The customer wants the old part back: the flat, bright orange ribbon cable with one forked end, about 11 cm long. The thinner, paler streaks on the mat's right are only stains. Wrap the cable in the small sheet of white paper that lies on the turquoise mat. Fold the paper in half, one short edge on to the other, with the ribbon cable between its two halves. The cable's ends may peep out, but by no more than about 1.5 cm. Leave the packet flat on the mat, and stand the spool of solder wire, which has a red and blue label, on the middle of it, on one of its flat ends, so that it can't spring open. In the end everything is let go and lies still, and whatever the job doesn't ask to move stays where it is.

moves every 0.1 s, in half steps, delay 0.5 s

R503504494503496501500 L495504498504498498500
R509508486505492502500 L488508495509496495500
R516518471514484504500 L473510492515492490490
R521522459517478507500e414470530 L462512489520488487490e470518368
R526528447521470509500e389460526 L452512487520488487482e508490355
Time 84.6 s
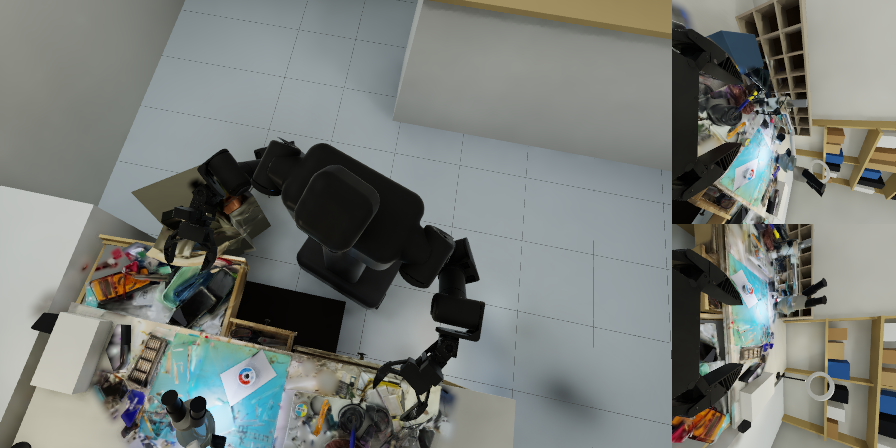C573 R390763289475526407403500526094e457788391 L530763203429525434432502574094e590789310

R515524469516480505500 L471500488512492489487
R520522465517480507500 L474516482524486485492e574434376
R529528448523470508500 L463524481534480479488e609388356
R533534439526464511500 L453536480545474474490e610354332
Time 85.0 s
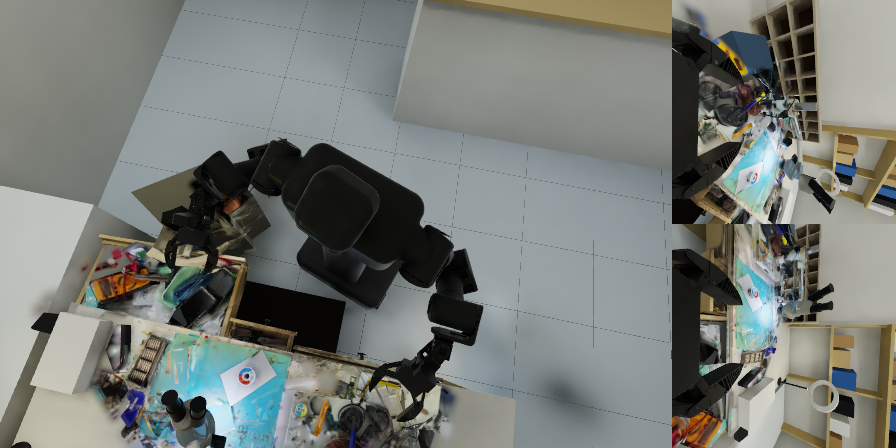C573 R394766282486534407401494513094e446784393 L524768201436539434427497568086e590789296

R531536440526466511500 L453556480557468467483e592326317
R534536441528466510500 L459578479567462460487e558312308
R534534441528464510495 L472594477569460452482e507328322
R530534441526466511495 L482590471562460451487e452382356
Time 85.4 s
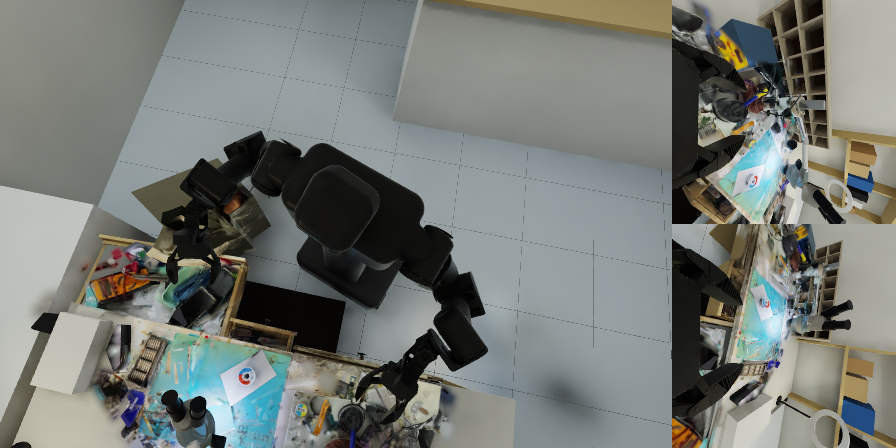C573 R398771274498545411401489496094e429778393 L518767199440544433425498566074e594783278

R529534439526466511494 L479570468552464456483e432392378
R530534441526464511500 L463548470543472466488e426384392
R527532440527466513500 L457544466534476470484e421396411
R527534440527466513500 L455550463531476472489e408416427
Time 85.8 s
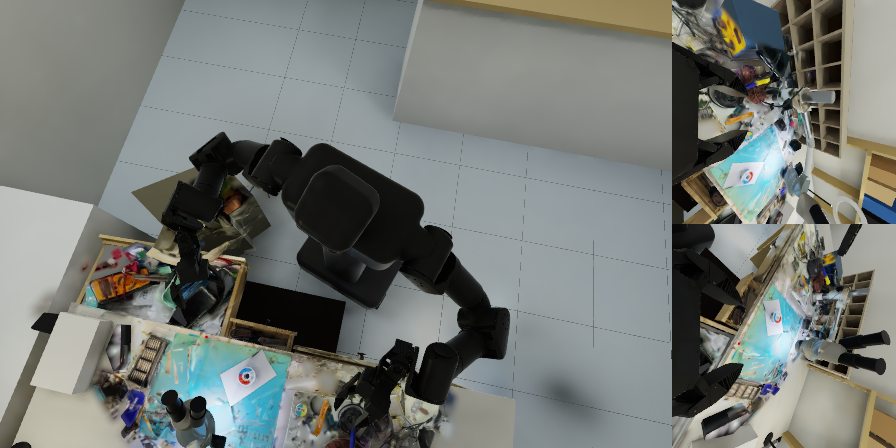C573 R405778262516562423406485469094e407766383 L505772197454567442417490555056e601764254

R531534440526466511500 L459554465518484483492e425454454
R529534439526466511500 L470550469505494493500
R531536436526466511500 L483544482
R530540434527468513500 L487534489
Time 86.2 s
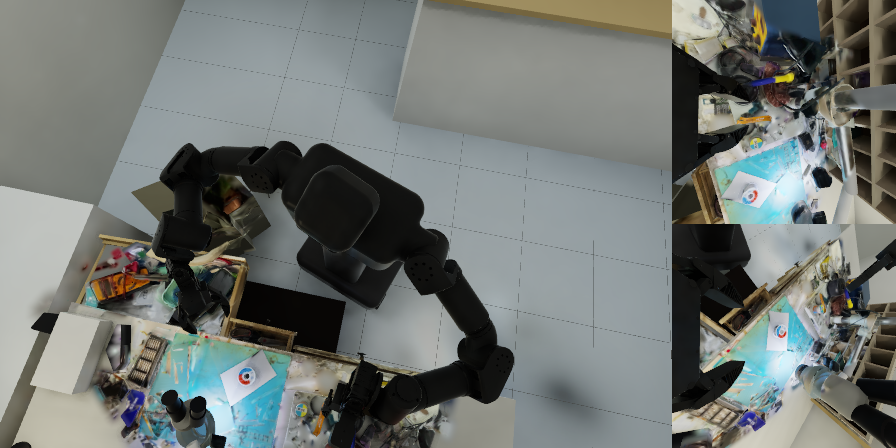C573 R411786251527577442419487444088e394754364 L499784193480590461407495537038e591747235

R533546430521476509500 L494520494e494482494
R534552427514484506500 L497508499e502474495
R530552441508492502500 L503498496
R525546450
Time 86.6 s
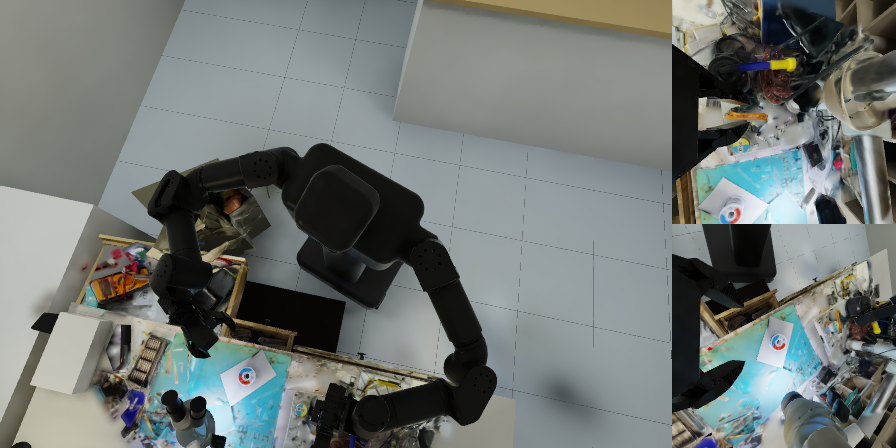C573 R418793238533588466437494423088e393748340 L492794188489594468405499530030e580739227

R517534464
R516526475 Le504478495
R507514487 Le504478495
R503506496 L504498498
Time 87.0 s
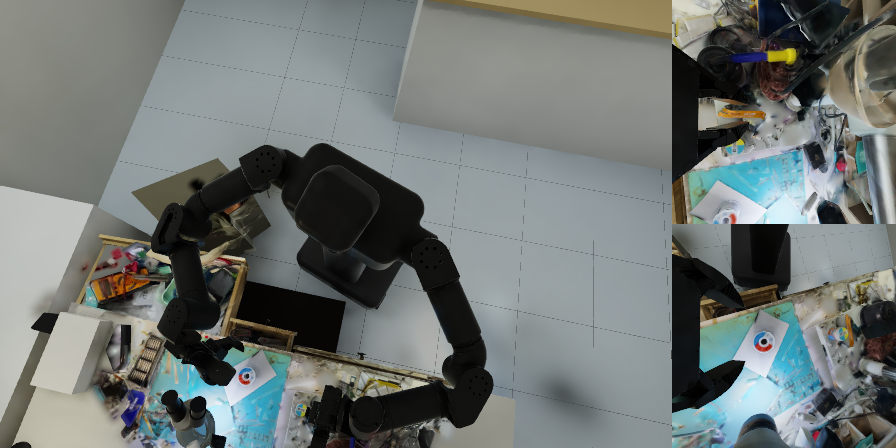C573 R426803224533593481448500414088e400746321 L491796187489594468405499530030e578738226

hold
hold
hold
hold
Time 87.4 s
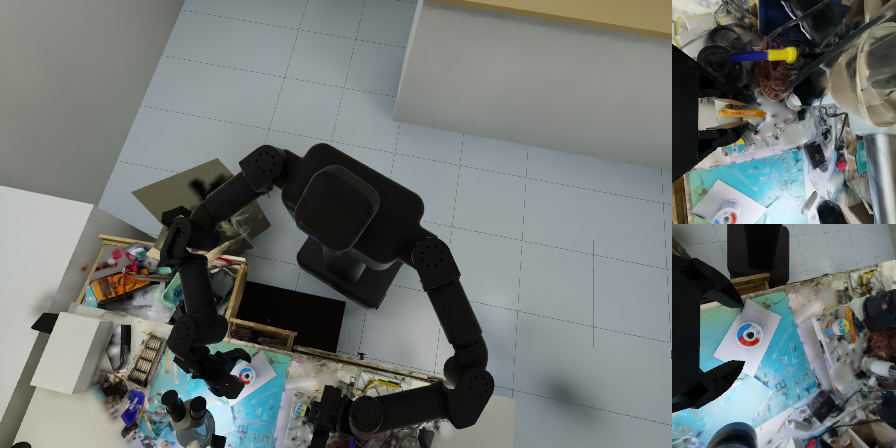C573 R429807218532593481448500415088e404747315 L490796187489594468405499530030e579736226

hold
hold
hold
R502516499 L497512504500502500500
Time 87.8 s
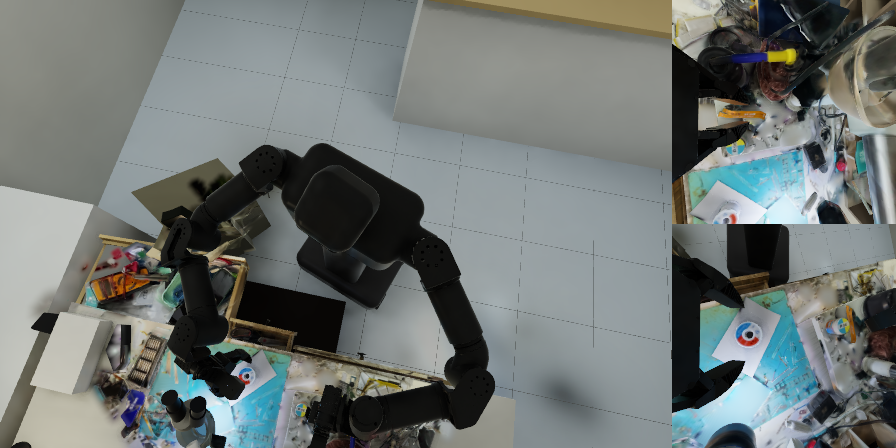C573 R429808218532593481448500415088e405748314 L491796187489594468405499530030e579735226

R504530498 L495524507
R508542498500500500490 L498534508499504498500
R511544494500500500490 L496534509
R513536495502500499486 L498532508
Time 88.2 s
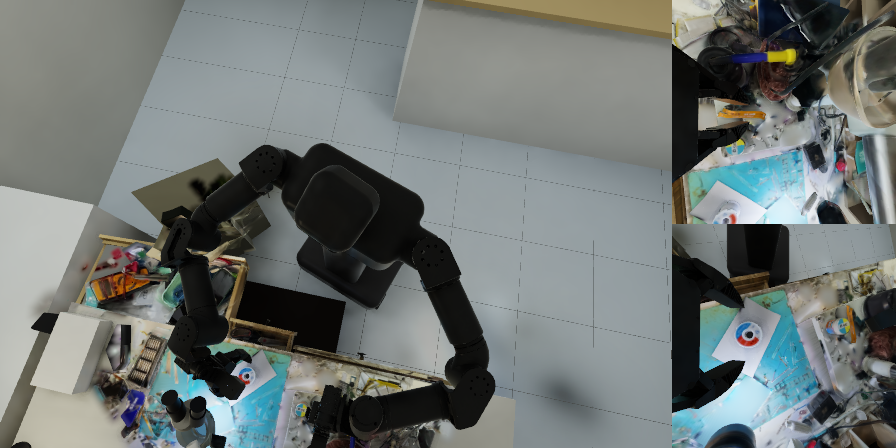C573 R429808218532593481448500415088e405748314 L491796187489594468405499530030e579735226

R510528497502502499491 L498530505e499494498
R504514498500502500468 L499518503e499490498
R500504500500500500472 L502504499
R499498498500500500479
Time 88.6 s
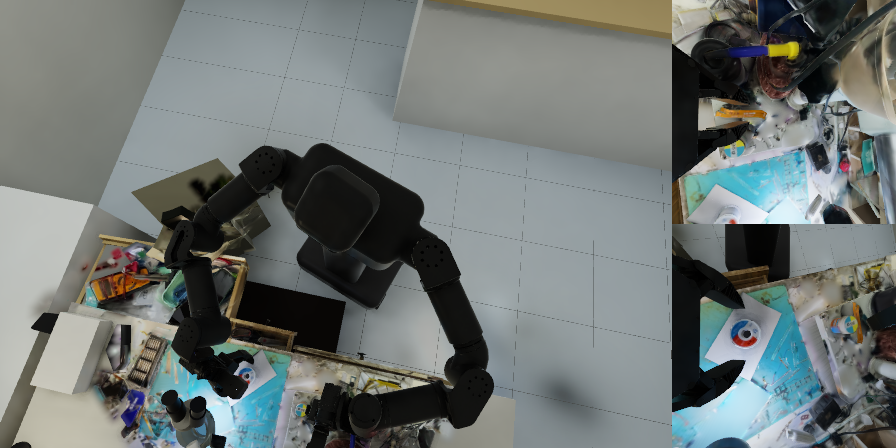C573 R431816217532593480448500415079e407751314 L490802188489594468405500531030e579736226

R500498500500500500490
R500498500500500500490
R500498500500500500490
hold
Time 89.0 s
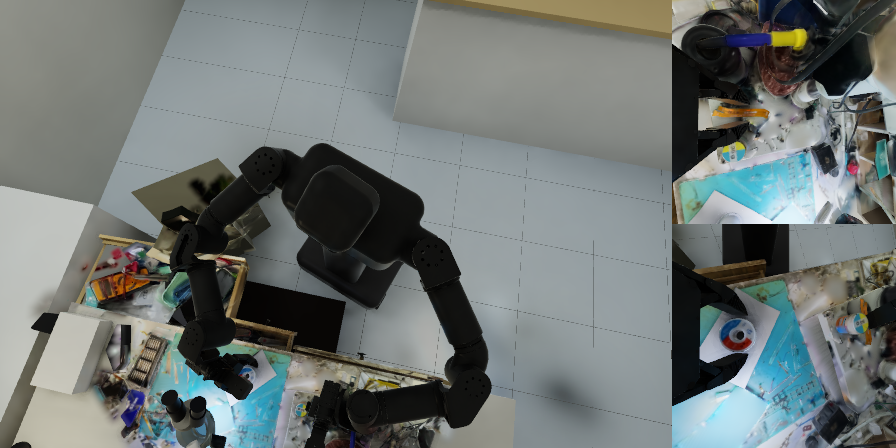C573 R432819217532593480448500415056e408752313 L490805188489594468405500532030e578736226

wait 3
L500504500
L499510498
L500512500
L501512502
L498512501
L498512501
L498514501
L500500500
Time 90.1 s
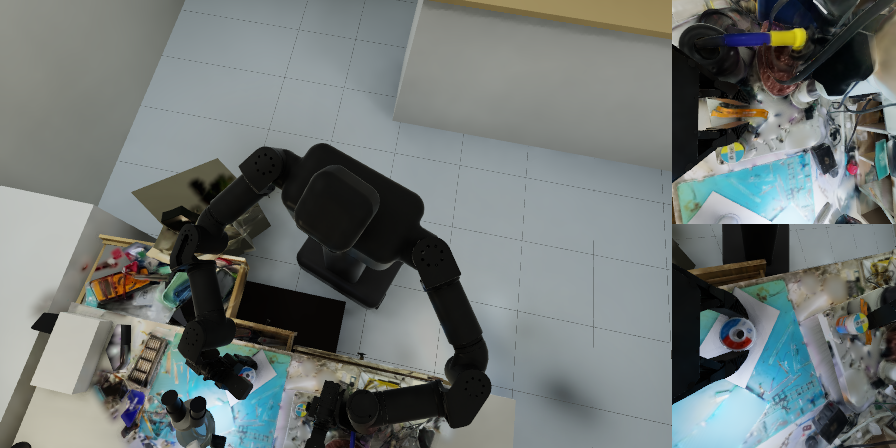C573 R432819217532593481448500415056e408752313 L490806188489594468405500532030e578736226

L500500500
hold
hold
L498502501498500501470
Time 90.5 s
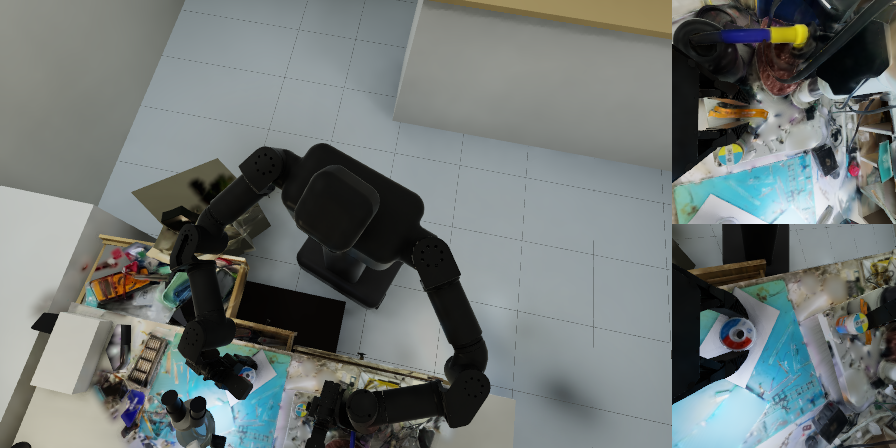C573 R432819217532593481448500415056e408752313 L490808188489594467405500532030e578737226

L498502501498500501470
L502502504500500500479
L502504504502500499480
L501504502500500500480
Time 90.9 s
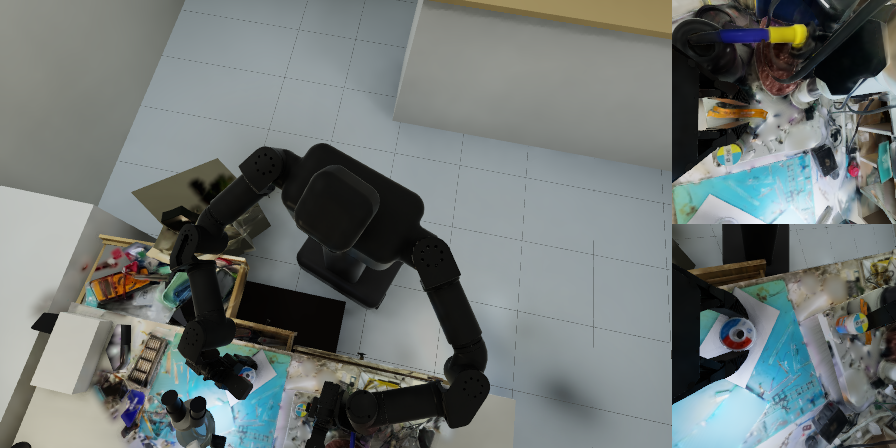C573 R432819217532593480448500415056e408752313 L490808188489594468405500532030e578737226

L501502502500500500480
hold
hold
hold
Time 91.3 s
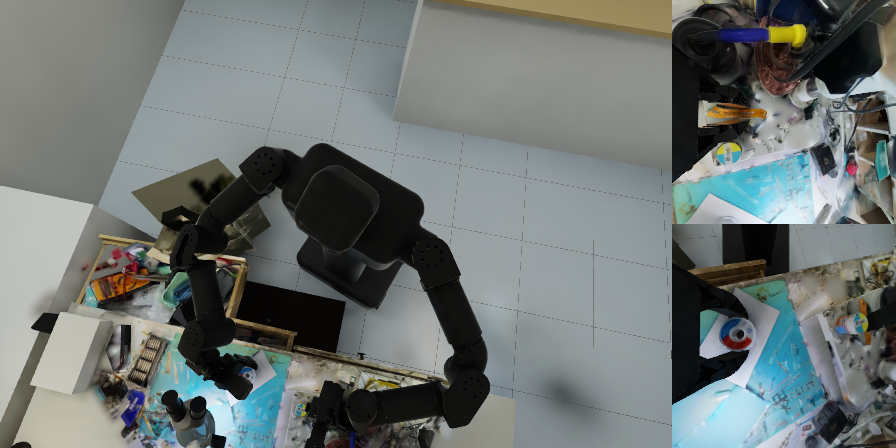C573 R432819217532593481448500415056e408752313 L490807187489594467405500532020e578736226

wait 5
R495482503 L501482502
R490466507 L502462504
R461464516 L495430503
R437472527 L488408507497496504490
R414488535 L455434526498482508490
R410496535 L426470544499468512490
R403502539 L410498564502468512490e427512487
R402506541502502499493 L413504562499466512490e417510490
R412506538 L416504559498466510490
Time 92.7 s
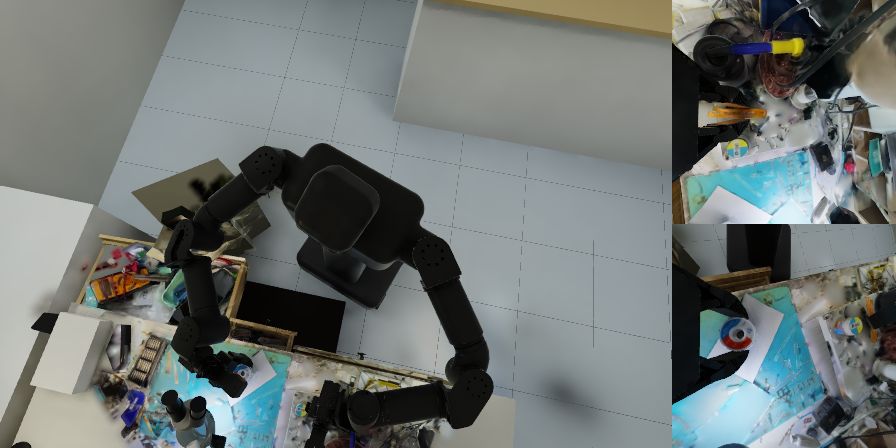C573 R424813221532593481448500415056e404750317 L490797190490594468405500530020e576735225

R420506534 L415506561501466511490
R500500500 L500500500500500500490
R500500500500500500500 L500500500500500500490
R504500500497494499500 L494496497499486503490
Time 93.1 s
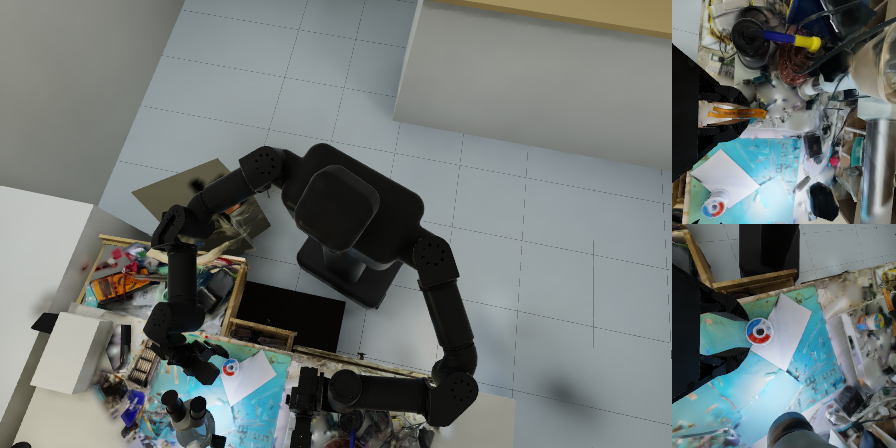C573 R405812228532593481448500414046e398748324 L474794199491593465400492504020e567735224

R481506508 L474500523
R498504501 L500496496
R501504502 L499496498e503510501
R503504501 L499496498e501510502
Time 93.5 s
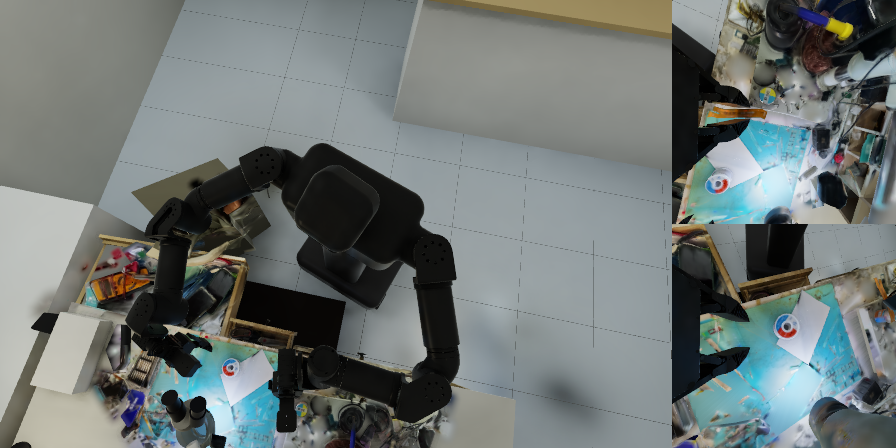C573 R400811230532593481449500414046e396747328 L469795203493593465401490491020e556735223

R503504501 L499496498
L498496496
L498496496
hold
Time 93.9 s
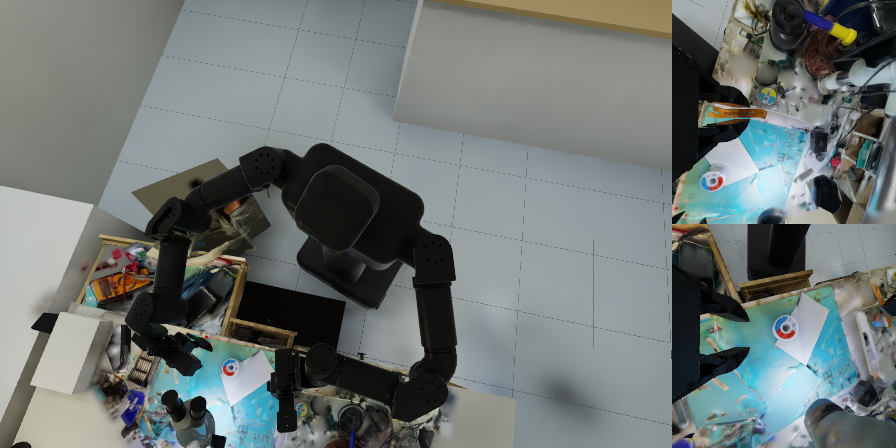C573 R397811232532593480448500414046e396747328 L466796206493593465401489492020e555736223

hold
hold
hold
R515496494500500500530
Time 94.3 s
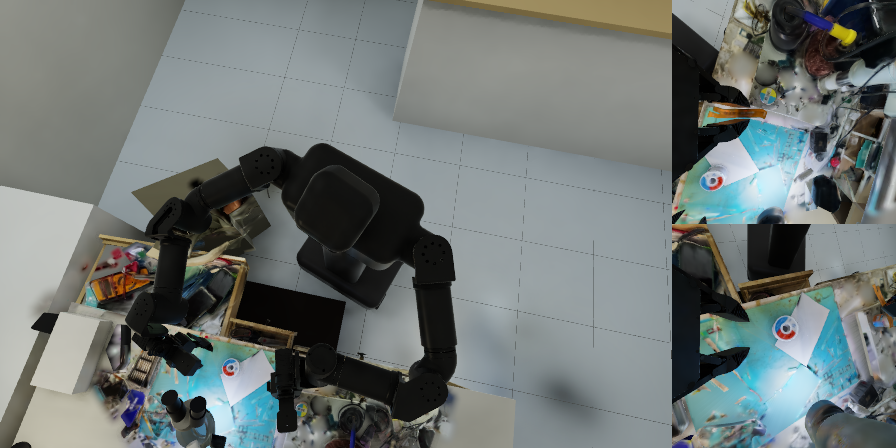C573 R397812232532593481448500414046e396747328 L466795206492593465401489492020e555736223

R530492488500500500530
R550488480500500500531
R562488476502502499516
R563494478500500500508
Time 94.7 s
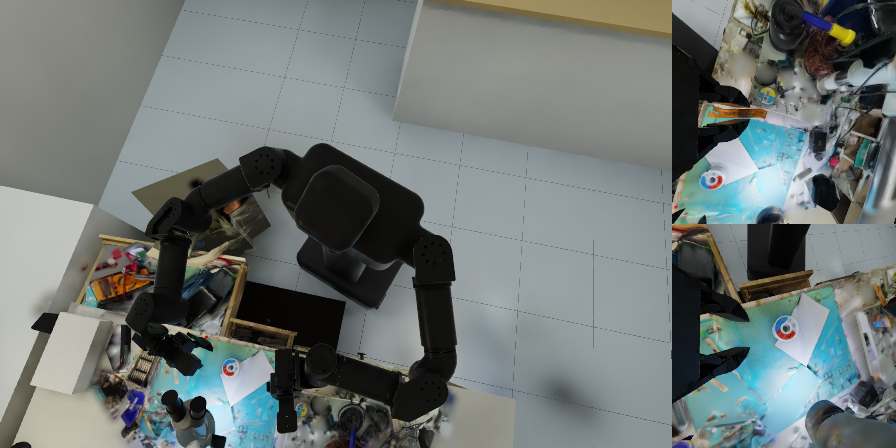C573 R397812232532593481448500414046e397747327 L466795206492593465401489492020e555736223

R555500480
R541506487
R532508492
R514506497
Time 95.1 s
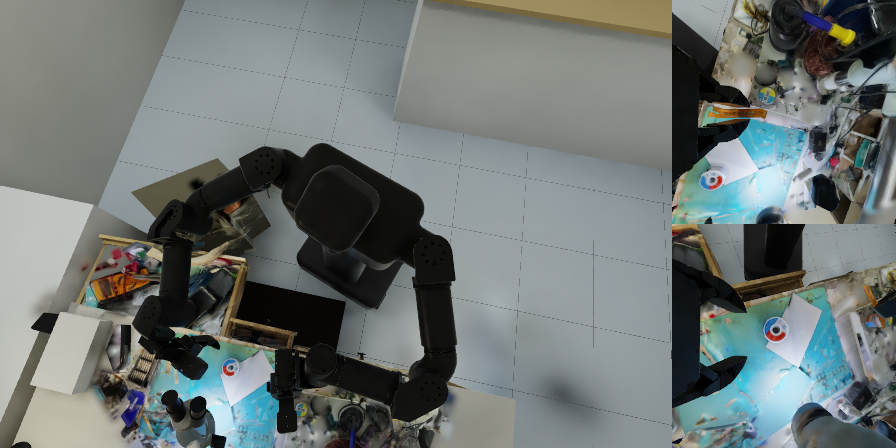C573 R406810229532593481447501415081e398748325 L466795206492593465401489492020e555736223

R504502500
hold
hold
R504514500
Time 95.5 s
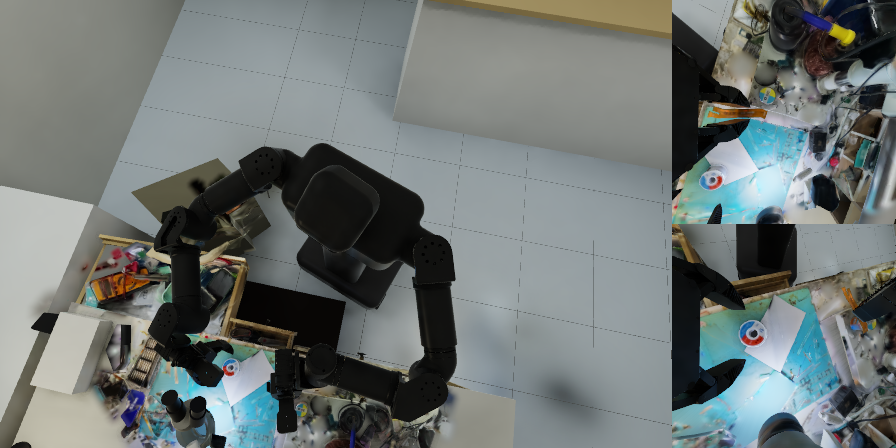C573 R415810225532593480448500415084e400750322 L466795206492593465401489492020e555736223

R508528498
R512536496502500499494
R510534497502500499494
R509530495502500499490
R507528496502500499492
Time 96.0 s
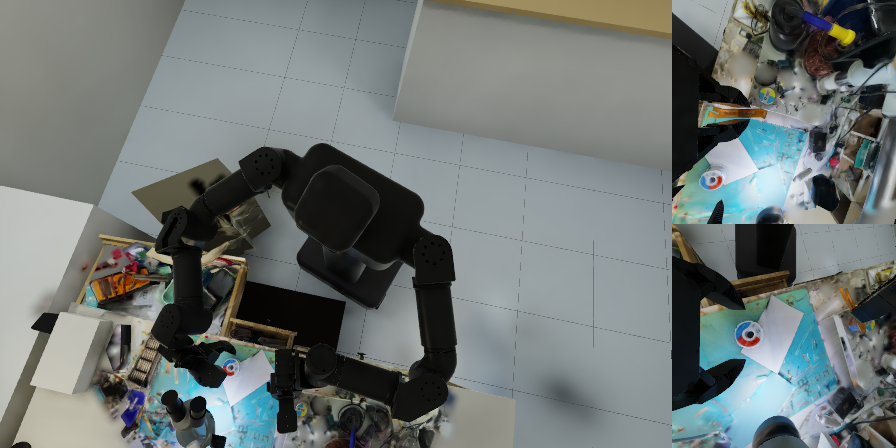C573 R416812224532593480448500415084e401751321 L466795206492593465401489492020e555736223

R504516498500500500468
R501508502500500500471
R499502503500500500478
R499500503500500500490
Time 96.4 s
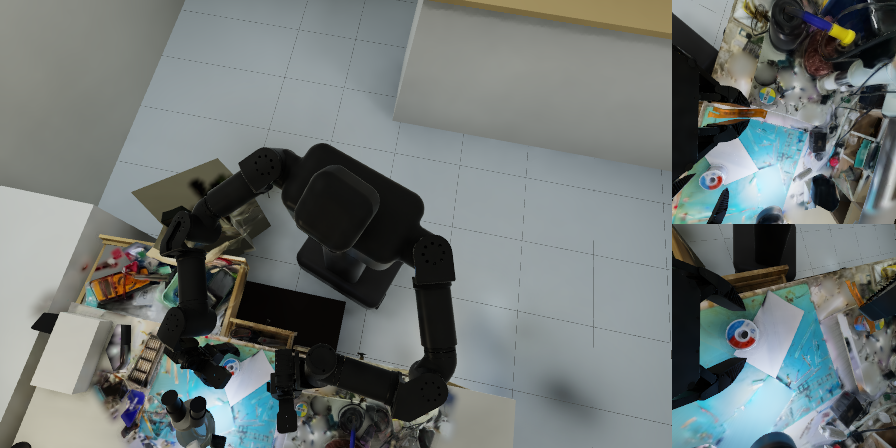C573 R418817223532593481448500415078e403752320 L466795206492593465401489492020e555736223

R498502501500500500490
R498502501500500500490
hold
hold
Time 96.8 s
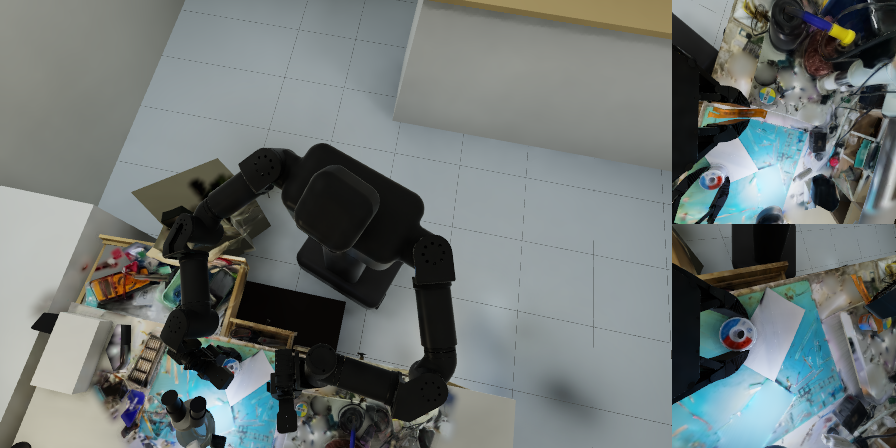C573 R418819223532593481448500415056e404754320 L466795206492593465401489492020e555736223

hold
hold
hold
hold
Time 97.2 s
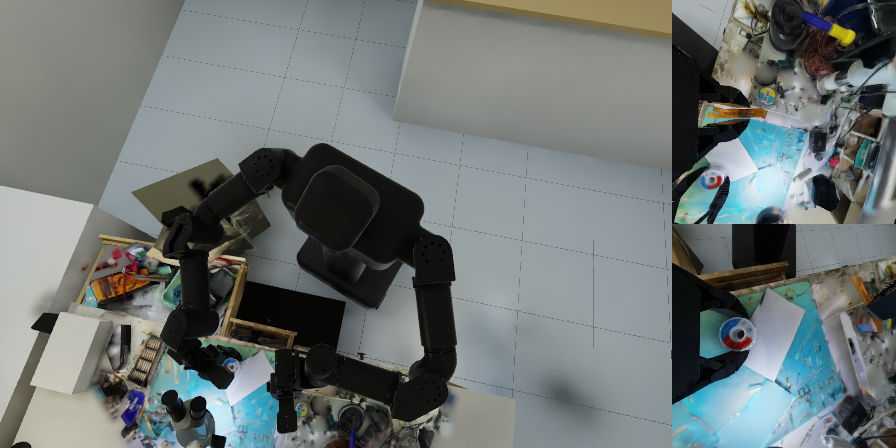C573 R419819223532593481448500415056e404754320 L466795206492593465401489492020e555736223

hold
hold
hold
hold
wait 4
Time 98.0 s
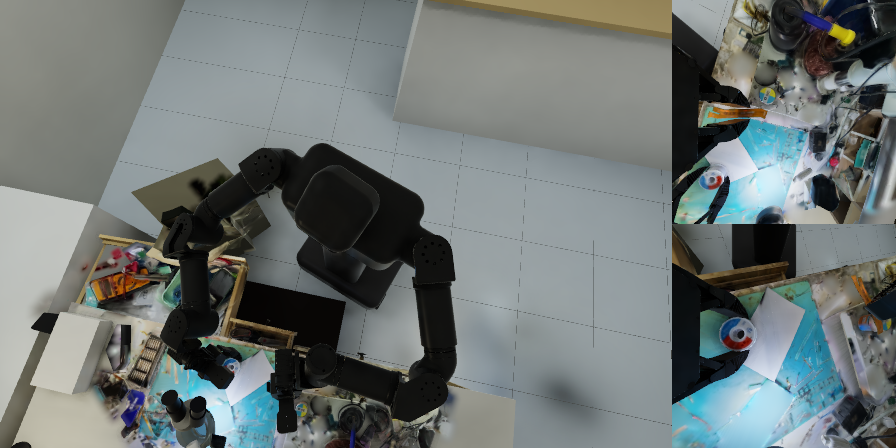C573 R418819223532593481448500415056e404754320 L466795206492593465401489492020e555736223

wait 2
R495484503 L494504506501494502490
R492468506 L485508510500488504490
R474462511 L471514518500482504490
R459462513 L464518522501476506490e442492506
R440476519 L455518526500472509490
R434486522 L453520527498468510490
R429490524 L454524529499468507490
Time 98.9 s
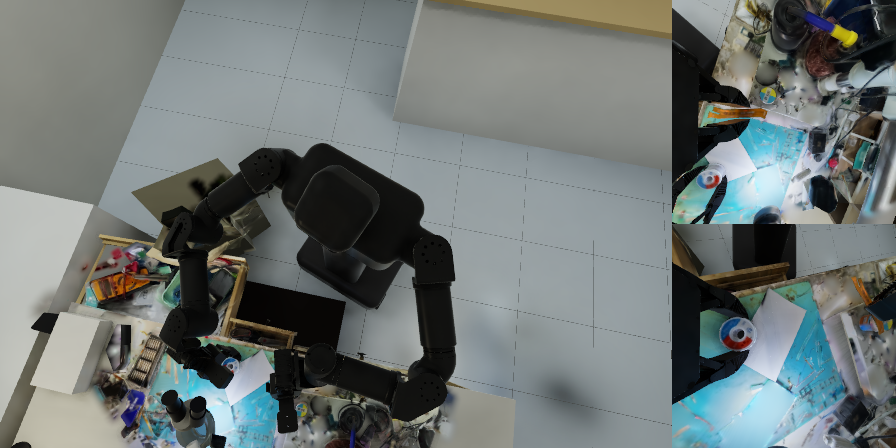C573 R417818225532593482447501415056e402753321 L464796207492593465402487487020e552736224

R429492524 L458524527501470506490e423498525
R434494522 L458522523501474506490
R441494520 L457520521499474507490
R457490514 L459530520498480505490
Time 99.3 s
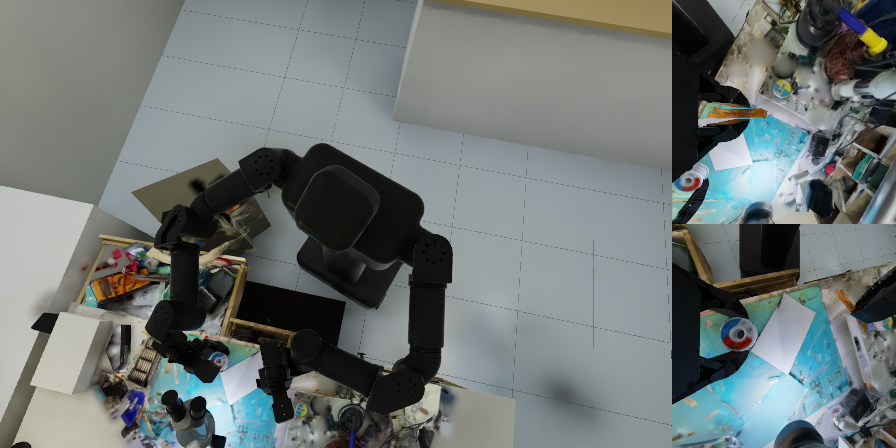C573 R406814229532593481448501415056e399751325 L456799211493593463408480466020e540737226

R470490507 L459540522499488503490e445506534
R487490498 L471536513e460496523
R497490495 L480522506
R503488494 L491512500
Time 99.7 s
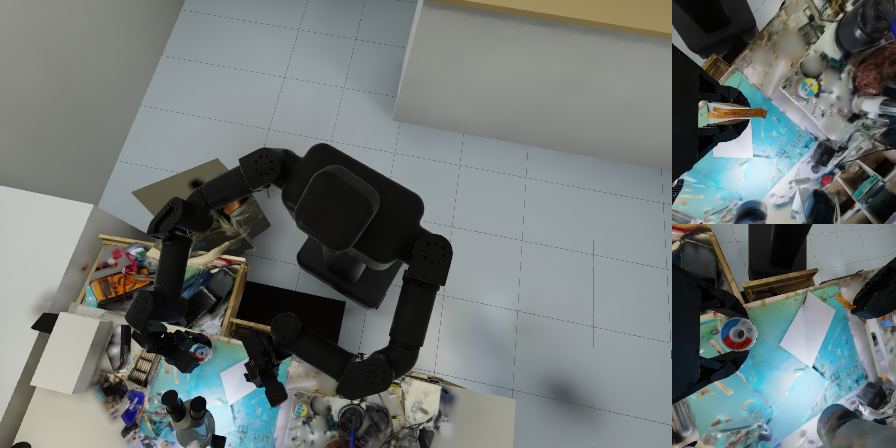C573 R392815235532593481448501415056e397749329 L447803216496593463418476448020e525738232

R503488494 L497506504
R503490494
R505490493
R504492495
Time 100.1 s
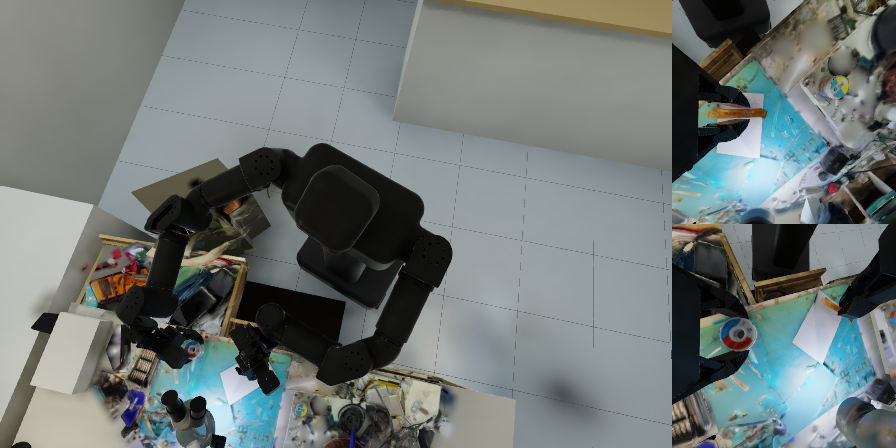C573 R387815237532593481447501415056e396748330 L440810219497593462421474444020e517740237

R505496497
R504498498
hold
hold
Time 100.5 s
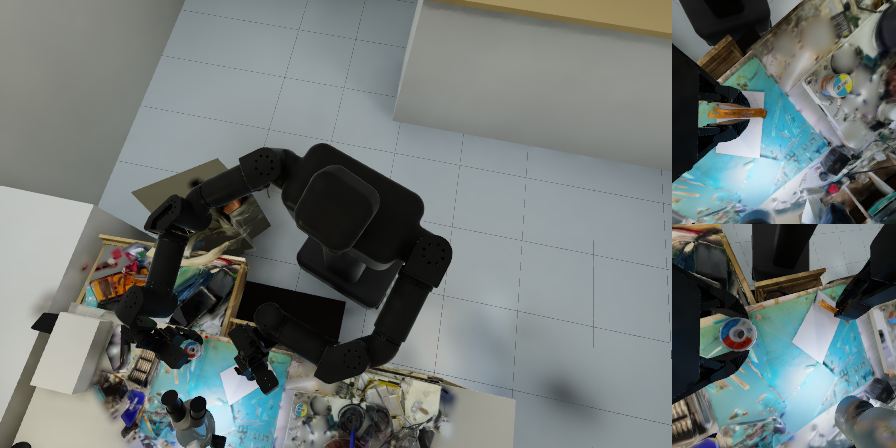C573 R387814236532593481447501415056e396748330 L440811220497593462421475444020e516740238

hold
L497506504500504500490
L497514506500508500490
L499520507500506500490
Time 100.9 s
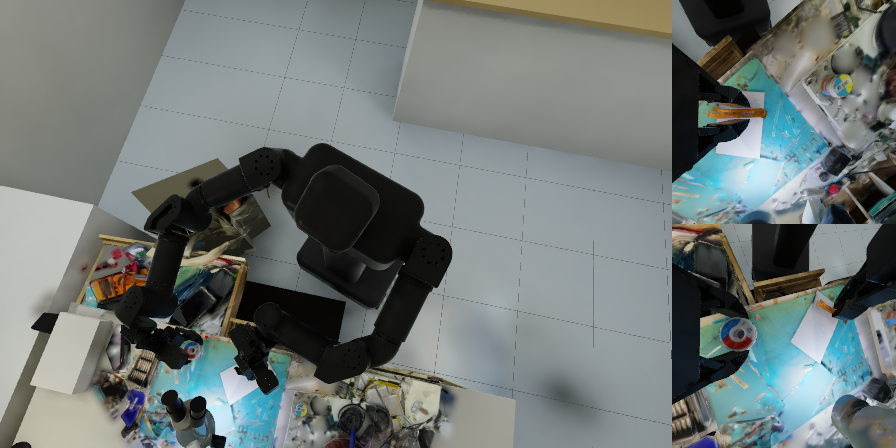C573 R388813236532593481448500415056e396748330 L440811220497593462421475444020e516741238

L502522504e498498501
L503514501502502499514e497494499
L501500497500502500512
L501498497500500500510
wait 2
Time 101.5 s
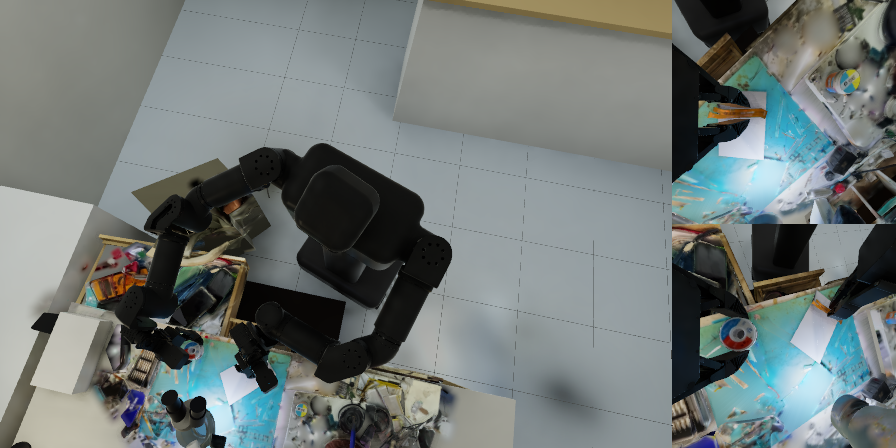C573 R388813236532593481448500415056e396748330 L439814221496593463419475447020e516741238

hold
hold
L496480497
L493460495
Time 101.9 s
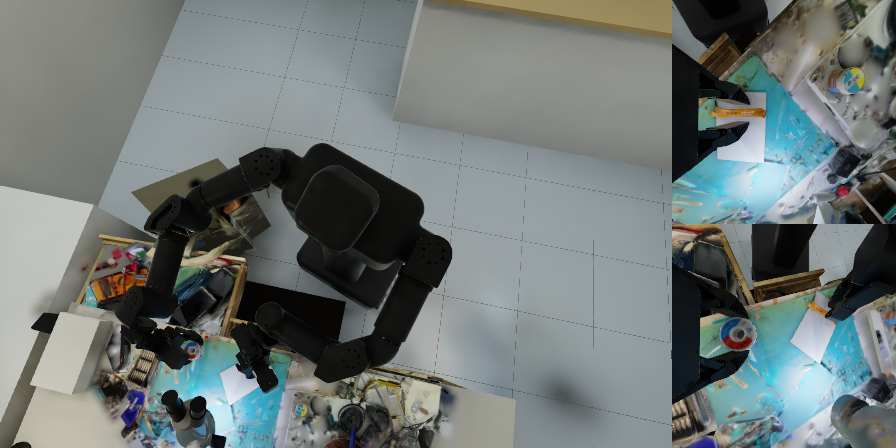C573 R388813236532593481448500415056e396748330 L439815221496593463419475447030e516740238

L466464484504510512500
L447480476507518521500
L445498470511520526495
L441506470512522527495
L445508468512520527493
L447506469513518525495e525540500
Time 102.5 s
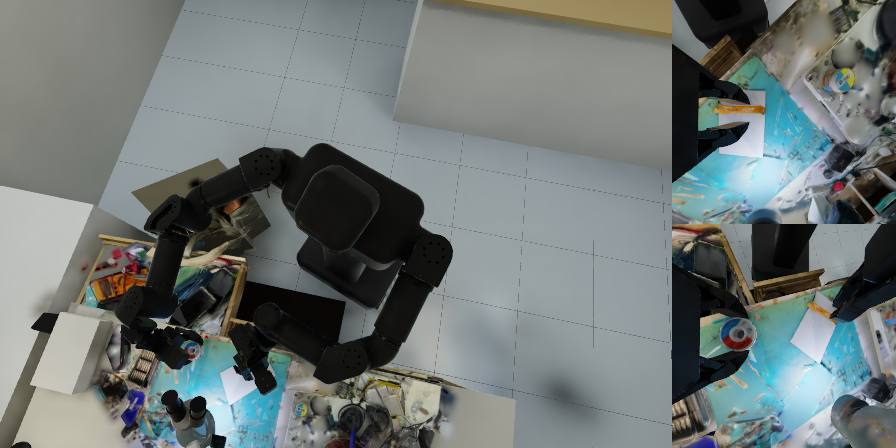C573 R388813236532593481448500415056e396748330 L436809220491593464418473450031e517739236

L453514471510514519495e510540510
L458524473509510516500
L470528482504506507500
L480528488
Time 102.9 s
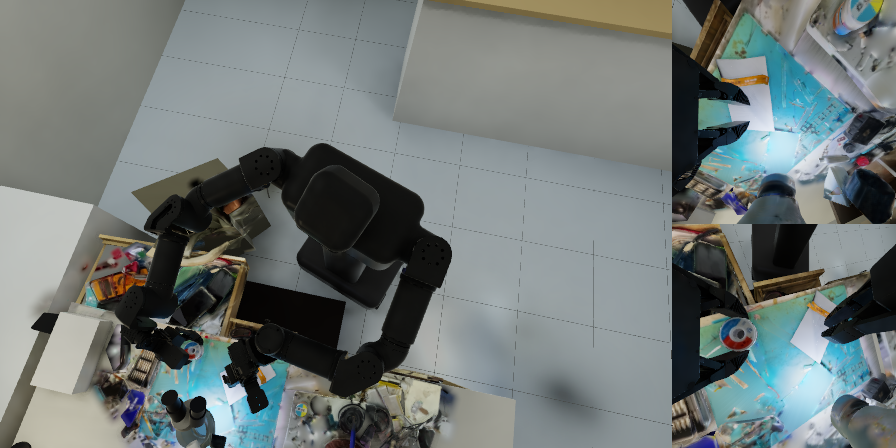C573 R388813236532593481448500415056e396748330 L423809214468591474417460461026e523743234

L490518498
L500510500e498512505
L501504502e502512504
L500504504
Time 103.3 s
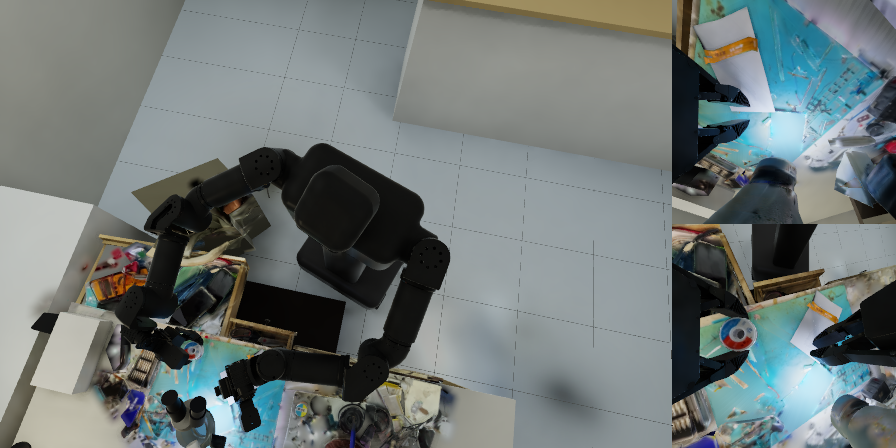C573 R388813236532593481448500415056e396748330 L414812208456588482419452466022e524748235

L497502504
hold
hold
hold
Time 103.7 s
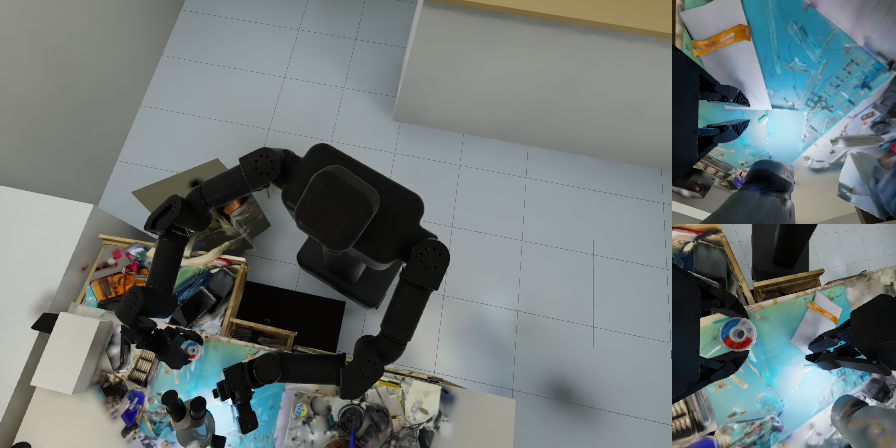C573 R388813236532593481448500415056e396748330 L413814207456588482419453466022e522749237

hold
L501506502
L501510502
L503510501
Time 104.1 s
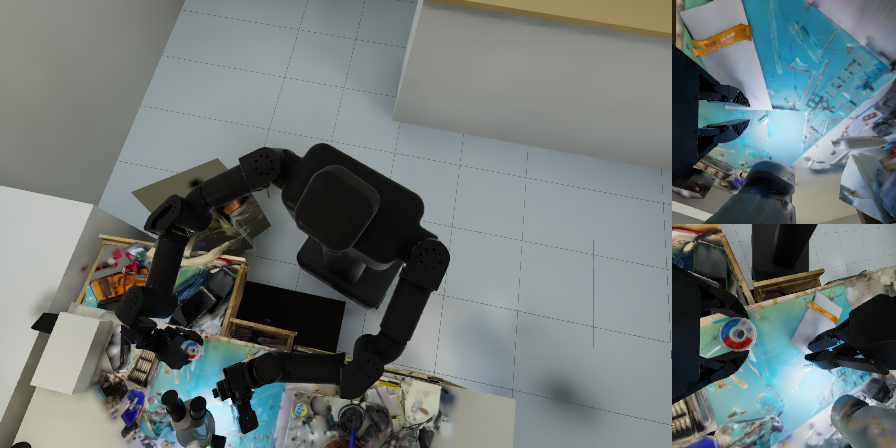C573 R388813236532593481448500415056e396748330 L413814208456588482419453466022e522750237

L502512499
L502514499
L502512499
L500512500
L500512500
L500500500
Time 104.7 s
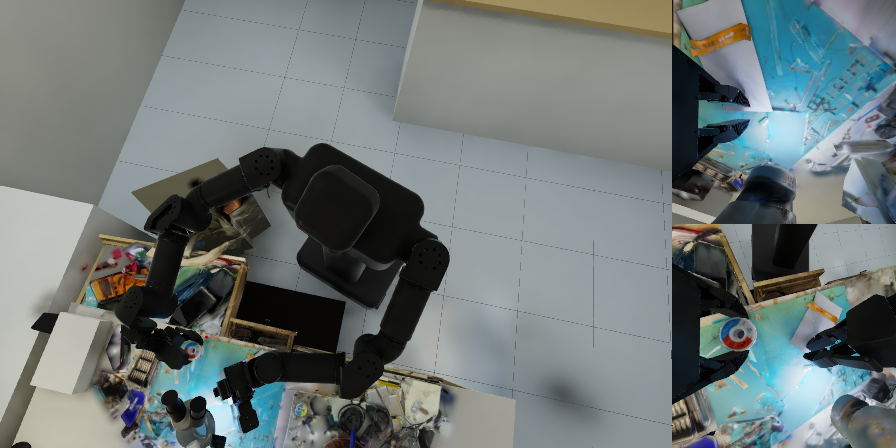C573 R388813236532593481448500415056e396748330 L413816208456588482419452466022e522750238

L500500500
hold
hold
L500502500500500500478
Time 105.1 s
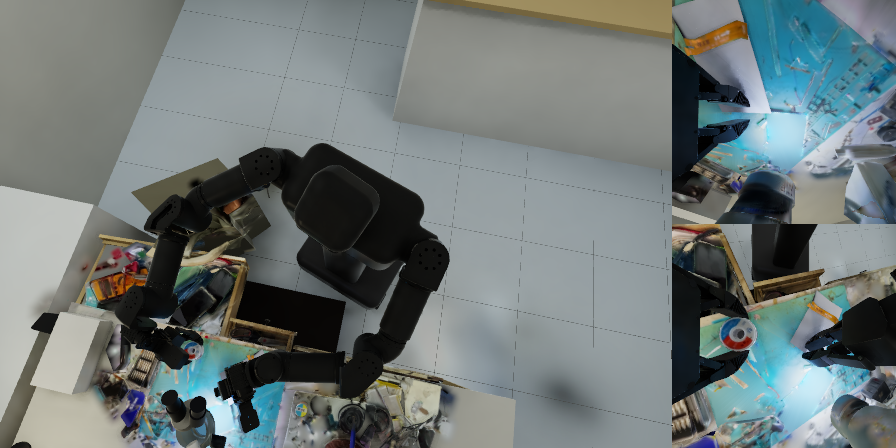C573 R388813236532593481448500415056e396748330 L412817207455588482419452466022e521751238

L500502500500500500478
L500500500500500500486
L500500500500500500492
L500500500500500500492
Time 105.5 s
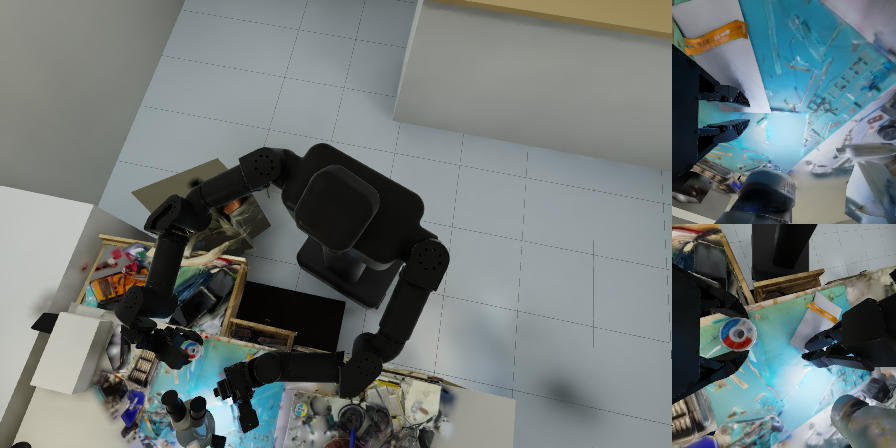C573 R388813236532593481448500415056e396748330 L412817207456588482419452466022e521751238

L500500500500500500492
hold
hold
hold
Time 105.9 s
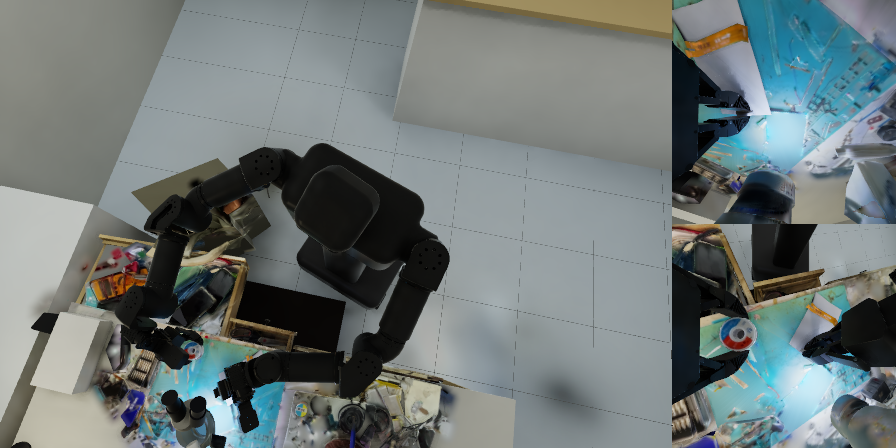C573 R388813236532593481448500415056e396748330 L412817207456588482419452466008e520750238

hold
L490492494
L480484488
L491462491492498498492
L505446497488496495492
L512442510489496497492
L519444510489494497492
L526452515489494497492
L529456521490494498492
L537464523492492498492
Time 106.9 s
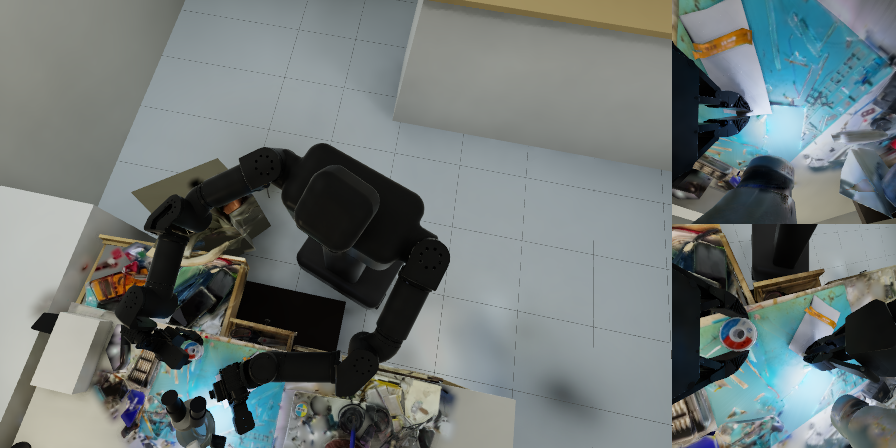C573 R388813236532593481448500415056e396748330 L411811207458588478418453467008e519748238

L541470526495490498492
L543482529497488499492
L546490530498488501492
L547502532499490503492
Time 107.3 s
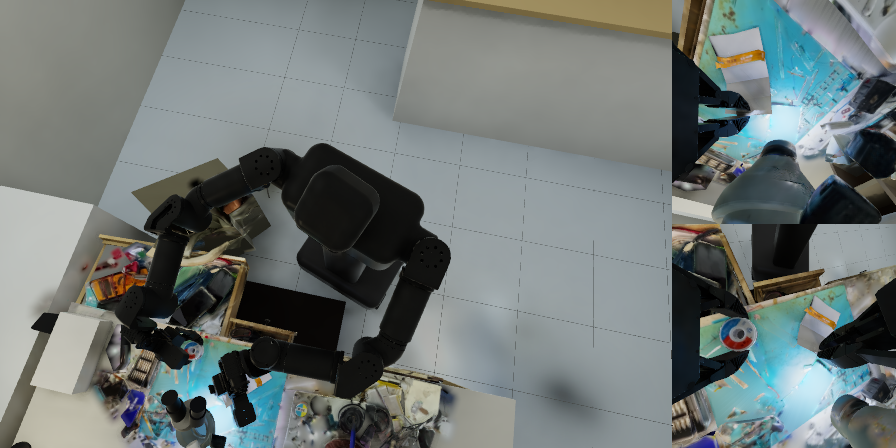C573 R388813236532593481448500415056e396748330 L416801210462587470419453466008e522745235

L548514531501490502492
L546526530504490503492
L541532526506490503492
L537540523506490503492e522520499
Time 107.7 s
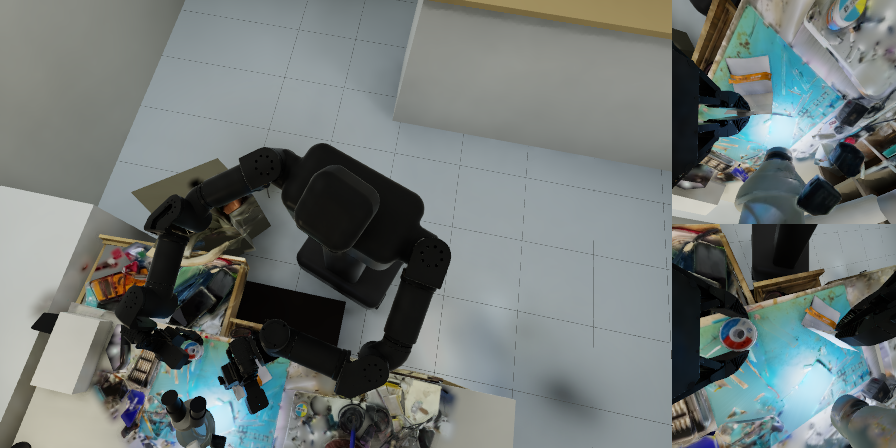C573 R388813236532593481448500415056e396748330 L426797216466587464422452459008e526745233

L533544519507492505492e523522501
L526538515506496503492
L521532509506496503492
L509516504504498503520
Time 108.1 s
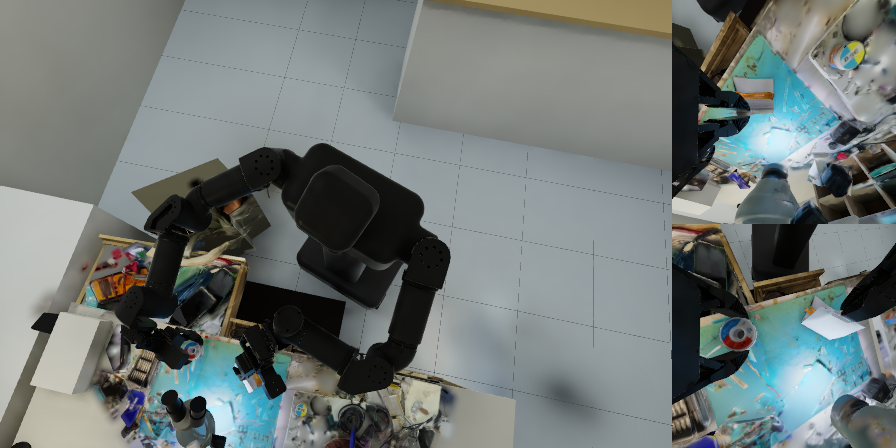C573 R388813236532593481448500415056e396748330 L434801221467587464426452453008e530748233

L504504500501498502520
L499498498500498500517
L499498498500500500507
hold
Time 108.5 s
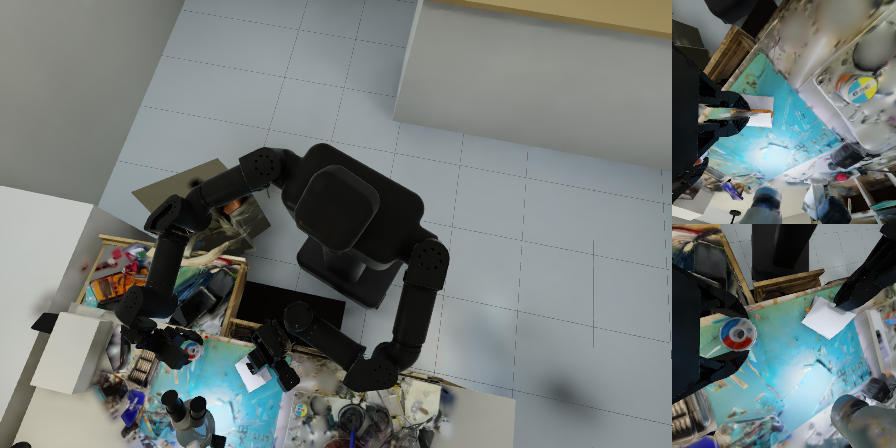C573 R388813236532593481448500415056e396748330 L439809224465587466430452448008e533752233

hold
hold
hold
hold
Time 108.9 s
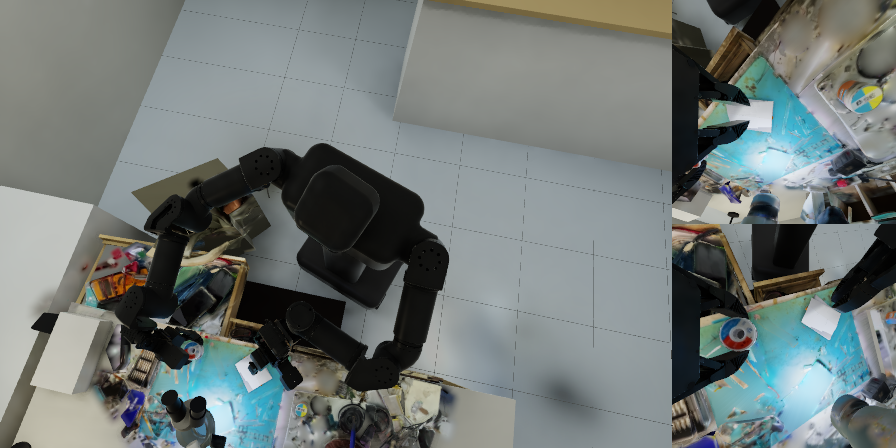C573 R388813236532593481448500415056e396748330 L440810224466588466430452447027e534754233

hold
hold
hold
hold
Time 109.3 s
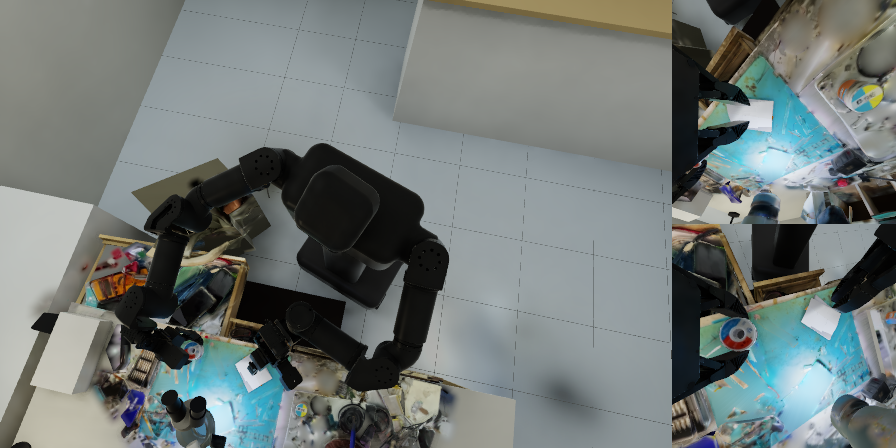C573 R388813236532593481448500415056e396748330 L440810224465588466430452447027e534754233

hold
hold
hold
hold
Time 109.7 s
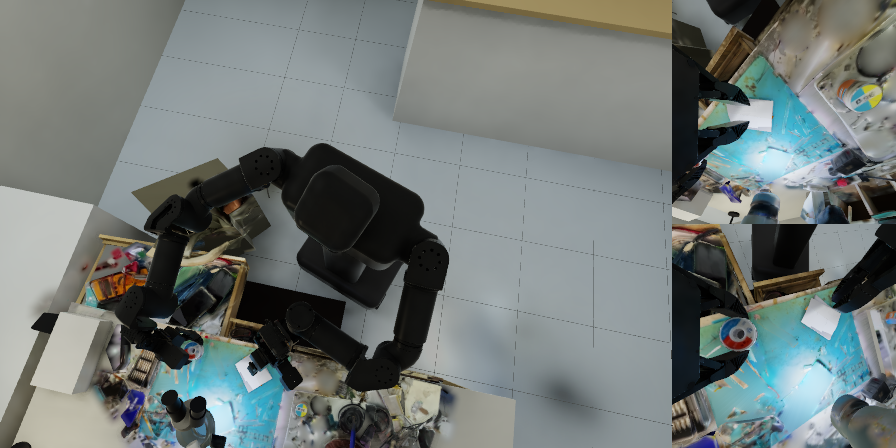C573 R388813236532593481448500415056e396748330 L440809224465588466430452447027e534754233

hold
hold
hold
hold
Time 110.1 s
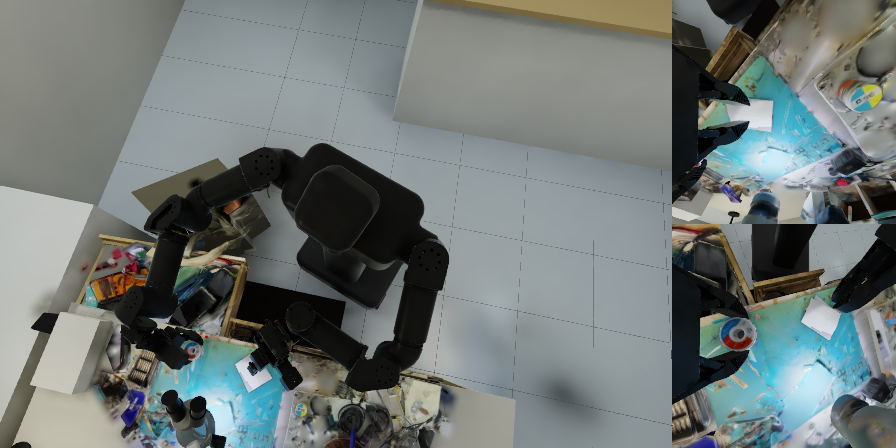C573 R388813236532593481448500415056e396748330 L440809224465588466430452447027e534753233

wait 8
R517498493 L506480506
R533498489 L513460511
R559496480 L533444514501510497500
R574496474 L554438516502520495500
R586494470 L568452509503530494500
R585494473 L571466505504536491500
R583494473 L572476500506534490500e605460480
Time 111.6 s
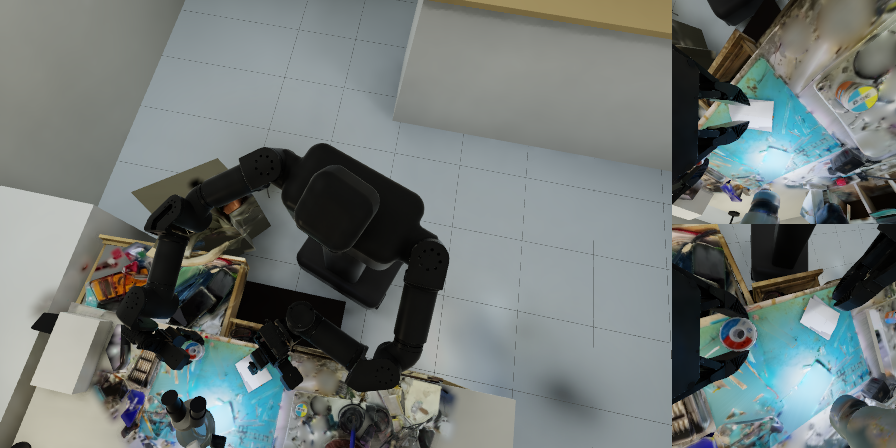C573 R391813235532593481447501415056e396749329 L441805225465588467430452447027e537751231

R585496473 L567476503505534493500e600458487
R583500473 L557476497502528495500
R582502474 L547482500503522494500
R572506477 L532488501503516496500
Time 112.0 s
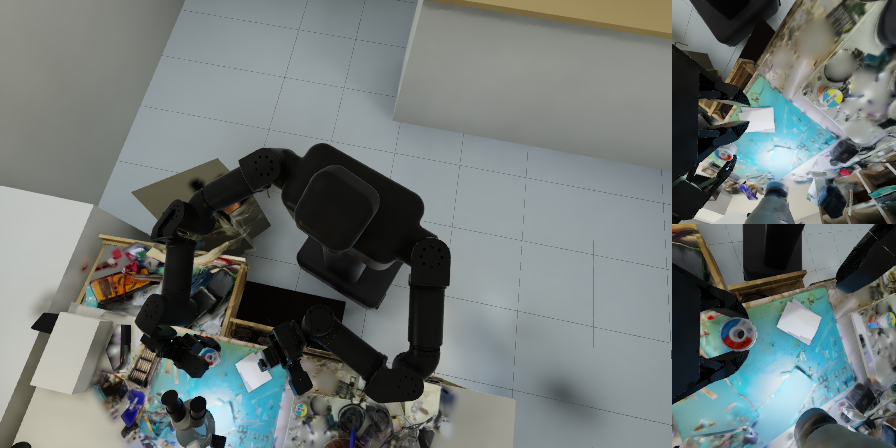C573 R407812229532593481447501415056e399751326 L454796227465591476418458461027e550744226

R566510478 L523490497501510497500
R549510485 L512496501
R537508489
R517504493
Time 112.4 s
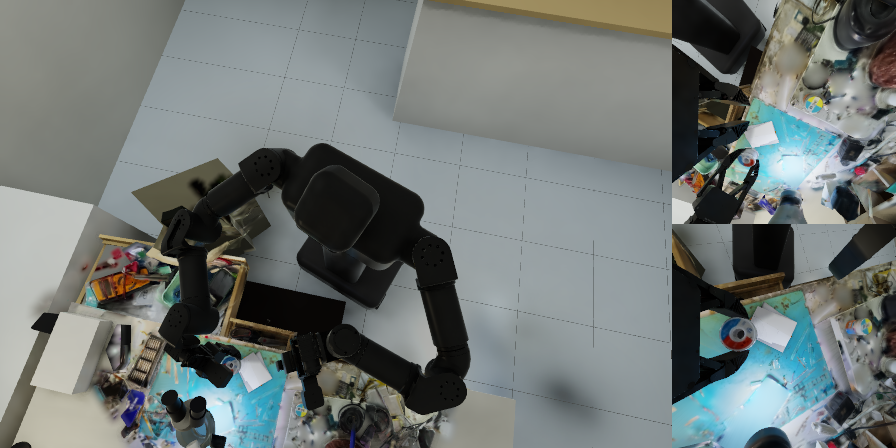C573 R424812224532593481447501415056e404754320 L466793228466593487409464479027e567738224

R506502499
R496502502
R497502499
R497502499
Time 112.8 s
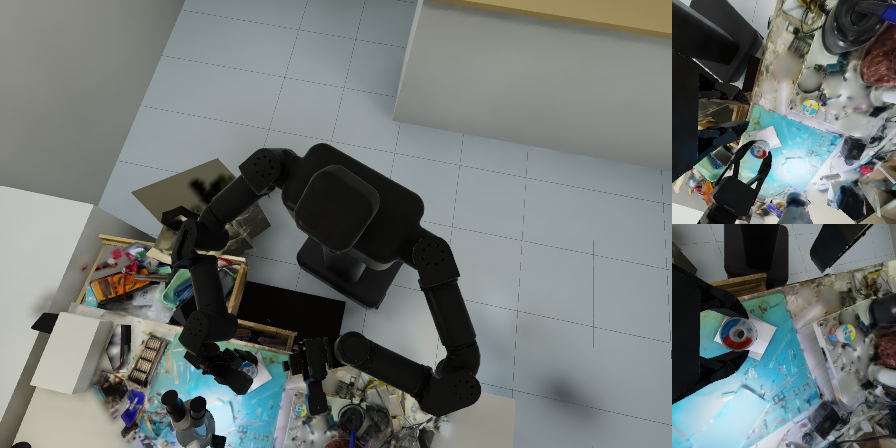C573 R434813220533593481448500415056e408755316 L469791228466593489408465483027e572736225

R496502500
hold
hold
R500512500
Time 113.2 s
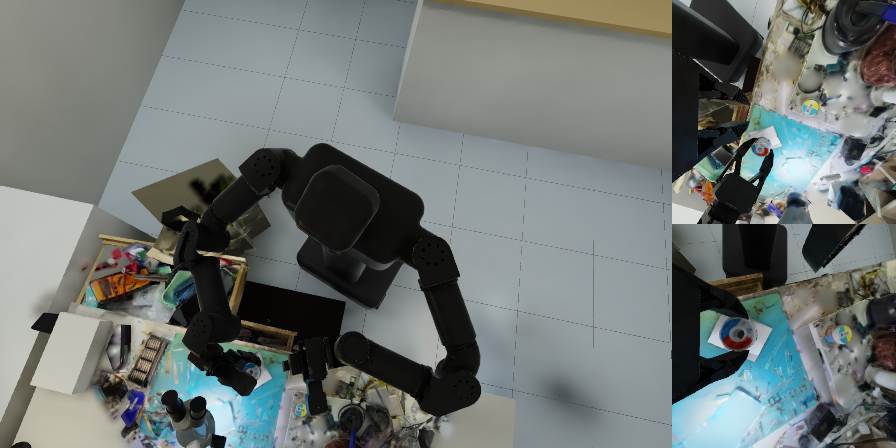C573 R435813220532593481448500415056e409756315 L469791228466594489408465482027e572736225

R500520500
R503524501
R504520500
R503514501
R503512501
R503508501502500499521
R501506502502500499521
R502504504500500500517
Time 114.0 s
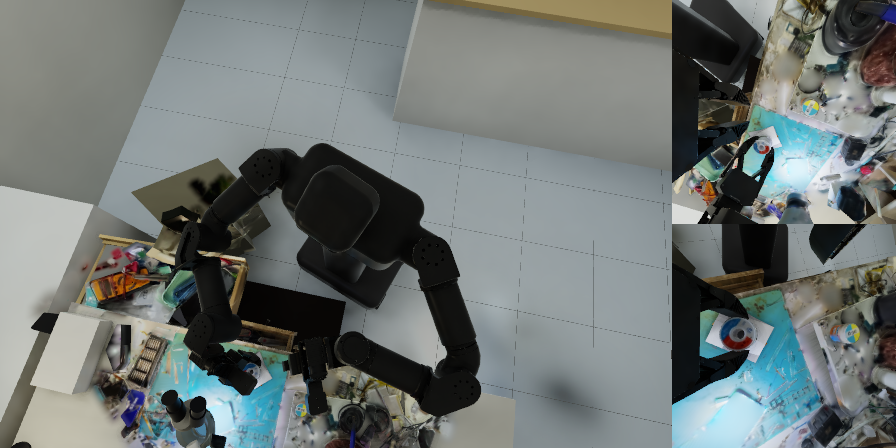C573 R435817220532593480448500415056e409757315 L469791228466594489408465482027e572736225

R504502503500500500507
hold
hold
hold
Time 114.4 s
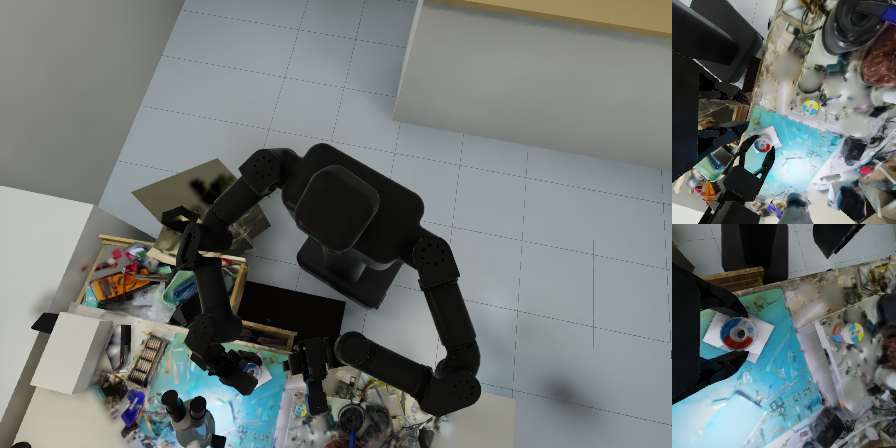C573 R435818220532593480448500415069e410758315 L469791228466594489408465482027e572736225

hold
R495484503
R490470507
R481444515
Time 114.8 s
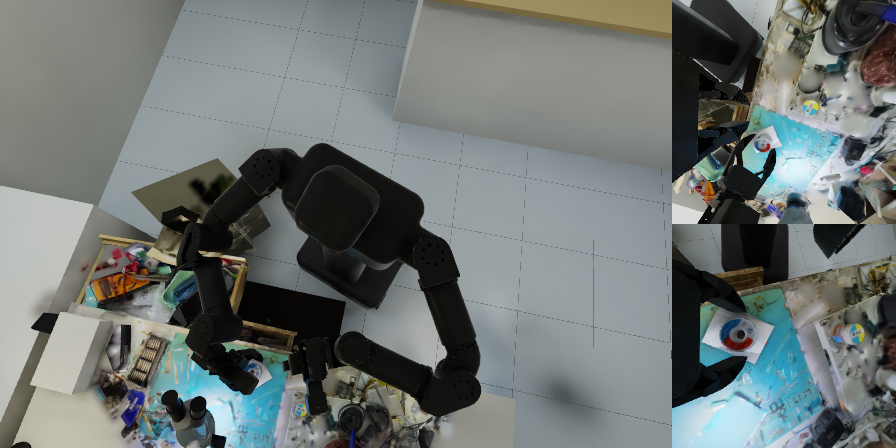C573 R435818220532593480448500415076e410758316 L469791228466594489408465482027e572736225

R476426522
R474424532
R477430542
R481444542
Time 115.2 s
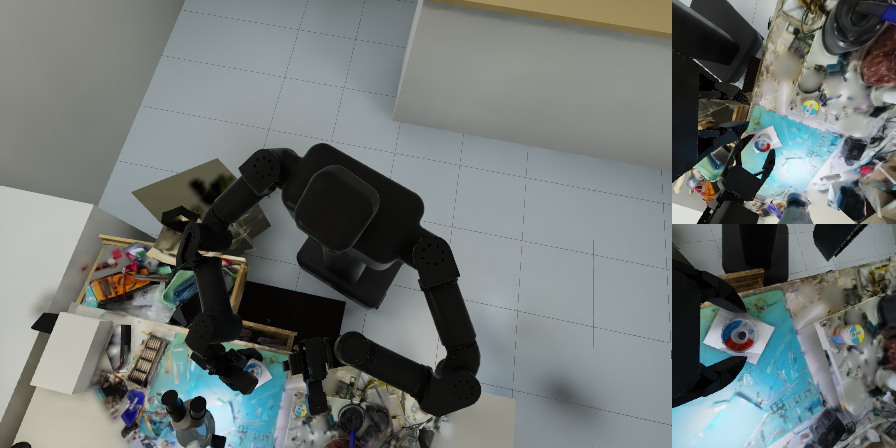C573 R434816221532593481448501415076e408757317 L469791228466594489408465482027e572736225

R485452535
R492464527
R494472519
R498484508
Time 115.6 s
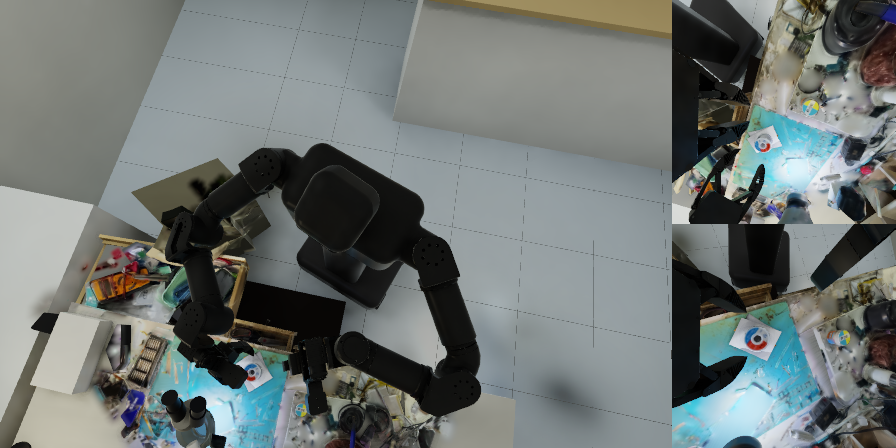C573 R429803228532593481447501415076e402752321 L469791228466594489408465482027e572736225

R498492501
R500496500
hold
hold
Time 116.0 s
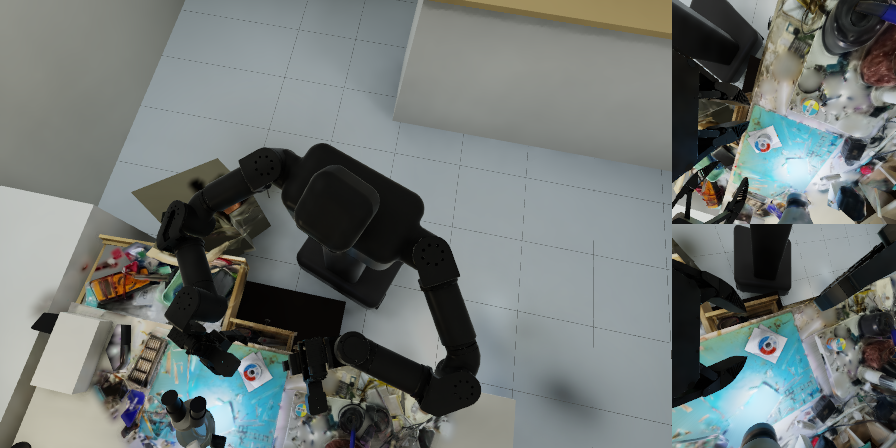C573 R427796234532593481448501415076e398750326 L469791228466594489408465482027e572736225

hold
hold
hold
hold
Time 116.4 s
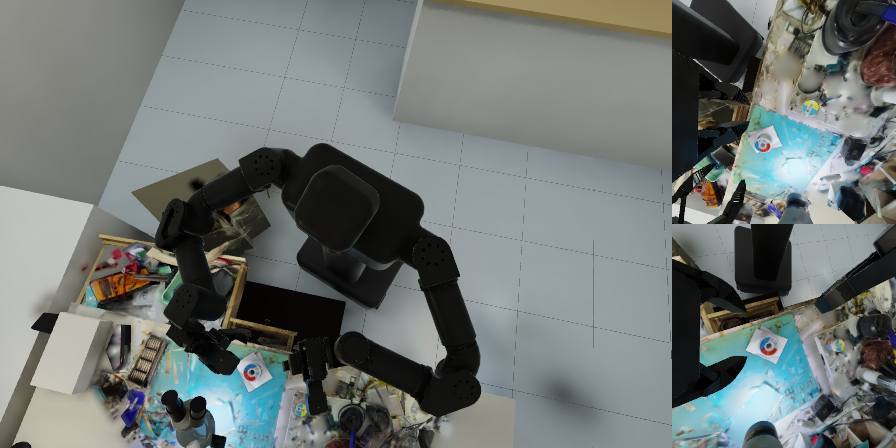C573 R427795234532593481448500415076e398749327 L469791228466594489408465482027e572736225

hold
hold
hold
hold
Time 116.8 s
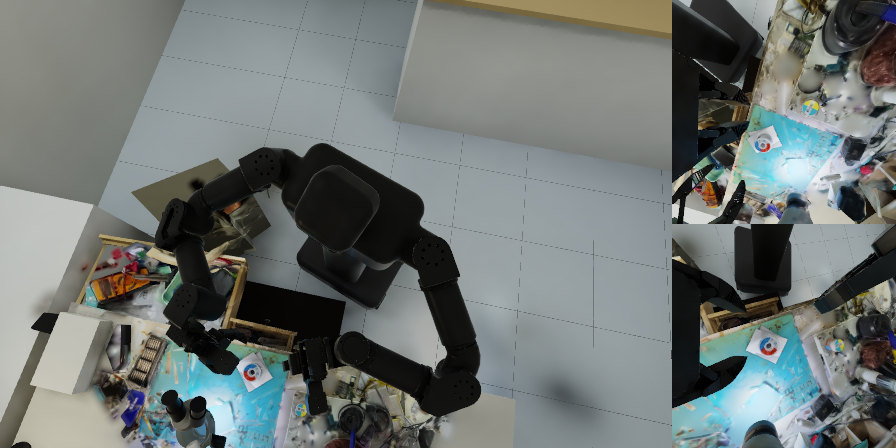C573 R427795234532593481448500415076e398749327 L469791228466594489408465482027e572736225

hold
hold
hold
hold
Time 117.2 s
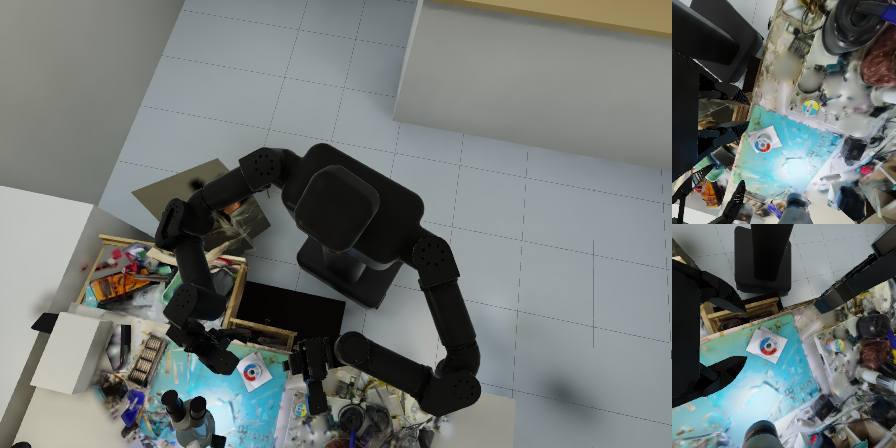C573 R427795234532593481448500415076e398749327 L469791228466594489408465482027e572736225

done
